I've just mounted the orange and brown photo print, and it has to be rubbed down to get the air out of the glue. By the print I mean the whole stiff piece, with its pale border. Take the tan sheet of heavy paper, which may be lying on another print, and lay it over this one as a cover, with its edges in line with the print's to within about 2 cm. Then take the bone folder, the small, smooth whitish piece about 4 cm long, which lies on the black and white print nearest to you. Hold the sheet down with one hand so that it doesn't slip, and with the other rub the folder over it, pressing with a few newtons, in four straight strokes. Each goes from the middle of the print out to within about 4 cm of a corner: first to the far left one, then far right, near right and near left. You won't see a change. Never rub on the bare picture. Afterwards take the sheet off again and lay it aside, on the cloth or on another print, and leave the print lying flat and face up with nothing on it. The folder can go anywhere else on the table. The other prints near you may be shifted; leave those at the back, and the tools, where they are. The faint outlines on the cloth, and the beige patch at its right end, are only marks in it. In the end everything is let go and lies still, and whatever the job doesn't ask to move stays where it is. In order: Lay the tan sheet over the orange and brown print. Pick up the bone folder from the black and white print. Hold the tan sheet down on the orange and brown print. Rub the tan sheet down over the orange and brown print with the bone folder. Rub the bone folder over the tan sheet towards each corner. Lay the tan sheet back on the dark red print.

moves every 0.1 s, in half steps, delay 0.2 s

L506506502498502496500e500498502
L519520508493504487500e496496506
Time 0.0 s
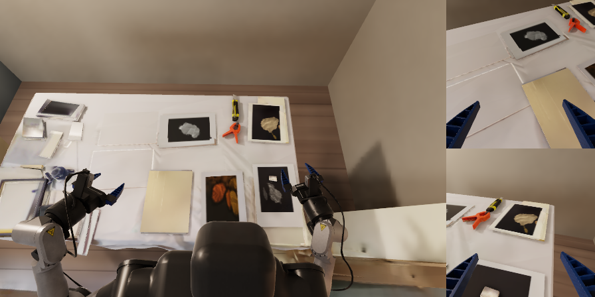C562 R574745354475523594597498526102e573740226 L395719331533556576592498461102e384716226

L539540513486506477500e491492509
L555560517479508466500e489488513
L561578513471506459500e487486517
L558592507465502457500e486486519
L552602500461496459500e486484519
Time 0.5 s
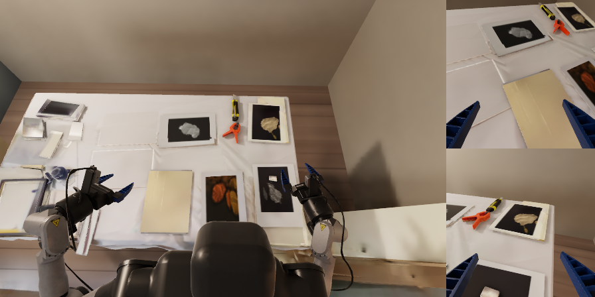C562 R574745354475523594597498526102e573740226 L405731334550557566587470460102e382713229

L543610492457490460500e486482519
L530612482455488464500e489482517
L516608475458486472500e489484515
L504594474463484481500e491486511
L500574474471486486500e493490507
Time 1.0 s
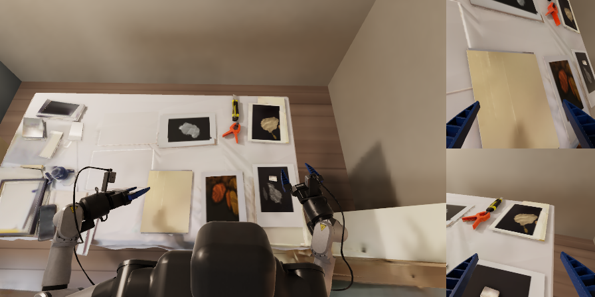C562 R574745354475523594597498526102e573740226 L414755333564557551573435481102e380710233

L497546484483492493500e496494504
L499520492492496497500e498498502
L498502500
hold
hold
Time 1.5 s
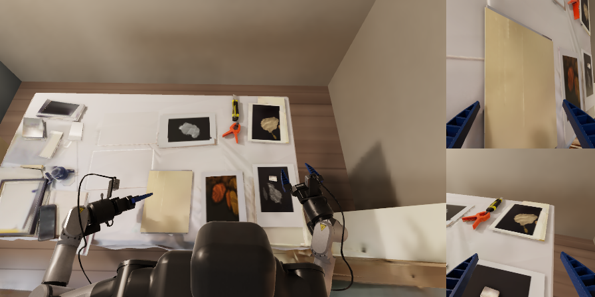C562 R574745354475523594597498526102e573740226 L414768328565560546568427499102e379708234

hold
R490500503500498500500e500500504
R463498515502492504500e503502514
R421494528501482508500e503504530
R383490536503472510500e506506547
R346486539503464512500e507506561
R318484535501458510500e506504573
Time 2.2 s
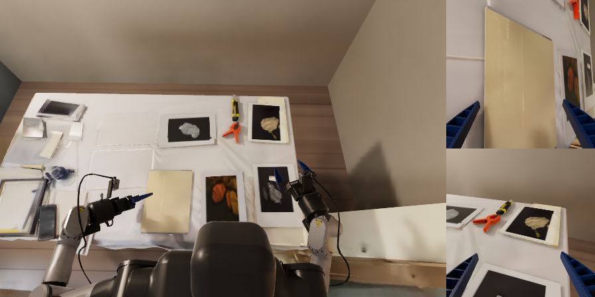C562 R563744358466522592594502534102e573741230 L414768328565560546568427500102e379708234

R295482523501452508500e505500583
R281484504500446506500e505496589
R277492481498442502500e504488595
R283502458498442496500e502482596
R299518437497442490500e498476594
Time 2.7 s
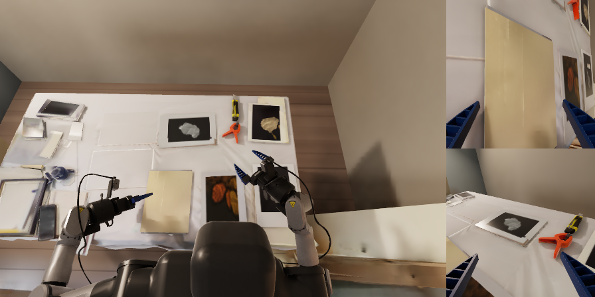C562 R515741363431517570572509569102e574741249 L414768328565560546568427500102e379708234

R322534423495444484500e496470594
R350552415496448476500e497462590
R383566414498452472500e495458584
R416578419499458468500e494456578
R449586432499464466500e494454570
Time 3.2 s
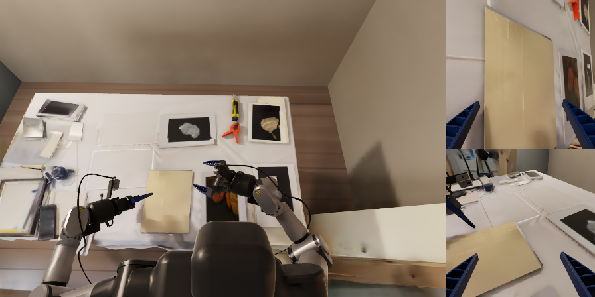C562 R469749345409530530533506594102e574734272 L414768328565560546568427500102e378708234

R477586444499470466500e495454562
R499582460501476468500e496456552
R512572473502482470500e497460542
R521560486504486474500e497466534
R521542494503490482500e498474524
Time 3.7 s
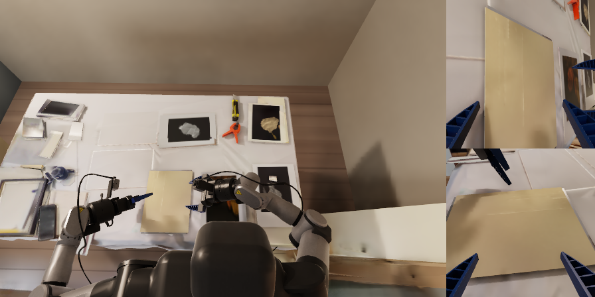C562 R461771329418557504505502600102e572723288 L414768328565560546568427500102e378708234

R514524499501496490500e499484514
R506510500e500494506
hold
hold
hold
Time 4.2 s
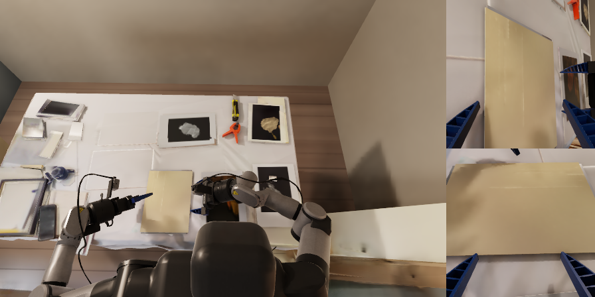C562 R463777328423564501501500600102e572719292 L414768328565560546568427500102e379708234

hold
R502502500500500498460 L494508500500500500460
R500504500500500500460 L488516499500500500460
R500504500500498500460 L488520501500500500460
R500506498500500500460 L488520501500500500460
R498504496500500500472 L494512501500500500467
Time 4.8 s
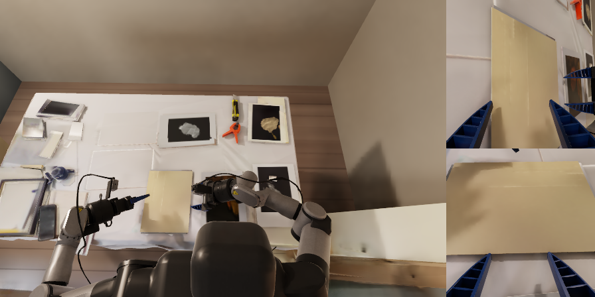C562 R463777328423564501501500600063e572718292 L412770328565561546568427500064e379709235

R496502496500500500488 L494512500500500498482
R498502496 L494512500500500498495
R496502496 L494514500
R496504496 L494512501
R498504498 L494512500
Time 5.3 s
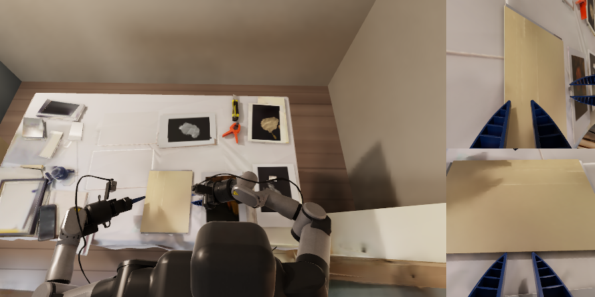C562 R464778328424564501501500600030e572719292 L409773328565561546568427500024e380710236

R500504498 L496510500
L498510500
L500506502
R498504498 L502506502
R496508498 L504508500
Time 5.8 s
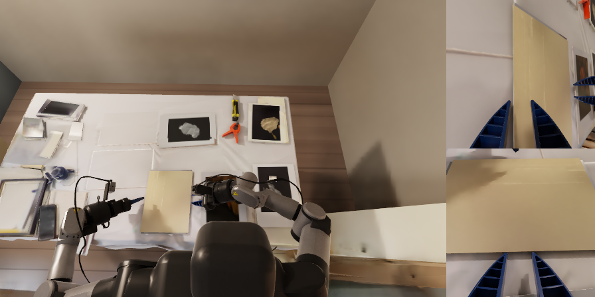C562 R464779328423564501501500600030e571719292 L407775328565561546568427500024e380712237

R496510500 L504510498
R496510500 L502512500
R498506500 L502508500
R494504498 L504506500
R492504497 L506508500
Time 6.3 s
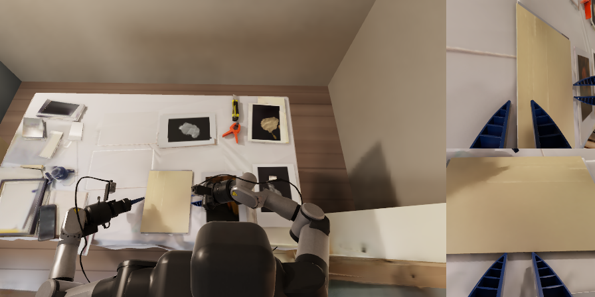C562 R463780328423564501501500600030e571720291 L407777328565560547568427500024e381713237

R492504499 L506508500
R492502501 L504506500
R490500499 L502504500
R490498499 L502506500
R492500499 L502506500
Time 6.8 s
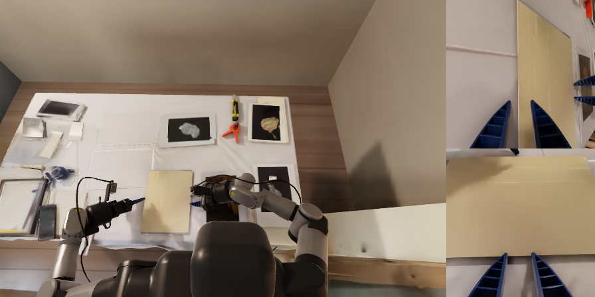C562 R461781328423564501501500600030e569720291 L408778328565560546568427500024e381713238

R496500502 L502504502
hold
L502504500
hold
hold
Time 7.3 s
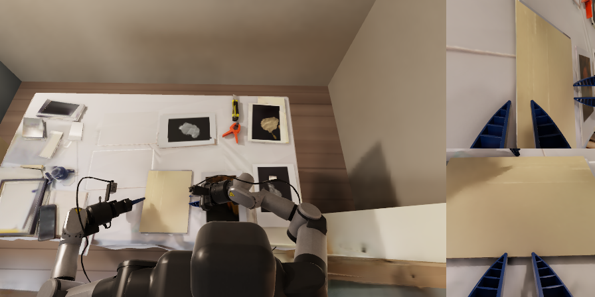C562 R460781328423564501501500600030e568720292 L408778328565560547568427500023e381714238

hold
L506500499
L512500497
L514498497
L512498497
L508496499
L506492499
L508490501
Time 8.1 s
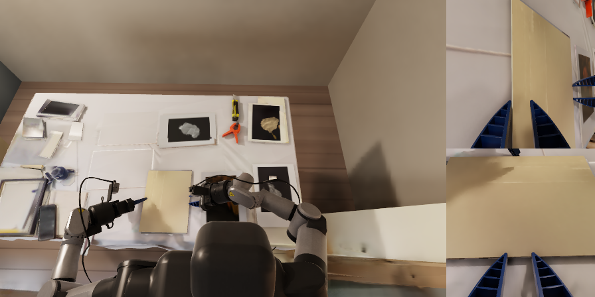C562 R460781328423564501501500600030e568720292 L410778328565560546568427500023e381714237

L508488503
L504488502502502500477
L500490502502502500477
R504494498 L498492502502500500486
R510488499 L498492502502500500487
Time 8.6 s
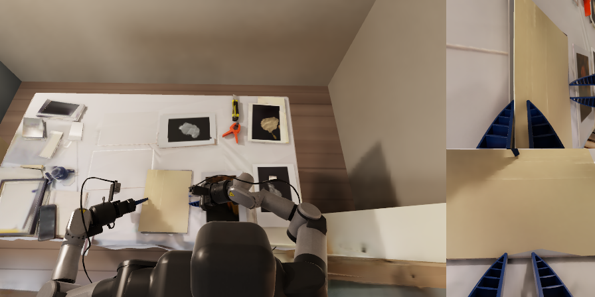C562 R460781328423564501501500600030e568720292 L412778328565560546568427500014e381713236

R516488501 L500482502500500496487
R518488503 L502472502501500490490
R512494501500500500520 L504468502501500486490
R506498500500500500520 L504468502501500484489
R504502498500500500511 L506468502499500484490
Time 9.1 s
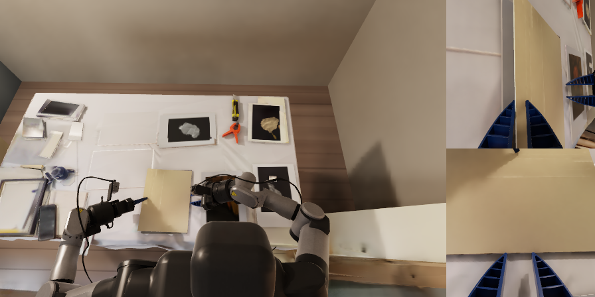C562 R462779328423564501501500600034e571719292 L412774328568557546564424500011e381713236

R504502498 L506472502499500488491
R506502500 L506472502501500488493
R506500500 L508470503501498486494
R504500500 L508472503501498486494
L508474503501500486495
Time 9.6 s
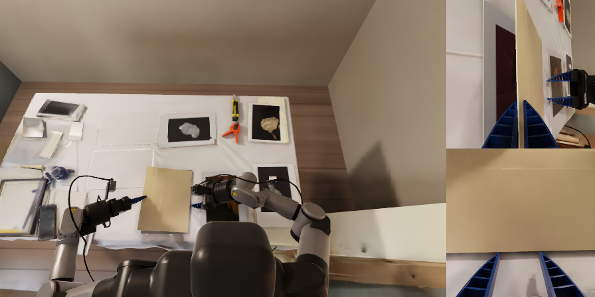C562 R463779328423564501501500600048e571719292 L414767328575548546554416500006e381713237

R504494500 L508474501501500488500
R506488500 L510470503501500490500
R506484500 L512468501501500490498
R504484500 L512470501501500490498e492484495
R502488500 L508480501e490484497
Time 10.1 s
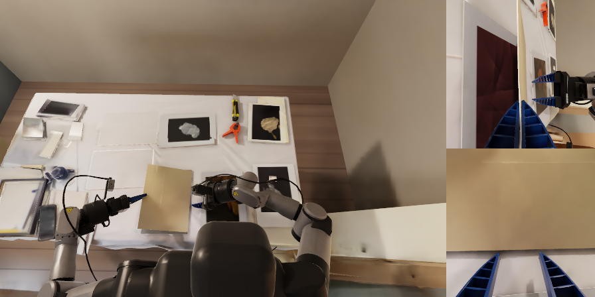C562 R464777328423564501501500600048e572718292 L416760328579540546545411500002e381714237

R504486500 L502482498
R506482502 L502472498
R506478502 L500466502
R504486500 L500478502
R502494500 L500490502
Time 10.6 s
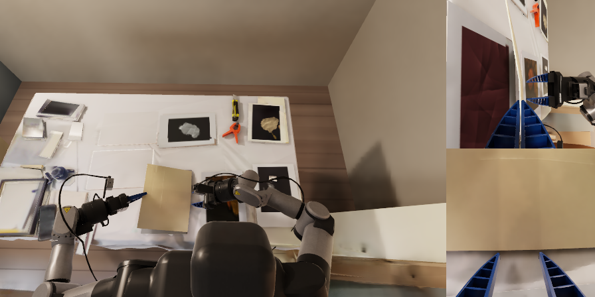C562 R465773328423564501501500600048e574717292 L418754328581538546542409500002e380711236

L500496502
L500496502
L500496502
L500496502
hold
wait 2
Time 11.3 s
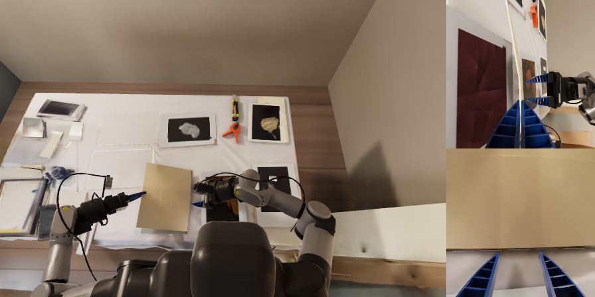C562 R465772328423564501501500600048e575716292 L418752328581537546542409500001e379709236

hold
R525498508
R553498516500504500500
R570500522500506498500
R571500518500504500500
R563498517500504500500
R565500517498506498500
R567498518500506500500
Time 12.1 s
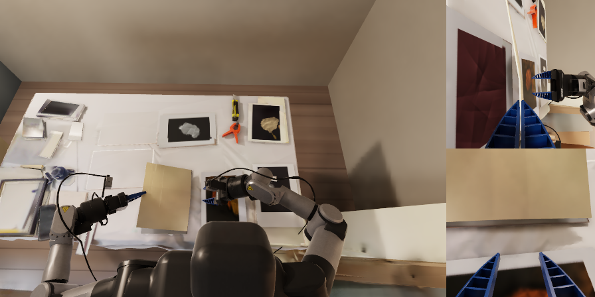C562 R479771332423564503504500600048e584714289 L418752328581537546542409500001e379709236

R565500519
R565502517498504498500
R569500520498506498500
R563500519
R565502517500506500500
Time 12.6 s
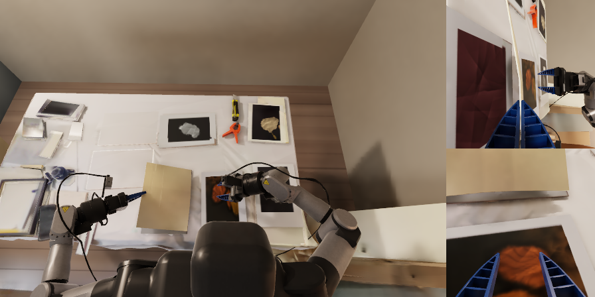C562 R495770336424565505507500600048e592711285 L418752328581537546542409500001e379709236

R569502520500506500500
R561504517
R561502519500506498500
R567500520500506500500
R561502517
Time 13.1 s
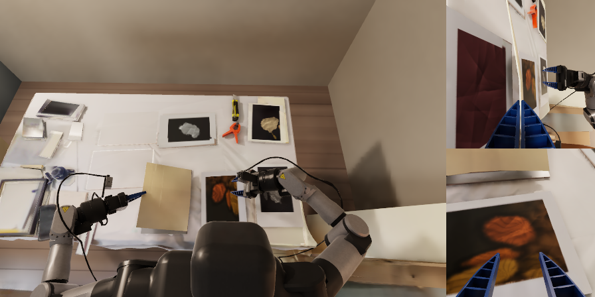C562 R510770341424565508511500599048e598708281 L418752328581537546542409500001e379709236

R561504517498506498500
R567502518498506498500
R563502517
R561504519500506500500
R567504520500506500500
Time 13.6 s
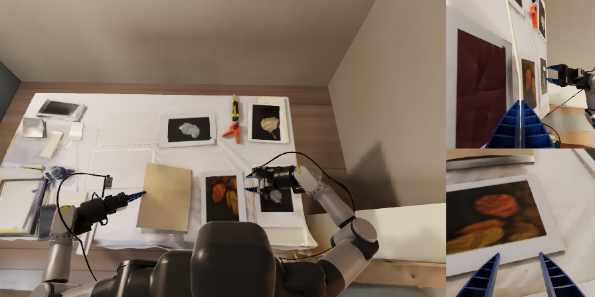C562 R526770345425565511514500599048e601706278 L418752328581537546542409500001e379709236

R553504514
R549504514500504500500
R557504515500504500500
R563506519500506500500
R557506519500506500500
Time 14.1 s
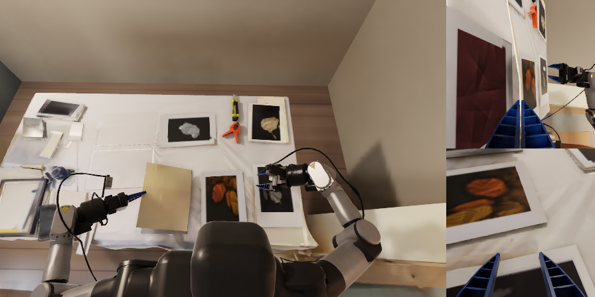C562 R540770349425565513517500599048e603705277 L418752328581537546542409500001e379709236

R531504511
R525504508
R527504508
R525504510
R517504509
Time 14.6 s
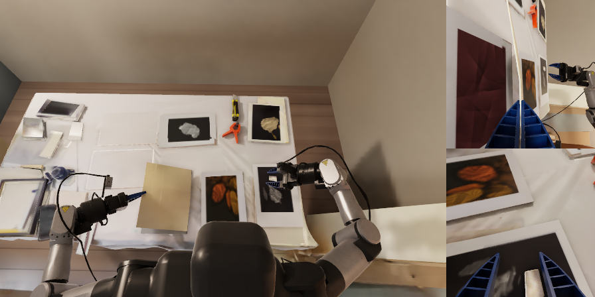C562 R552771352426566515520500598048e602705279 L418752328581537546542409500001e379709236

R515506507
R516506505
R510504503
R506506504
R506508504
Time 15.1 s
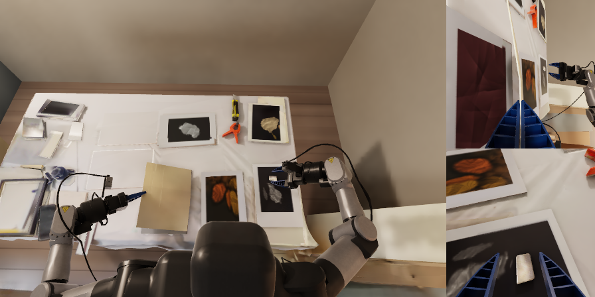C562 R556772353426566515520500598048e600705281 L418752328581537546542409500001e379709236

R508510503e497494508
R508512503e497492508
R510512501
R504506500
hold
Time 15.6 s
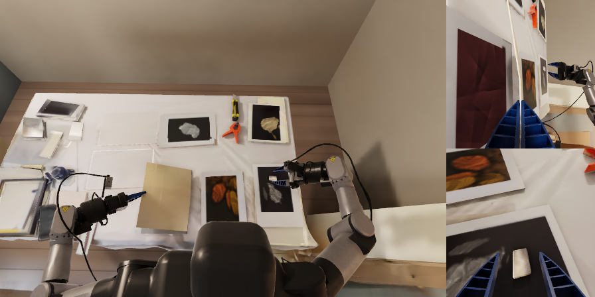C562 R558774354426565515520500598048e599704283 L418752328581537546542409500001e379709236

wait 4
L504498502e500500500
L517494509504500498499e500498504
L538488521510502499499e497498510
L560484527512506497499e497498516
L578478533514506495499e496498522
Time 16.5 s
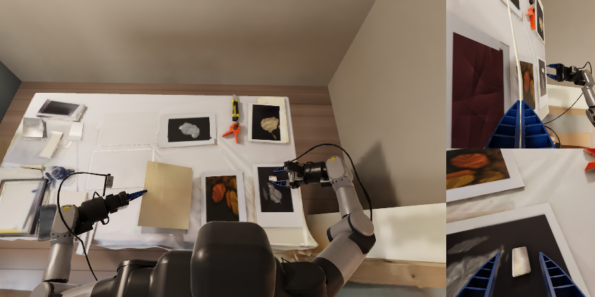C562 R558775354426565515520500598048e599704283 L420751330581536547542409497002e379709237

L590476534515504493499e496496524
L600476528515504491499e496494526
L607476521513504491499e496492530
L609480513509502491499e496490530
L606484503505500492499e496490530
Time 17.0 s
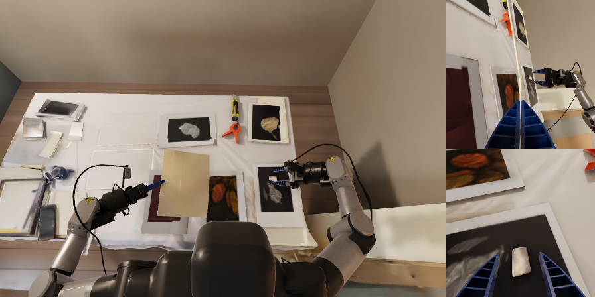C562 R558775354426565515520500598048e599704283 L441745339583524549536408484002e378708242

L601494492500498494499e496488528
L594500484496498496499e496488528
L584512475492498499499e498486526
L573520468490496503499e496486524
L562528459486496505499e496484520
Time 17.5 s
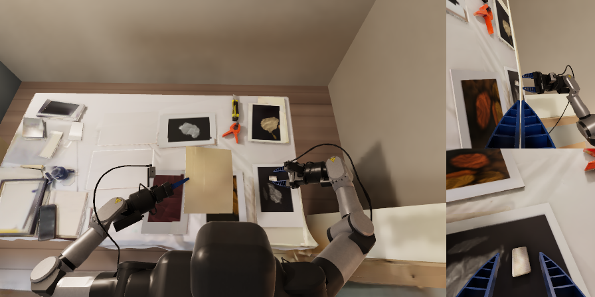C562 R558775354426565515520500598048e599704283 L468742339583519553532407484002e377705250

L550534454483496507499e497486518
L538536453483496509499e497486514
L528534454483498509499e497488512
L519530459487500509499e497488510
L513522469491500507499e499492508
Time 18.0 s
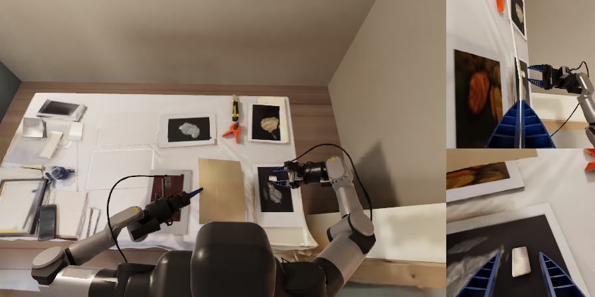C562 R558775354426565515520500598048e599704283 L478750330579531553538408497002e376702254

L508514479494500505499e500494504
L503506490e500498502
hold
hold
hold
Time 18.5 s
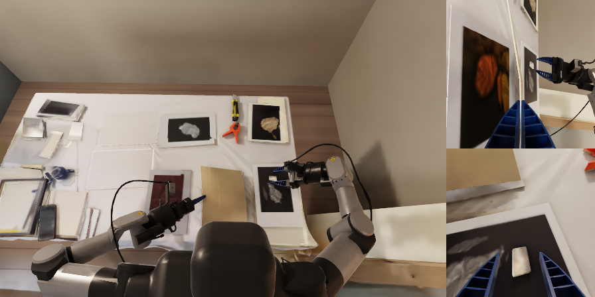C562 R558775354426565515520500598048e599704283 L481754324577538551542410503002e376700255

hold
L500512498
L500524498
L500520498
L496520500
L492524499500500502499
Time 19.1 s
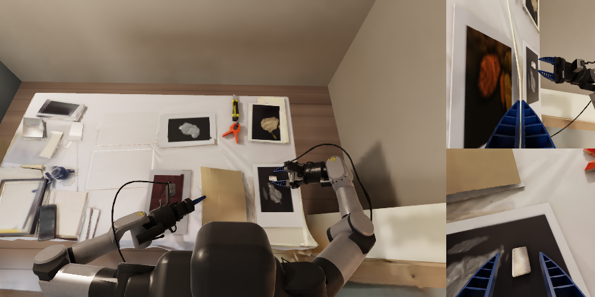C562 R558775354426565515520500598048e599704283 L480756324577538551543410503002e376702255

L492524499
L492524497499500508499
L490528497499500514499
L488530499499502516499
L490526499499502514498
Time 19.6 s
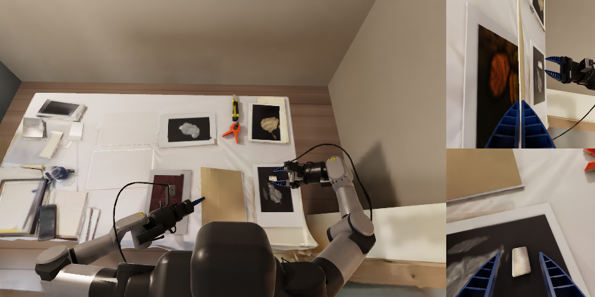C562 R558775354426565515520500598048e599704283 L479761324576541551546411503002e377703255

L488530499499500514498
L488534499499498516497
L488534499499500516496
L490532499499500516495
L492532499499500514494
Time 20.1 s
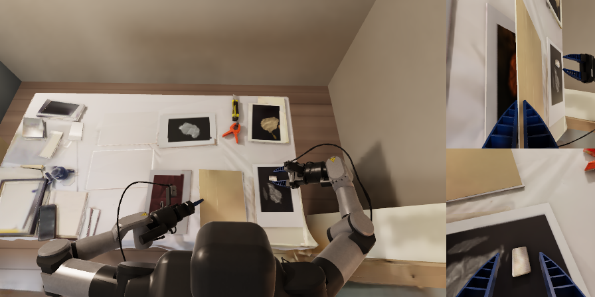C562 R558775354426565515520500598048e599704283 L477768324570550551557418503006e377701259

L494530498499500512493
L496528498499500512492
L496526500499500510492
L498522500499500508491
L496518498497498508491
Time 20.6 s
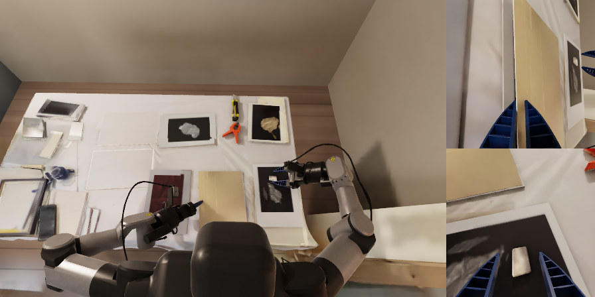C562 R558775354426565515520500598048e599704283 L475774324564557551565424503010e378701263

L496512498498498504514
L494508500500500502514
L490506499500500500511
L490504499
L490504499
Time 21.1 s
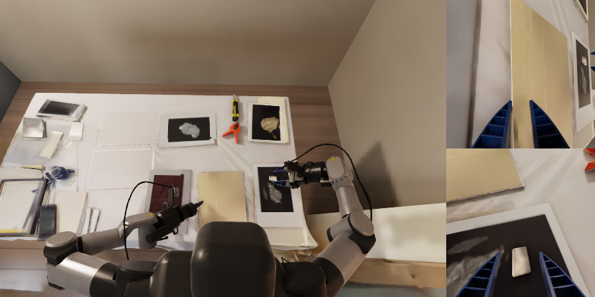C562 R558775354426565515520500598048e599704283 L474777324562560551568427504022e379702264

L490502499
L490498499
L490498501
L490498501
L494500500
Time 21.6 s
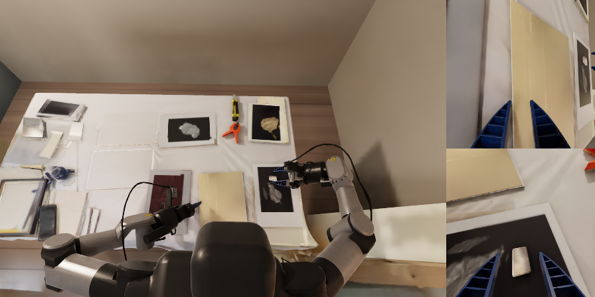C562 R558775354426565515520500598048e599704283 L472777323562560551568427504023e378700263

L492490499
L490478499
L492482499
L498492502
hold
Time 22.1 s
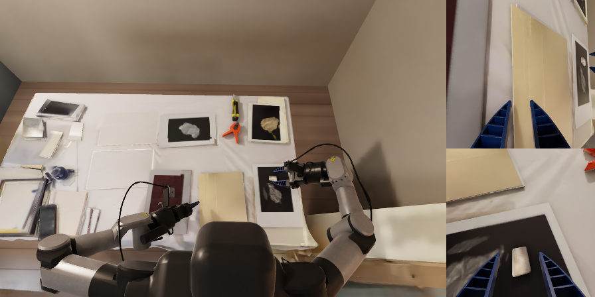C562 R558775354426565515520500598048e599704283 L470775323562560551568427504023e377698262

hold
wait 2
R500510500 L510504501500500506477
R498518502 L522508504499498510477
R498520500 L532506503499500510489
R498516500 L530506500499500510500
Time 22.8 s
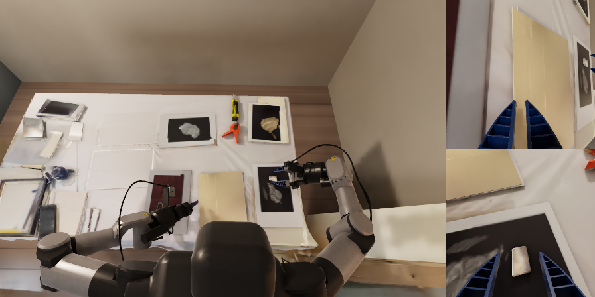C562 R558776354426565516520500598048e598704283 L470775324559562551570429505006e377697263

R500510498 L520504502500500506500
R500506500 L518506499500500506500
R500504500 L516512499499500510500
R500504500 L520510498499500508500
L512506499
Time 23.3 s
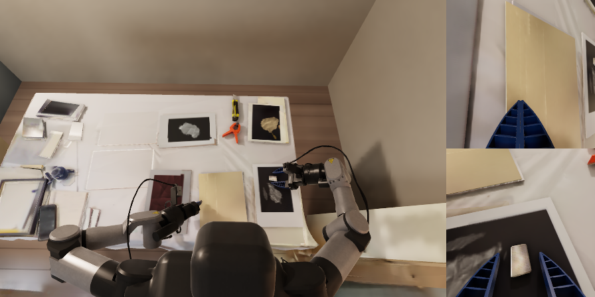C562 R558779354426565516521500598048e596706285 L475777325553567551576435506000e381701269

R500502498e506492499 L506506499
Re506492499 L502510498
R506504499498500496460 L502512498
R500500502500502500460 L502512498
R498498502500502500465 L502510498
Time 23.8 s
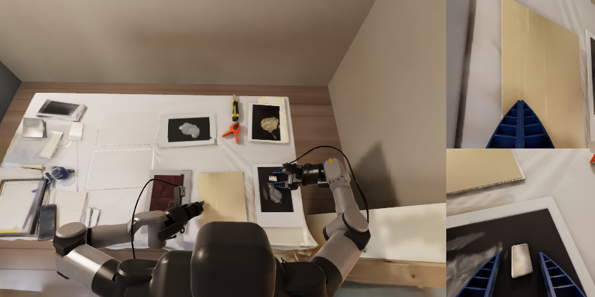C562 R558780354426566515520500598042e596705285 L477778325552568551577437506000e383704271

R502500498500502500478 L500510498
R502502498500500500478 L500506498
R500502498500500500478 L500506498
R498496500 L500506498
R498492502 L500506498
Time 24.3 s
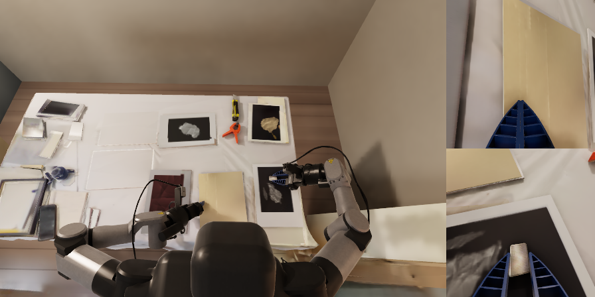C562 R558780354426566516521500598023e597705285 L477780325552568552577437505000e383705271

R502492500 L500506498
R500492500 L500504498
R502490500 L500504498
R502490500 L500504496
R502490500 L500506496
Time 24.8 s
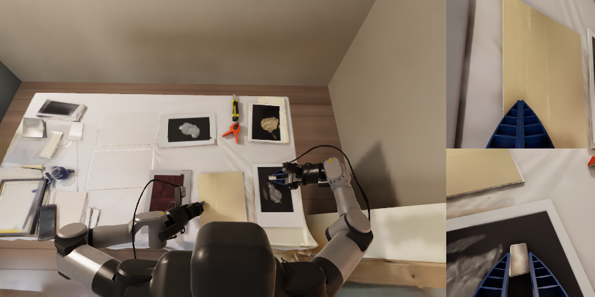C562 R558778354426566516521500598023e598704284 L477780325552568552577437505000e383705271

R502490500 L500504498
R502490500 L498504498
R502490500 L498504498
R502490500 L498504498
R502494502e504488502 L498504498
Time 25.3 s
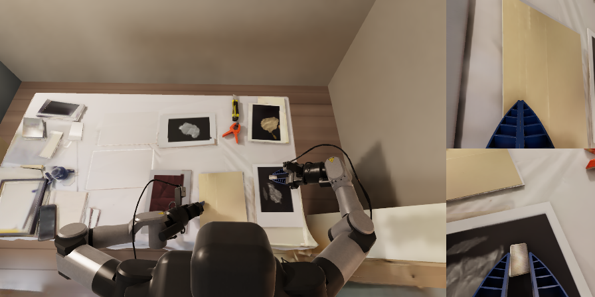C562 R558775354426566516521500598023e599703284 L477780325552568552577437505000e383705271

Re502490504 L498504498
R504504498 L498504498
L498504498
L498504498
L498504498
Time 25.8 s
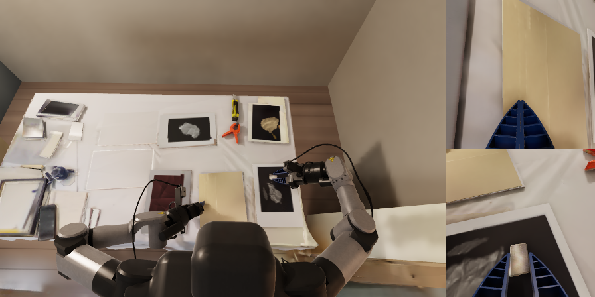C562 R558775354426566516521500598023e600701283 L477780325552568552577437505000e383705271

L498504498
L498504498
L498504498
L498504498
L498504498
L498504498
L498504498
R488498495 L498504498
R477498490 L498504498
R469498483 L498504498
R469498481 L498504498
R467498481 L498504498
R465498481500496500490 L498504498
R464498479 L498504498
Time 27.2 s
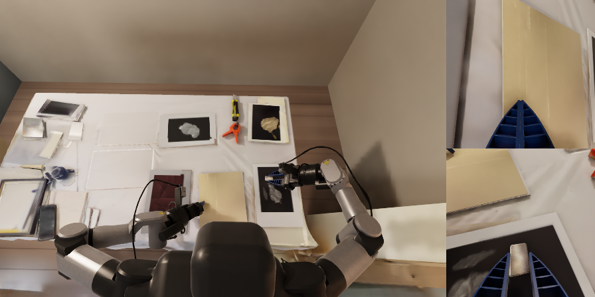C562 R551774352426565516521500598023e603701280 L477780325552568552577437505000e383705271

R462498479 L498504498
R458498476 L498504498
R454498474 L498504498
R452498474 L498504498
R450498472498496500490 L498504498
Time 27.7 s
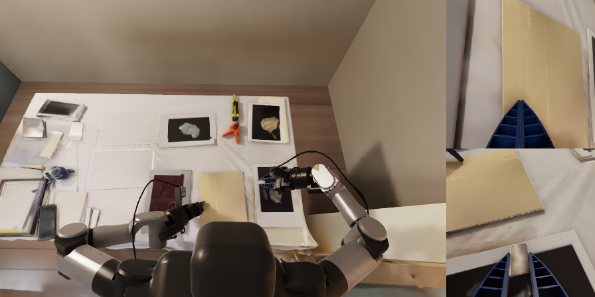C562 R542773347426565516520499598023e606699277 L477780325552568552577437505000e383705271

R444496471 L498504498
R440496473 L498504498
R438496471 L498504498
R437496467500496500490 L498504498
R436496469 L498504498
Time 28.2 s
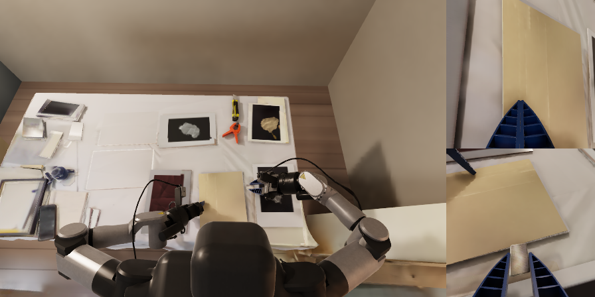C562 R528773340426566514519500598023e607698276 L477780325552568552577437505000e383705271

R438498471 L498504498
R440500471502496500490 L498504498
R442500471 L498504498
R446500475 L498504498
R448502476 L498504498
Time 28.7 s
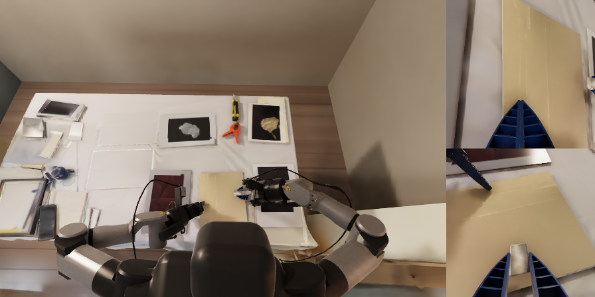C562 R514773333426566513518500598023e606698278 L477780325552568552577437505000e383705271

R450506476500496502490 L498504498
R456508478 L498504498
R469506487 L498504498
R477508490 L498504498
R481512492 L498504498
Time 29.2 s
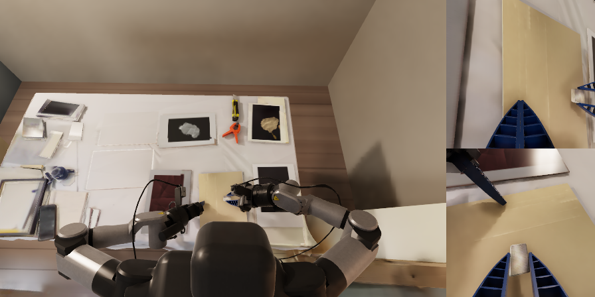C562 R503775328426566512516500599023e603700281 L477780325552568552577437505000e383705271

R483514493 L498504498
R486510495 L498504498
R490508497 L498504498
R492508499 L498504498
R496510500 L498504498
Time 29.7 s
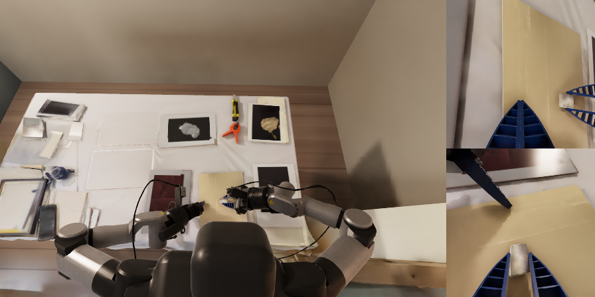C562 R499778326425565512516500599023e601702282 L477780325552568552577437505000e383705271

R498512500 L498504498
R498514500 L498504498
R498508500 L498504498
R500504500 L498504498
R502504498 L498504498
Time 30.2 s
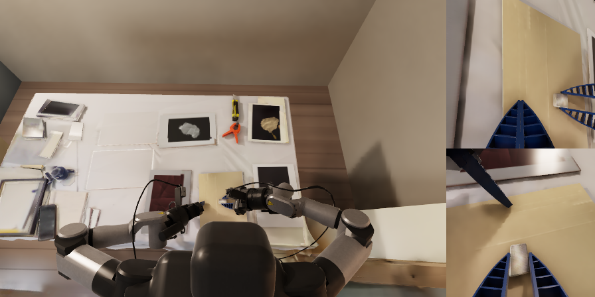C562 R498779326425565512516500599023e600703282 L477780325552568552577437505000e383705271

R502504498 L498504498
R500504500 L498504498
R500504500 L498504498
R502504498 L498504498
L498504498
L498504498
L498504498
L498504498
L498504498
L498504498
R500500500500500498514 L498504498
R500498500500500498507 L498504498
R500498498 L498504498
L498504498
R500494500 L498504498
R500492502 L498504498
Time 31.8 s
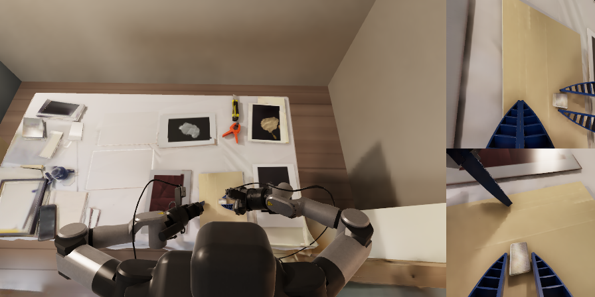C562 R498780326426566512516500599029e600703283 L477780325552568551577437505000e383705271

R498492502500500502470 L498504498
R498492502500500502470 L498504498
R498494504500500502477 L498504498
R498494504502500500477 L498504498
R498494504502500500477 L498504498
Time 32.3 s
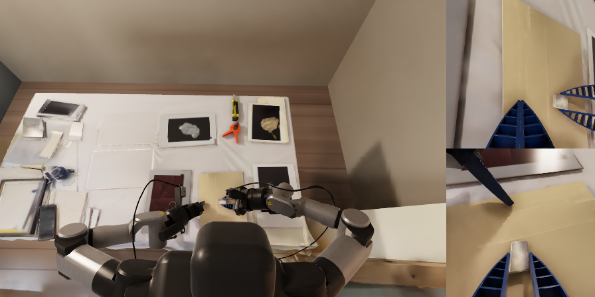C562 R498780325426566511516501599023e600703283 L477780325552568551577437505000e383705271

R496498502 L498504498
R500506504 L498504498
R498506502 L498504498
L498504498
L498504498
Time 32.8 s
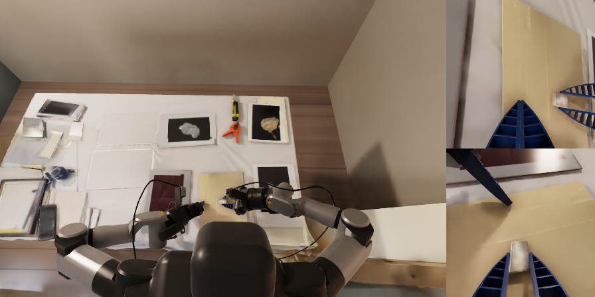C562 R498780326426566512515500599023e600703283 L477780325552568551577437505000e383705271

L498504498
L498504498
L498504498
L498504498
L498504498
L498504498
L498504498
L498504498
L498504498
L498504498
R502500500500500500514 L498504498
R502500500500500500511 L498504498
R500500500500500500509 L498504498
L498504498
L498504498
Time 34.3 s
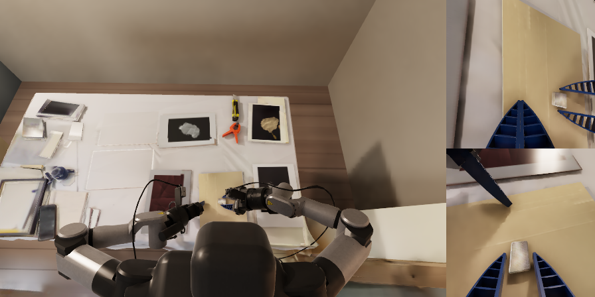C562 R498780326425566512516500599033e599703283 L477780325552568551577437505000e383705271

L498504498
R498496500 L498504498
R496494500 L498504498
R496494500500500500466 L498504498
R498496502500500500466 L498504498
R498496504500500500477 L498504498
R498496504502500500477 L498504498
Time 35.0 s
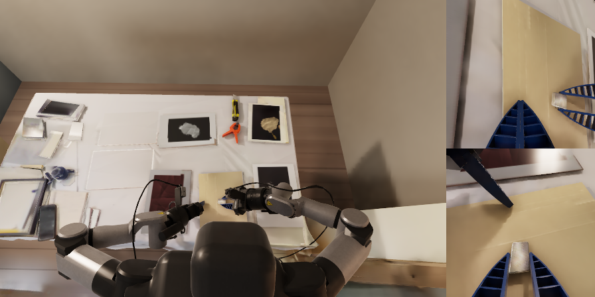C562 R498780326426566512516500599023e599703283 L477780325552568551577437505000e383705271

R498496504502500502477 L498504498
L498504498
L498504498
L498504498
L498504498
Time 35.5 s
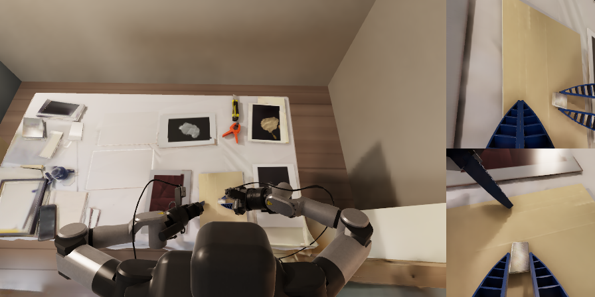C562 R497779326425566512516500599023e599703283 L477780325552568551577437505000e383705271

L498504498
L498504498
L498504498
L498504498
L498504498
L498504498
L498504498
L498504498
L498504498
R500500500500500500514 L498504498
R500500500500500500510 L498504498
R500500500500500500508 L498504498
L498504498
L498504498
L498504498
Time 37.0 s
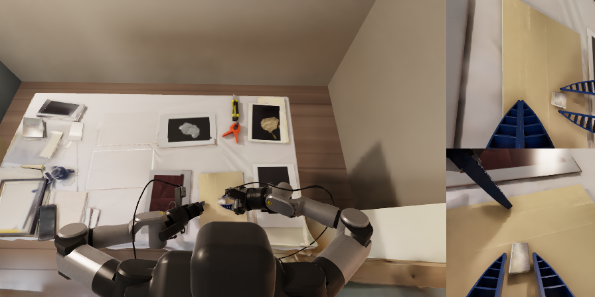C562 R497779326425565512516500599032e599703283 L477780325552568551577437505000e383705271

R500500500500500500467 L498504498
R500500500500500500467 L498504498
R500500500500500500477 L498504498
R500500500500500500477 L498504498
R500500500500500500477 L498504498
L498504498
L498504498
R500504500 L498504498
R500508500 L498504498
R500506498 L498504498
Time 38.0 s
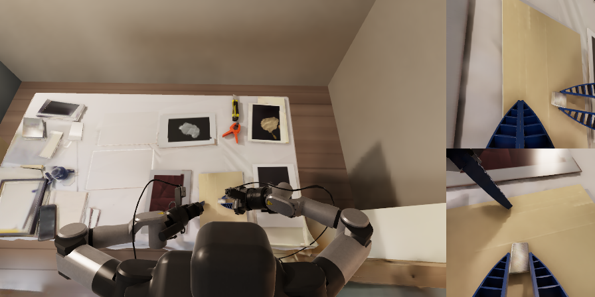C562 R497779326425565512516500599023e599703283 L477780325552568551577437505000e383705271

R502506498 L498504498
R502506496 L498504498
R502504496 L498504498
R504504496 L498504498
R504504496 L498504498
R502504498 L498504498
R502504498 L498504498
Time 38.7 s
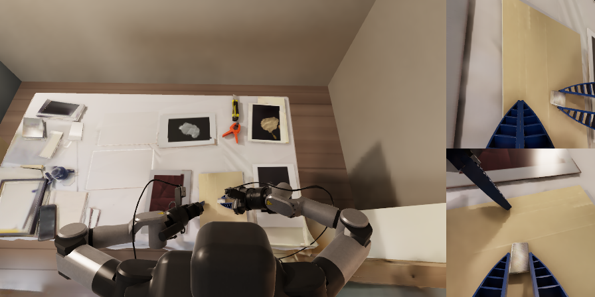C562 R497779326425565512516499599023e599704283 L477780325552568551577437505000e383705271

R502504498 L498504498
R502504498 L498504498
R502504498 L498504498
R502504498 L498504498
R502502498 L498504498
L498504498
L498504498
L498504498
L498504498
L498504498
L498504498
R502500498 L498504498
R493500509 L498504498
R484500523 L498504498
R475500534 L498504498
R475502538 L498504498
R475500540 L498504498
R477500538 L498504498
R477500540 L498504498
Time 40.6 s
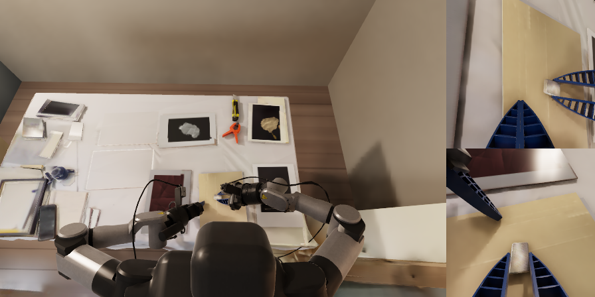C562 R492779331425565511515500599023e594705287 L477780325552568551577437505000e383705271

R477500540 L498504498
R477500540 L498504498
R477500540 L498504498
R477500540 L498504498
R475500540 L498504498
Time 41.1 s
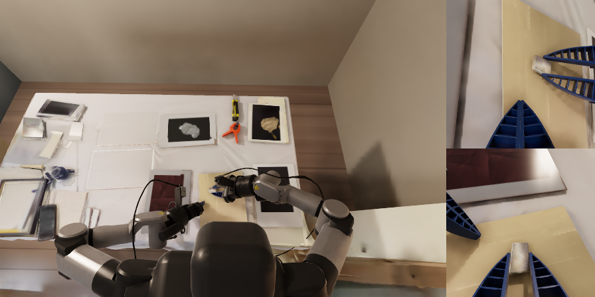C562 R486779340425565511515501599023e586707292 L477780325552568551577437505000e383705271

R475500540 L498504498
R475500540 L498504498
R477500540 L498504498
R477500540 L498504498
R477500540 L498504498
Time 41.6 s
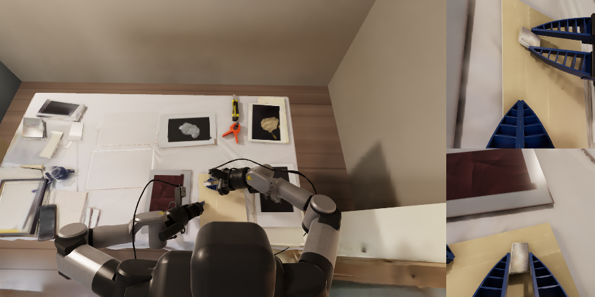C562 R480779348425565511515501599023e577709296 L477780325552568551577437505000e383705271

R477500540 L498504498
R481498531 L498504498
R488498519 L498504498
R495488512 L498504498
R497480508 L498504498
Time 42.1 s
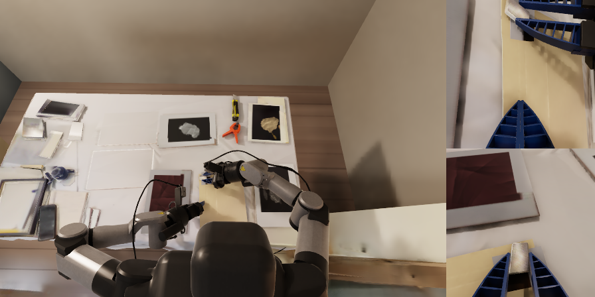C562 R475780355425565511515500599023e568710299 L477780325552568551577437505000e383705271

R506478495 L498504498
R513478483 L498504498
R518480477 L498504498
R520482474 L498504498
R522484472 L498504498
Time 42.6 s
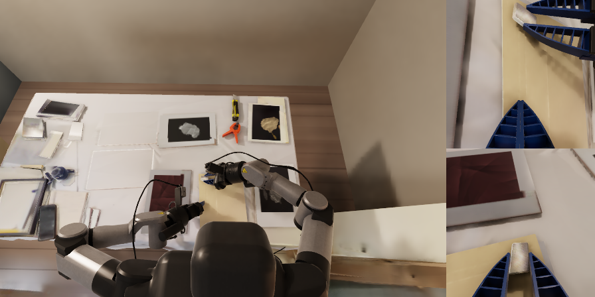C562 R477778352426566511515500599023e573708299 L477780325552568551577437505000e383705271

R525486470 L498504498
R527486466 L498504498
R527488464 L498504498
R529490460 L498504498
R532490458 L498504498
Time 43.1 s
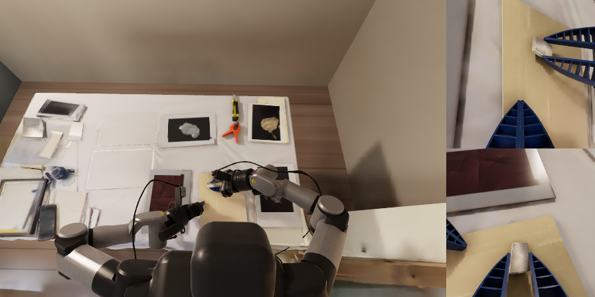C562 R485777343426566511515500599023e584706294 L477780325552568551577437505000e383705271

R536492453 L498504498
R538494451 L498504498
R538500451 L498504498
R536502453 L498504498
R518504475 L498504498
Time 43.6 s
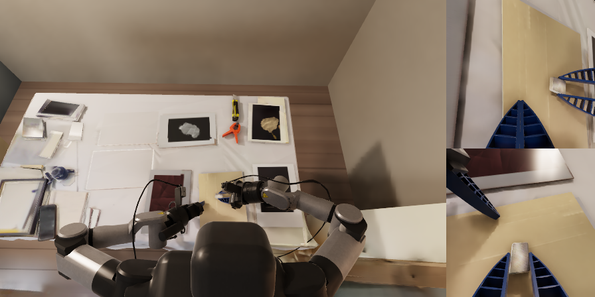C562 R495778330426566511515500599023e596704286 L477780325552568551577437505000e383705271

R502506496 L498504498
R502502518500504502490 L498504498
R510500529500506500490 L498504498
R519500542502508498490 L498504498
R524500548502510498490 L498504498
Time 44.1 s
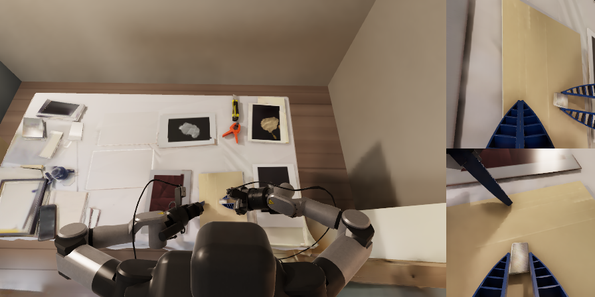C562 R499779326425565512516501599023e600703282 L477780325552568551577437505000e383705271

R526502548502510498490 L498504498
R526502546502510500490 L498504498
R526500546502510500490 L498504498
R526502546502510498490 L498504498
R524502546502510498490 L498504498
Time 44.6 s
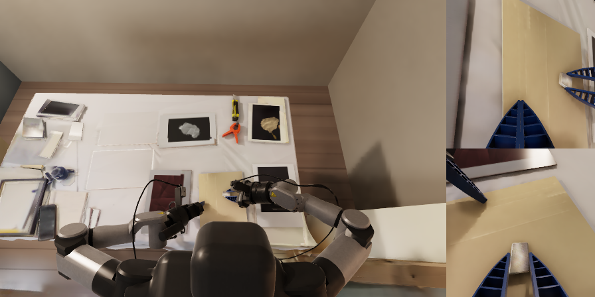C562 R503779335426565516523501597023e599704282 L477780325552568551577437505000e383705271

R526502546502510498490 L498504498
R528502546502510498490 L498504498
R528502546502510498490 L498504498
R528502546502510498490 L498504498
R528502546502510498490 L498504498
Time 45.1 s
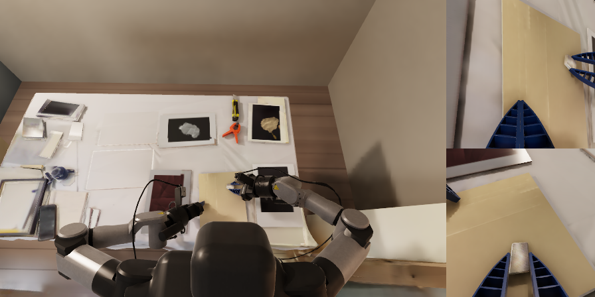C562 R508779345427565522530501595023e598704283 L477780325552568551577437505000e383705271

R528502546502510498490 L498504498
R528502546502510498490 L498504498
R519502532502506498490 L498504498
R518502528502506498490 L498504498
R518500528502506498490 L498504498
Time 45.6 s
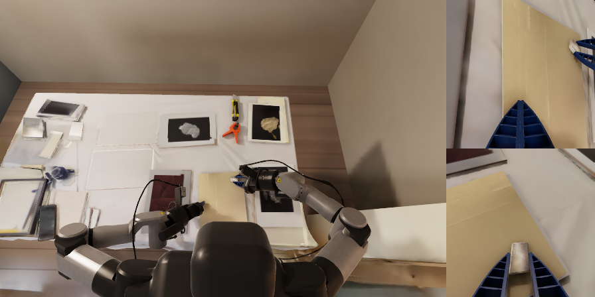C562 R512779353429565526535501593023e597705284 L477780325552568551577437505000e383705271

R519500532502506498490 L498504498
R516500523 L498504498
R512500521 L498504498
R511500517 L498504498
R509492515 L498504498
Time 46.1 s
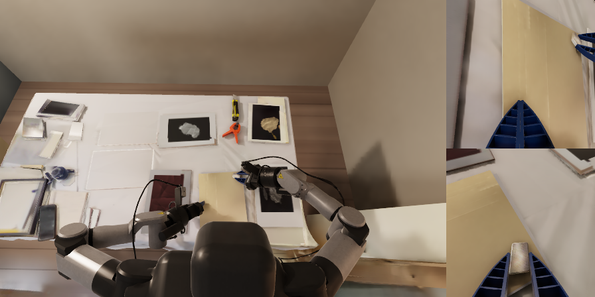C562 R515780357430566528538501593023e596705285 L477780325552568551577437505000e383705271

R509482511 L498504498
R507484511 L498504498
R497486508 L498504498
R493486509 L498504498
R493486509 L498504498
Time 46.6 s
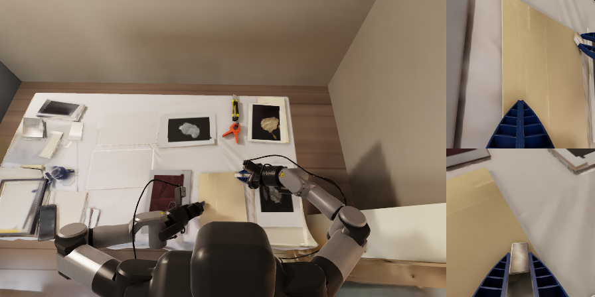C562 R517779358431567528538501592023e596704285 L477780325552568551577437505000e383705271

R495488510 L498504498
R495488510 L498504498
R495490508 L498504498
R496492506 L498504498
R498496504 L498504498
L498504498
L498504498
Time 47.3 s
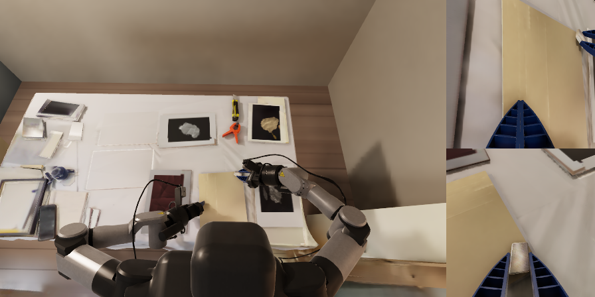C562 R517778359431566529539500592023e596704286 L478780325552568551577437505000e383705271

L498504498
L498504498
R490496479500496500490 L498504498
R479492460500492500490 L498504498
R473494442500490500490 L498504498
R471496437500488500490 L498504498
R468500431500486500490 L498504498
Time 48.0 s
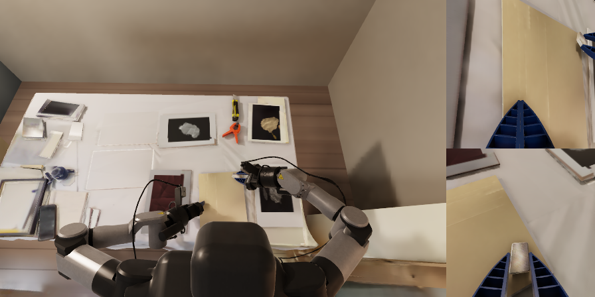C562 R513776354429565527536500593023e598703285 L478780325552568551577437505000e383705271

R467500433500486500490 L498504498
R478502450498490500490 L498504498
R478506452498490500490 L498504498
R473508442500488498490 L498504498
R473508440500488498490 L498504498
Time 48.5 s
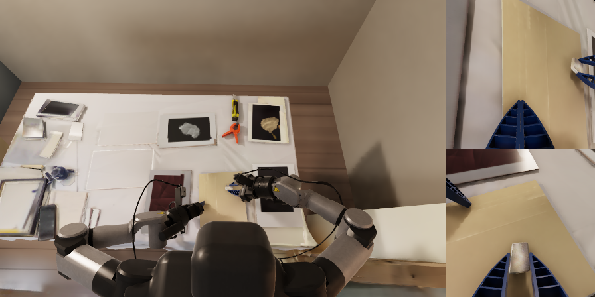C562 R505776340427565519525500597023e600702283 L478780325552568551577437505000e383705271

R474508446500488500490 L498504498
R474512448500490500490 L498504498
R485518465498494500490 L498504498
R493520483 L498504498
R511512485 L498504498
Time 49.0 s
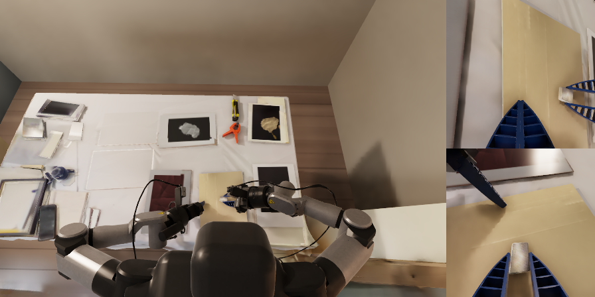C562 R498778326425565512516499599023e601702282 L478780325552568551577437505000e383705271

R523506470 L498504498
R536506453498504498490 L498504498
R541506445 L498504498
R543506439498502500490 L498504498
R545506442498504500490 L498504498
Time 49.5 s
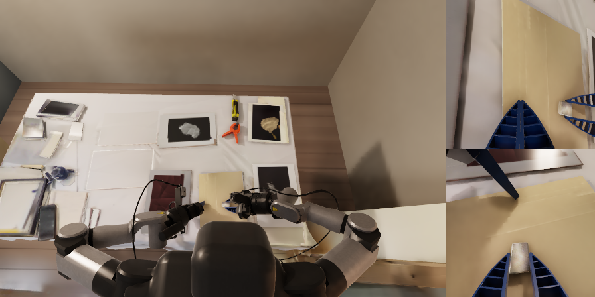C562 R503779321426565514518499598023e604701278 L478780325552568551577437505000e383705271

R545506442 L498504498
R543506439498504498490 L498504498
R543506439 L498504498
R543506437498504498490 L498504498
R543506443 L498504498
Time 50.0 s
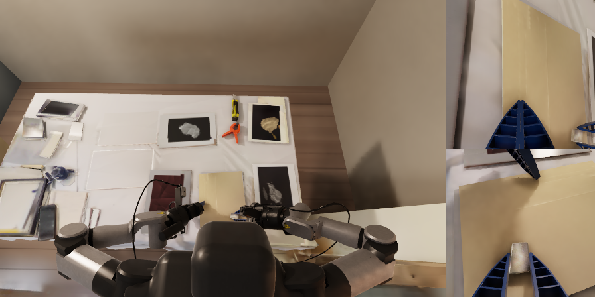C562 R513779306426565516520499598023e613694267 L478780325552568551577437505000e383705271

R539506445496502500490 L498504498
R527506464 L498504498
R518508479 L498504498
R509498489 L498504498
R507488493 L498504498
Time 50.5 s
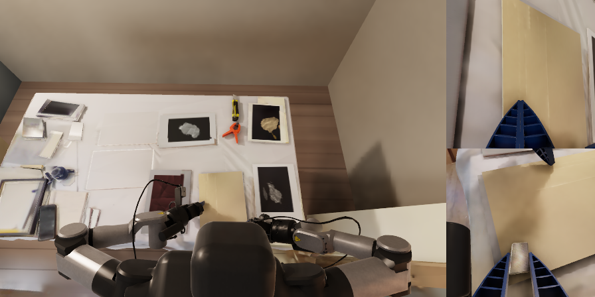C562 R520779297426565517522499598023e617688260 L478780325552568551577437505000e383705271

R493486509 L498504498
R482488525 L498504498
R466490543500496500490 L498504498
R459490555 L498504498
R471492540 L498504498
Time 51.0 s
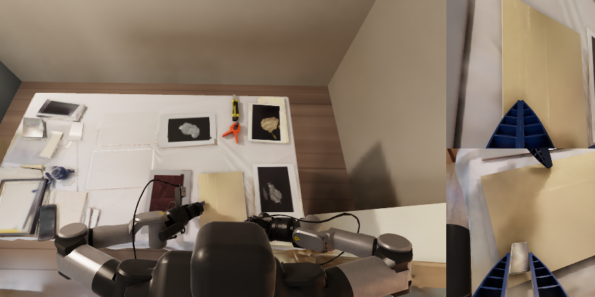C562 R518777299426566516522501598023e616688262 L478780325552568551577437505000e383705271

R471496538502496500490 L498504498
R466500547 L498504498
R472496542502496500490 L498504498
R473500538 L498504498
R466504547500496500490 L498504498
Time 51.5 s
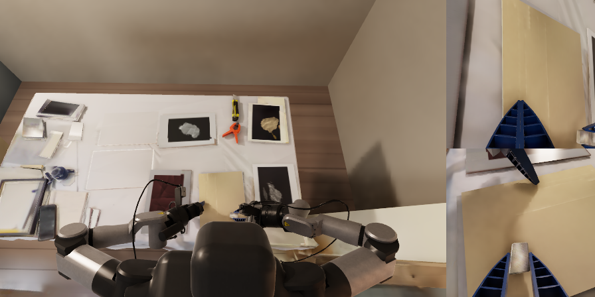C562 R509776311426565514519500598023e610695271 L478780325552568551577437505000e383705271

R457502555 L498504498
R461504553502498500490 L498504498
R466508543 L498504498
R470510542500496498490 L498504498
R484514523 L498504498
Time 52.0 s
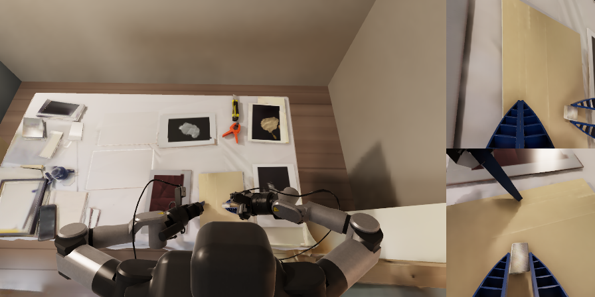C562 R501777322425565513517500599023e604700279 L478780325552568551577437505000e383705271

R495514510 L498504498
R493512485 L498504498
R486506473 L498504498
R481504460 L498504498
R481504458500496500490e501510492 L498504498
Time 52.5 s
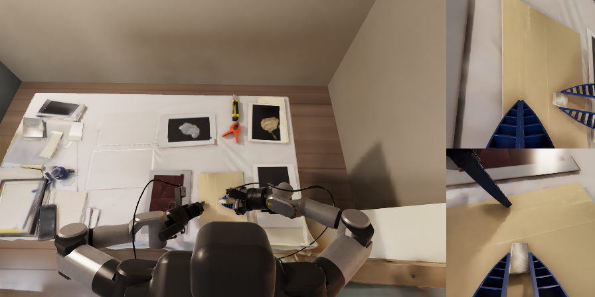C562 R498779325426566513516499599023e600703282 L478780325552568551577437505000e383705271

R483504460e501512490 L498504498
R483504462 L498504498
R483504462 L498504498
R483504460 L498504498
R483506460496496500490 L498504498
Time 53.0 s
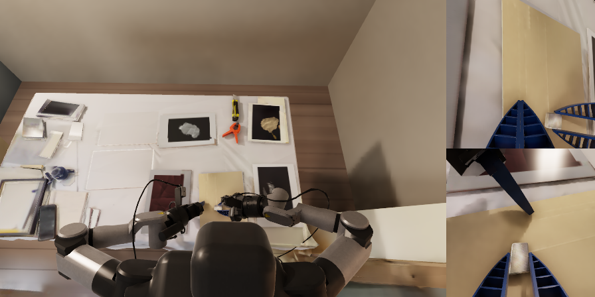C562 R493779318425565512515499599023e600705281 L478780325552568551577437505000e383705271

R481506460 L498504498
R481504460 L498504498
R480504454 L498504498
R478506454498496500490 L498504498
R478504452 L498504498
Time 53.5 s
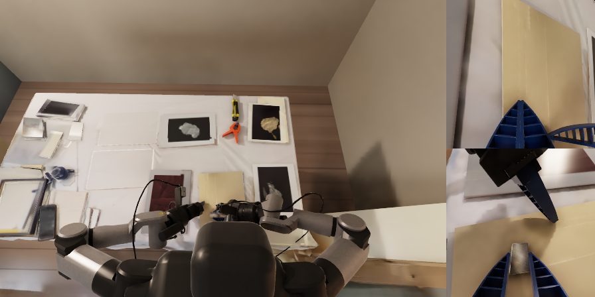C562 R488779310425565511514499599023e599709279 L478780325552568551577437505000e383705271

R478506450 L498504498
R476506450 L498504498
R485506463 L498504498
R489506469498498500490 L498504498
R490506473 L498504498
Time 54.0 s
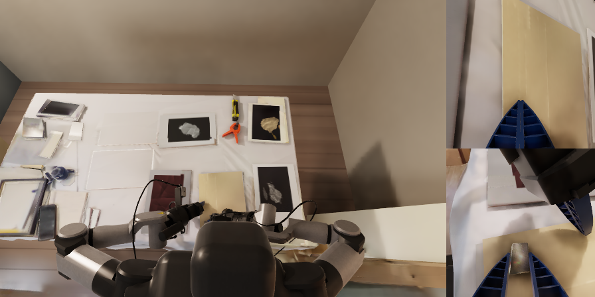C562 R482779300425565510512499599023e597715275 L478780325552568551577437505000e383705271

R491506469 L498504498
R492506473496498498490 L498504498
R496506482 L498504498
R497506486 L498504498
R499506486 L498504498
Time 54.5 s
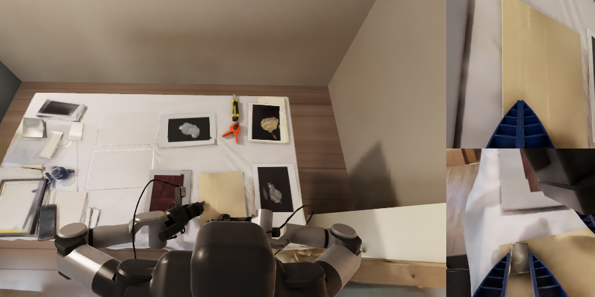C562 R479779295424565509511499599023e596719273 L478780325552568551577437505000e383705271

R499496488 L498504498
R501488492 L498504498
R500488496 L498504498
R502494502 L498504498
R504502500 L498504498
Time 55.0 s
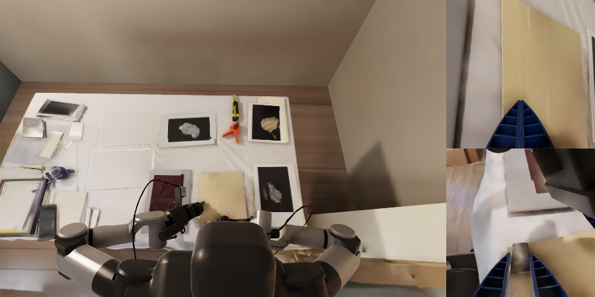C562 R478778293425565508510500599023e595719273 L478780325552568551577437505000e383705271

R504502500 L498504498
L498504498
L498504498
L498504498
L498504498
L498504498
L498504498
L498504498
L498504498
L498504498
R520494500 L498504498
R542490499 L498504498
R554490500500504500490 L498504498
R558490499 L498504498
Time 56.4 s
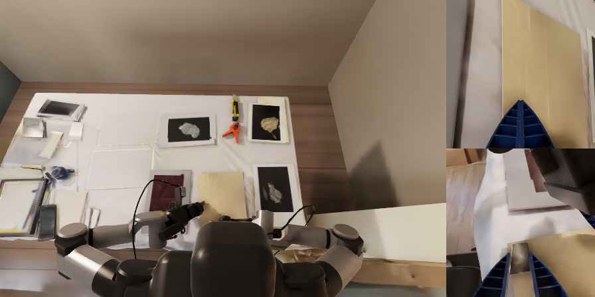C562 R481777292425566508510500599023e598716272 L478780325552568551577437505000e383705271

R558492497 L498504498
R558496499502502500490 L498504498
R558498497 L498504498
R559500495500504498490 L498504498
R560500499 L498504498
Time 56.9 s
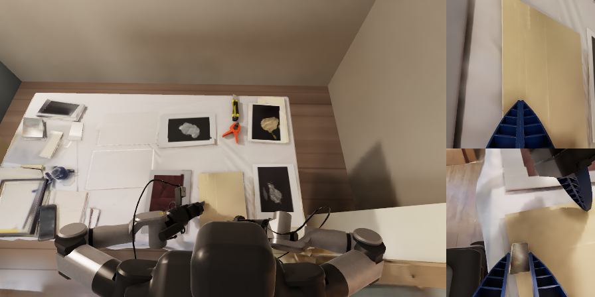C562 R496775292425565510513500599023e608705267 L478780325552568551577437505000e383705271

R558500497 L498504498
R552500498500502500490 L498504498
R546502502 L498504498
R538502501 L498504498
R534502503500502498490 L498504498
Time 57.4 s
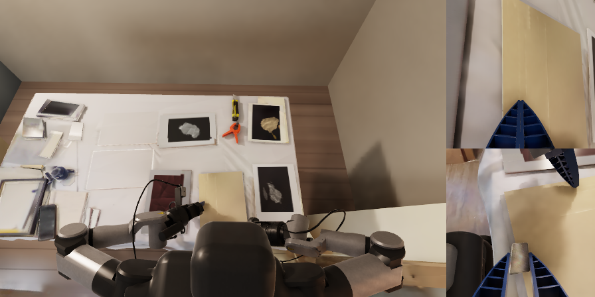C562 R509774291425565511515500599023e615691263 L478780325552568551577437505000e383705271

R526500502 L498504498
R522500502 L498504498
R520500504 L498504498
R520502504500502500490 L498504498
R520502504 L498504498
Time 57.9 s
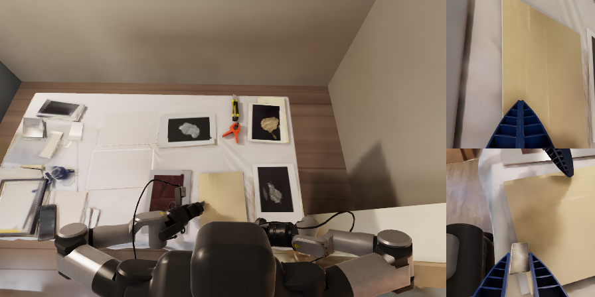C562 R517775291425565511515500599023e617684262 L478780325552568551577437505000e383705271

R520502502 L498504498
R520502502 L498504498
R520502502500502498490 L498504498
R520504502 L498504498
R518502501 L498504498
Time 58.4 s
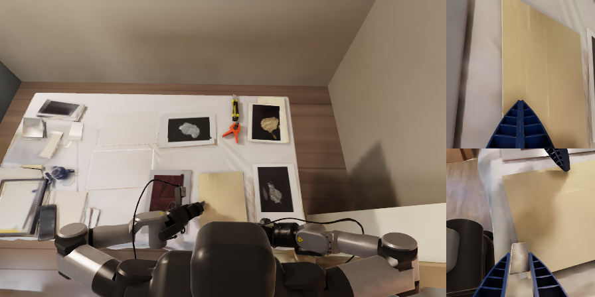C562 R521775291425565512516500599023e617681260 L478780325552568551577437505000e383705271

R520504502 L498504498
R520504502500502500490 L498504498
R520506502 L498504498
R522506502 L498504498
R524506502500502500490 L498504498
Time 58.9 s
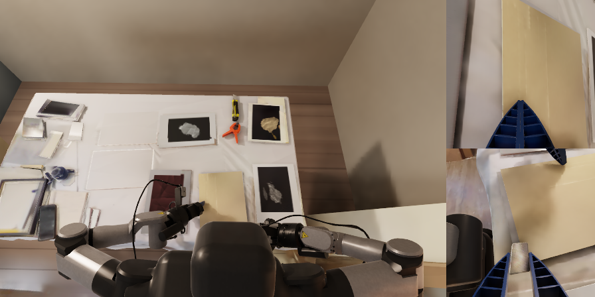C562 R525775291426566513517500599023e619681256 L478780325552568551577437505000e383705271

R524508500 L498504498
R524510500 L498504498
R526512500500504500490 L498504498
R528516502 L498504498
R530520498 L498504498
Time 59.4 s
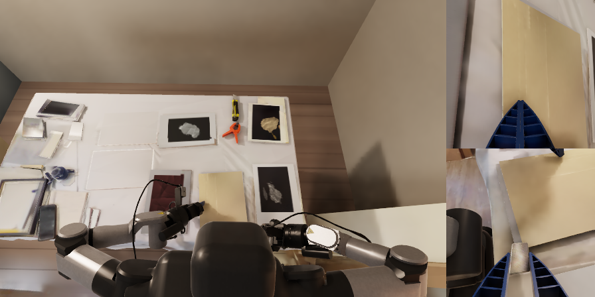C562 R531777290425565514518500598023e619681252 L478780325552568551577437505000e383705271

R516516501 L498504498
R504512500 L498504498
R498506502500500500518 L498504498
R500502502500500500518 L498504498
R500500502502500500514 L498504498
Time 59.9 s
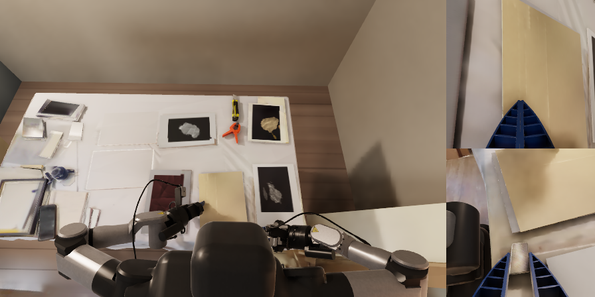C562 R535780290426566514519500598024e620682249 L478780325552568551577437505000e383705271

L498504498
L498504498
L498504498
L498504498
R498488502 L498504498
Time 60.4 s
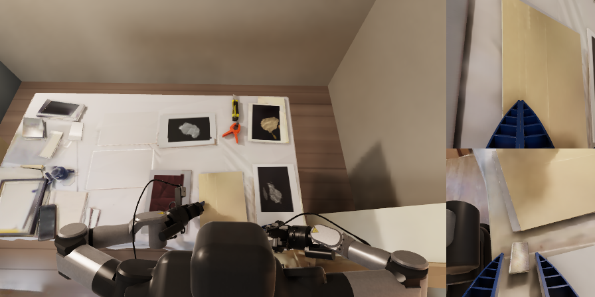C562 R535781290426566514519500598039e620682249 L478780325552568551577437505000e383705271

R500476502 L498504498
R502466500 L498504498
R502462500 L498504498
R502478498 L498504498
R502494498 L498504498
L498504498
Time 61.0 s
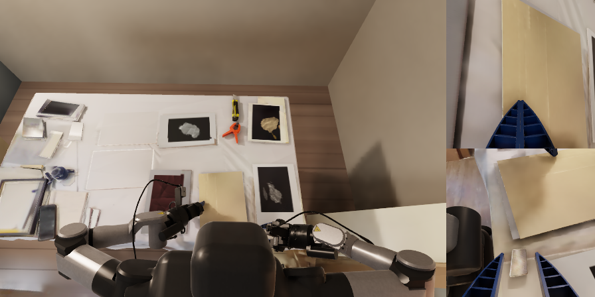C562 R535774291426565515519500598039e620677249 L478780325552568551577437505000e383705271

L498504498
L498504498
L498504498
L498504498
L498504498
L498504498
L498504498
L498504498
L498504498
L498504498
R497500516500498500491 L498504498
R494498530500494500491 L498504498
R488496543500492500494 L498504498
R488496547500490502500 L498504498
R486496553502490502500 L498504498
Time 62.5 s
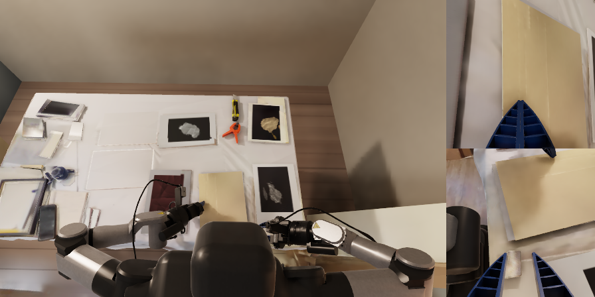C562 R534774295426566512516501599030e619679252 L478780325552568551577437505000e383705271

R485498559502490500500 L498504498
R485496557502488500500 L498504498
R485496557502490502500 L498504498
R485498555500490502500 L498504498
R486500553500490502500 L498504498
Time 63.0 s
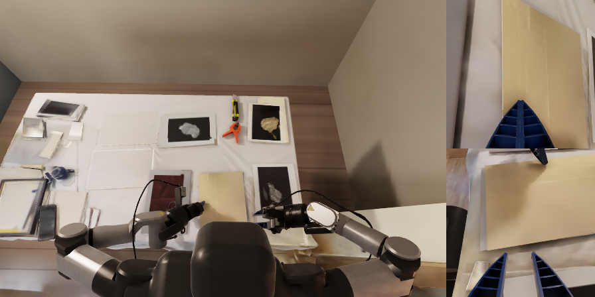C562 R531773306424565505507500600030e617686260 L478780325552568551577437505000e383705271

R486500551502492500500 L498504498
R488500547502492500500 L498504498
R488502543500492502500 L498504498
R488502543500492502500 L498504498
R492500527 L498504498
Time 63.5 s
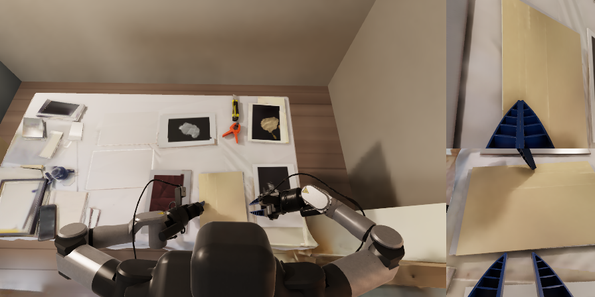C562 R529774318424565499499500600030e612693269 L478780325552568551577437505000e383705271

R492500523502496500500 L498504498
R492504521 L498504498
R492504521500496500500 L498504498
R495508516 L498504498
R495508514 L498504498
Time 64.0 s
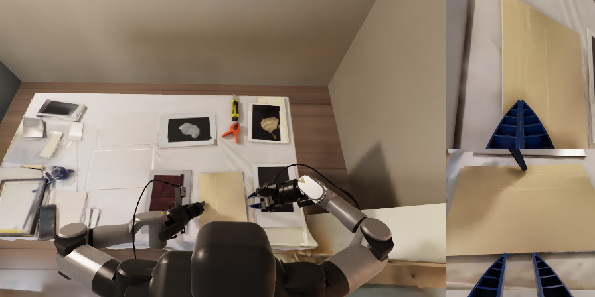C562 R527774324424565496495500600030e608697275 L478780325552568551577437505000e383705271

R495510510 L498504498
R495510510 L498504498
R495510510 L498504498
R495508508500498502500 L498504498
R498504504 L498504498
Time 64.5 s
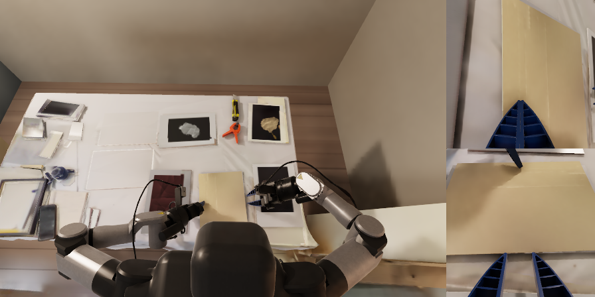C562 R526777328424565495494500600030e605699278 L478780325552568551577437505000e383705271

L498504498
L498504498
R496498500 L498504498
R496498500 L498504498
L498504498
L498504498
L498504498
L498504498
L498504498
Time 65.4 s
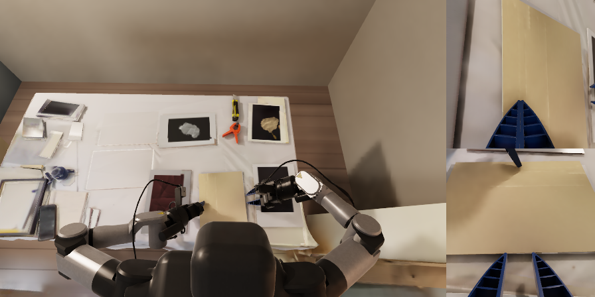C562 R526778328423564495493500600030e604701278 L478780325552568551577437505000e383705271

L498504498
L498504498
L498504498
R500502500 L498494498
L498484498
L498484498
R500504500 L494484501502502496500
R500504500 L488486503503502492500
L484486505503500492500
R502504500 L486488505503500492500
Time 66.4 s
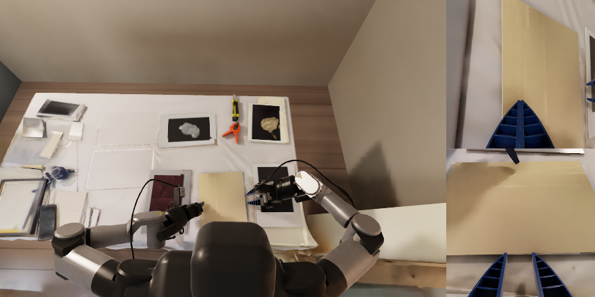C562 R526778328423564495493500600030e604701279 L477778324553568550576436506000e382703271

R502504500 L488488503502500494500
L486492503501498492524
R500504498 L490492503503500490524
R500504498 L488496503503500492517
L490496503503500492500
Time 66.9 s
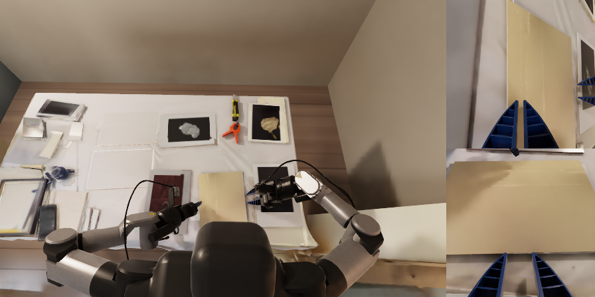C562 R526778328423564495493500600030e604701279 L473776324558563551571430506014e379700266

R500504500 L494500503
R498508500 L496504504
R498510500 L502504502
R498508500 L504504502
R498508502 L504502502
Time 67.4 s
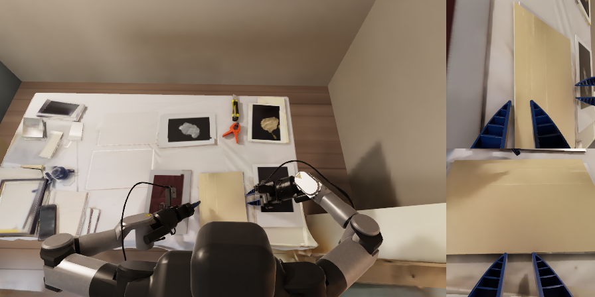C562 R526779328423564494493500600030e603702279 L471777324560561551569427506023e378700263

R496506502 L504500504
R492504499 L506500504
R492502499 L506500502
R492500499 L504500502
R494500501 L502502502
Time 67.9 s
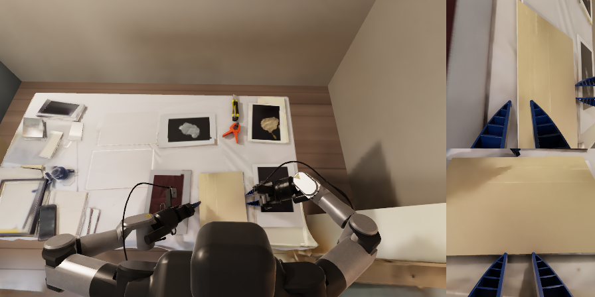C562 R525781328423564495493500600030e603703279 L472779324560561552568427506023e378702262

R496500502
hold
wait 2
L504500500
L510500501
L512500501
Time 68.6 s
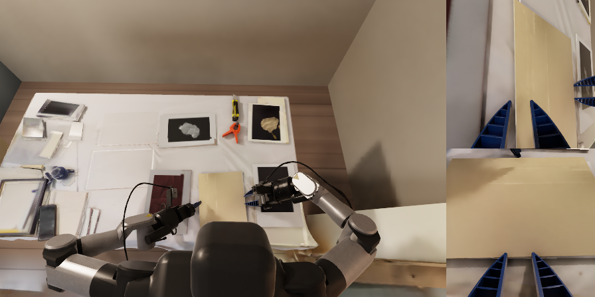C562 R524781328423564494493500600030e602703279 L472779324561560552568427505023e379703263

L514498499
L510496499
L508492499
L508490501
L510488501
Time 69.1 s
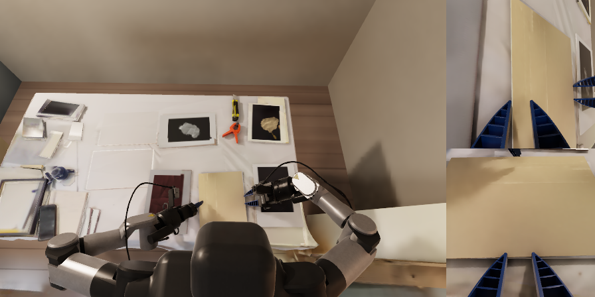C562 R524781328423564495493500600030e602703279 L474779324560561552568427506023e380704264

L508488503500500498477
L506490502500500498477
R504494500 L504492502502502500488
R510488501 L504492502502502500488
R514484501 L504482502502500494488
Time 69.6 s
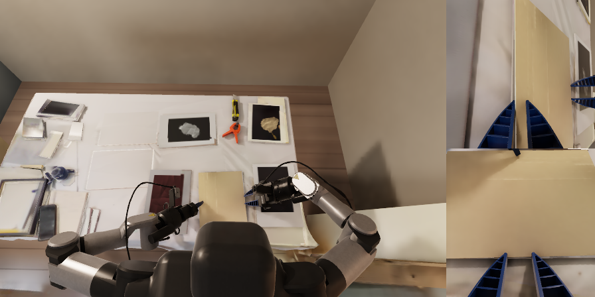C562 R524781328423564495493500600030e603703279 L475778324561561551568427506012e380703264

R516486501 L504472500503500488490
R510492501 L502478500503500492490
R510488501500500498540 L502478502501500492491
R514480499500500500540 L506472502501500488491
R516476501500498500536 L506468504503500486492
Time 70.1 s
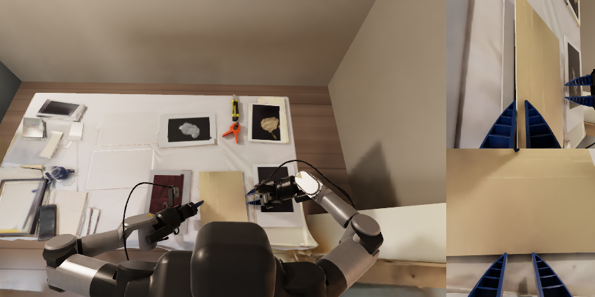C562 R526778328423564495493500600036e604701278 L476774324564557552564423505009e379703262

R514480501500500500517 L504472502503500488493
R514478503502500500506 L504472502503500488494
R516476503 L508470503503500486495
R516476501 L510470503501500484495
R512478501 L510474503501500486496
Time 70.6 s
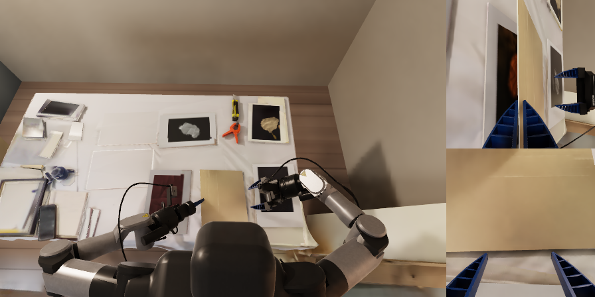C562 R529773329423564494493500600079e606698278 L478767324570548552554416505005e378703258

R508482501 L508474503503500490497
R506482500 L510472503503500492498
R506482500 L514468503503502492498
R506482500 L514468503503502490498
R504488500 L510476503501500492499
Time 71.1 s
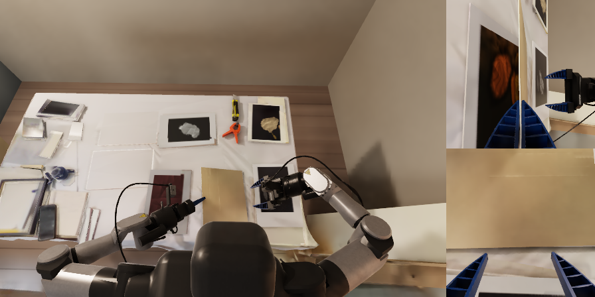C562 R531769329423564494493500600079e608695277 L480761324575541553546411504002e377703255

R506486500 L506476500
R506480500 L504470500
R508476503 L502466502
R504484500 L502476502
R504494500 L502488502
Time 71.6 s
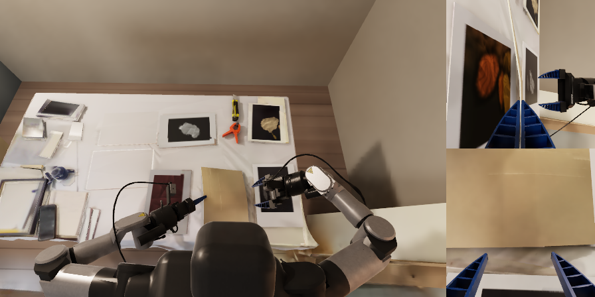C562 R532765329423564494493500600079e608693276 L481755324576538553542409505001e377702255

L502494502
L502496502
L500496502
L502496502
L502496502
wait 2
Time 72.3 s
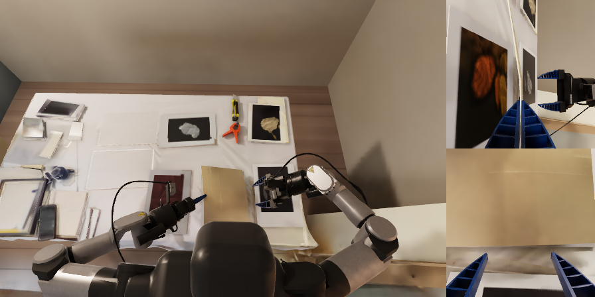C562 R533763329423564494493500600079e609692276 L481753325576537553542409504002e376701255

hold
L498498502e500498500
L493494513504500498499e500500496
L484486527510502495499e501504492
L473484540513502493499e501506488
L462480547513500493499e501508486
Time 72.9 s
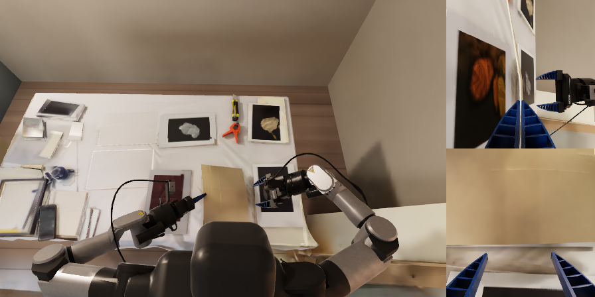C562 R533763329423564495493500600079e609692276 L481751326577535553541409501002e376701255

L450480548513502493499e499510482
L436484545514504495499e500512478
L422490540512504497499e500510476
L411496531508504499499e500508474
L398504522506504502499e500508472
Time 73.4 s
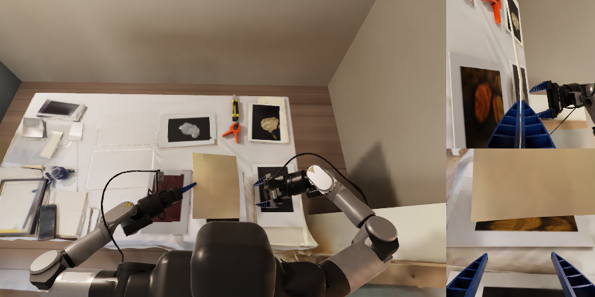C562 R533763329423564495493500600079e609692276 L469746337581524553535407489002e376702251

L389512509501502506499e500508470
L386518497495502508499e500506470
L385522484491500507499e500504472
L386524476489498507499e500504472
L394524467487498507499e502504474
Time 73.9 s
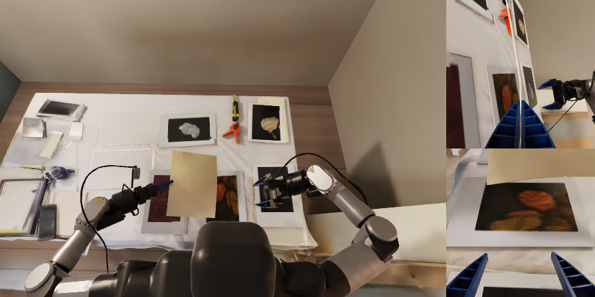C562 R533763329423564495493500600079e609692276 L443748338583527549537408487002e376704244

L407520464486498505499e502502478
L423516465488498505499e501502482
L442514473490498503499e501502486
L465508483494498501499e501500490
L485504493e500500494
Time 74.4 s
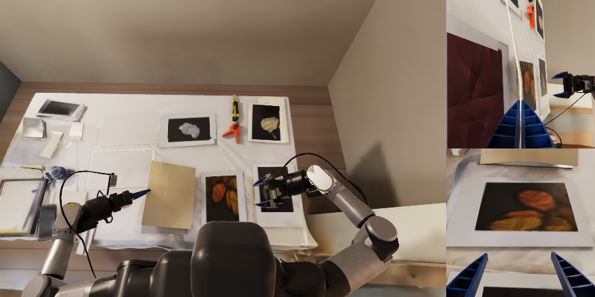C562 R533763329423564495493500600079e609692276 L420753330581536546542409498002e377704239

L496502498
hold
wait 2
L498512498
L498524500
L502518500
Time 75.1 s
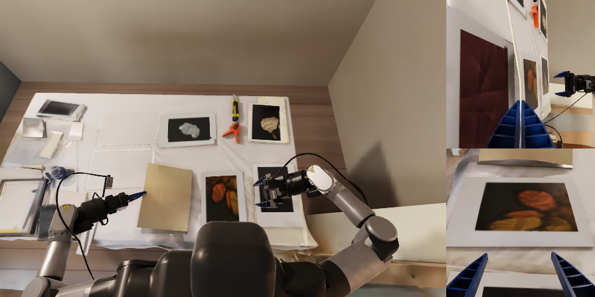C562 R533763329423564495493500600079e609692276 L417755328580538546543410500002e377705238

L498518500
L492522499500500502499
L492522499
L492520501501500508499
L490528501501500514499
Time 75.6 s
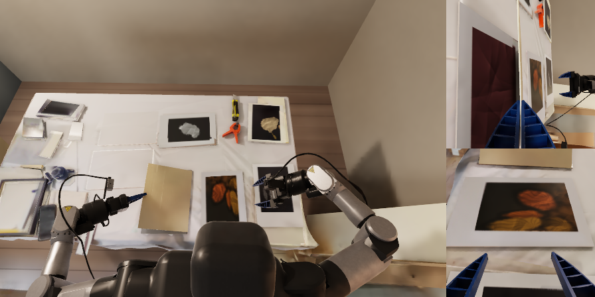C562 R533763329423564495493500600079e609692276 L416759328580538546543410500002e378707239

L488532499501500516499
L488528497499500514498
L490528497499500516498
L490532497499500518497
L490534495499500516496
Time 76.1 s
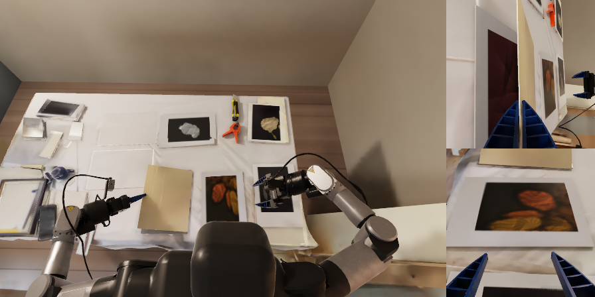C562 R533763329423564495493500600079e609692276 L414765329576546547552415499004e378707239

L490534495499502516495
L494534496499502516495
L496534498501502516494
L496534496501500514493
L496530496499500512492
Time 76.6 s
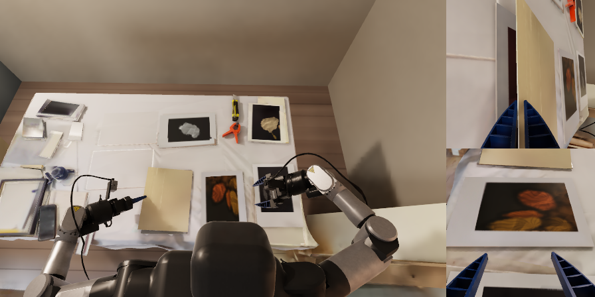C562 R533763329423564495493500600079e609692276 L412772329569556547563422499008e377705239

L496518496499500508516
L494508498500502504515
L490504497500502500512
L488504499
L486500501
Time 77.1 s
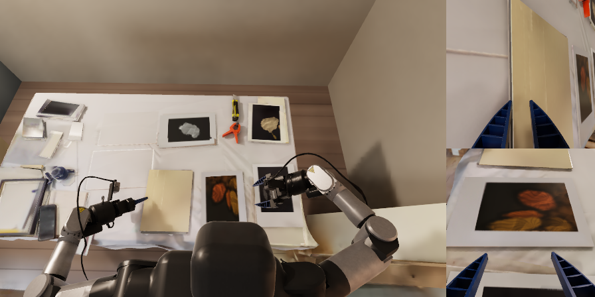C562 R533763329423564495493500600079e609692276 L411777328565560546568427499022e377705239

L484496503
L484484503
L486474503
L488472501
L494482500
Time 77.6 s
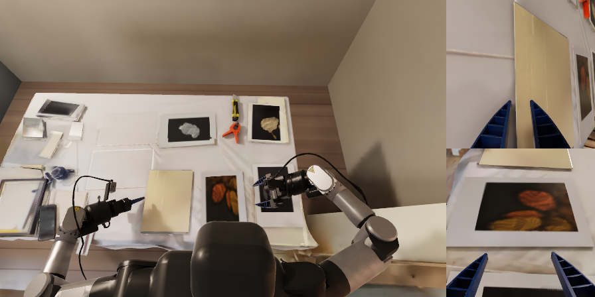C562 R533763329423564495493500600079e609692276 L407776329565560546568427499023e377705240

L494482500500500500537
L494476498500500500537
L494470500500500502524
L494470500500500500505
L494472501
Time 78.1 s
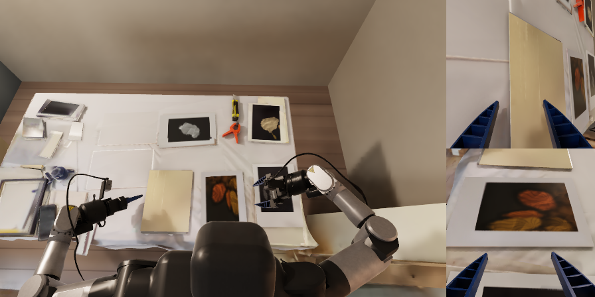C562 R533763329423564495493500600079e609692276 L405770328565560546568427499057e375701239

L494472500500500500520
L496470500500500502520
L496470500500502500512
L496474500
L496486500
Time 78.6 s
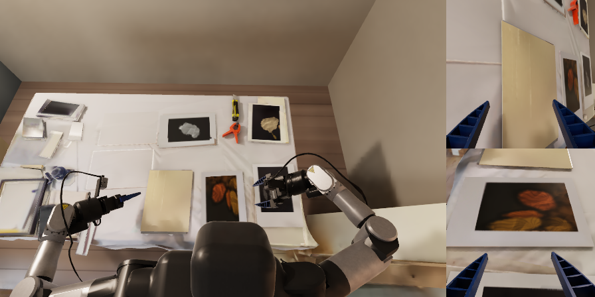C562 R533763329423564495493500600079e609692276 L404763329565560547568427499079e374696238

L498496500
hold
hold
hold
hold
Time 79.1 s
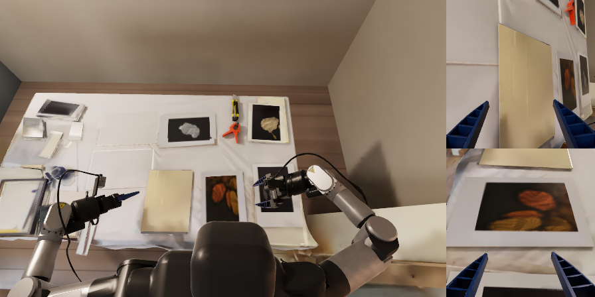C562 R533763329423564495493500600079e609692276 L403760329565560546568427499079e374695238

hold
hold
hold
hold
hold
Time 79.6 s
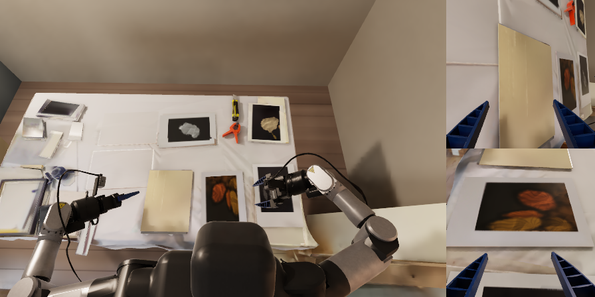C562 R533763329423564495493500600079e609692276 L403760329565560546568427499079e374695238

hold
hold
hold
hold
hold
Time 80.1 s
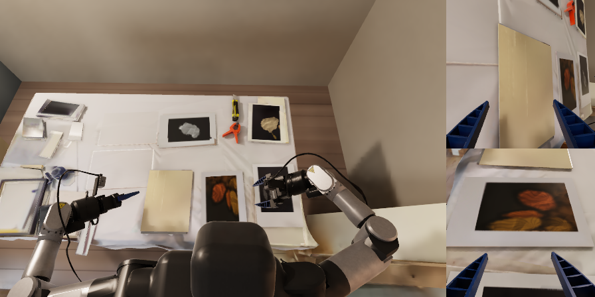C562 R533763329423564495493500600079e609692276 L403760329565560546568427499079e374695238

done
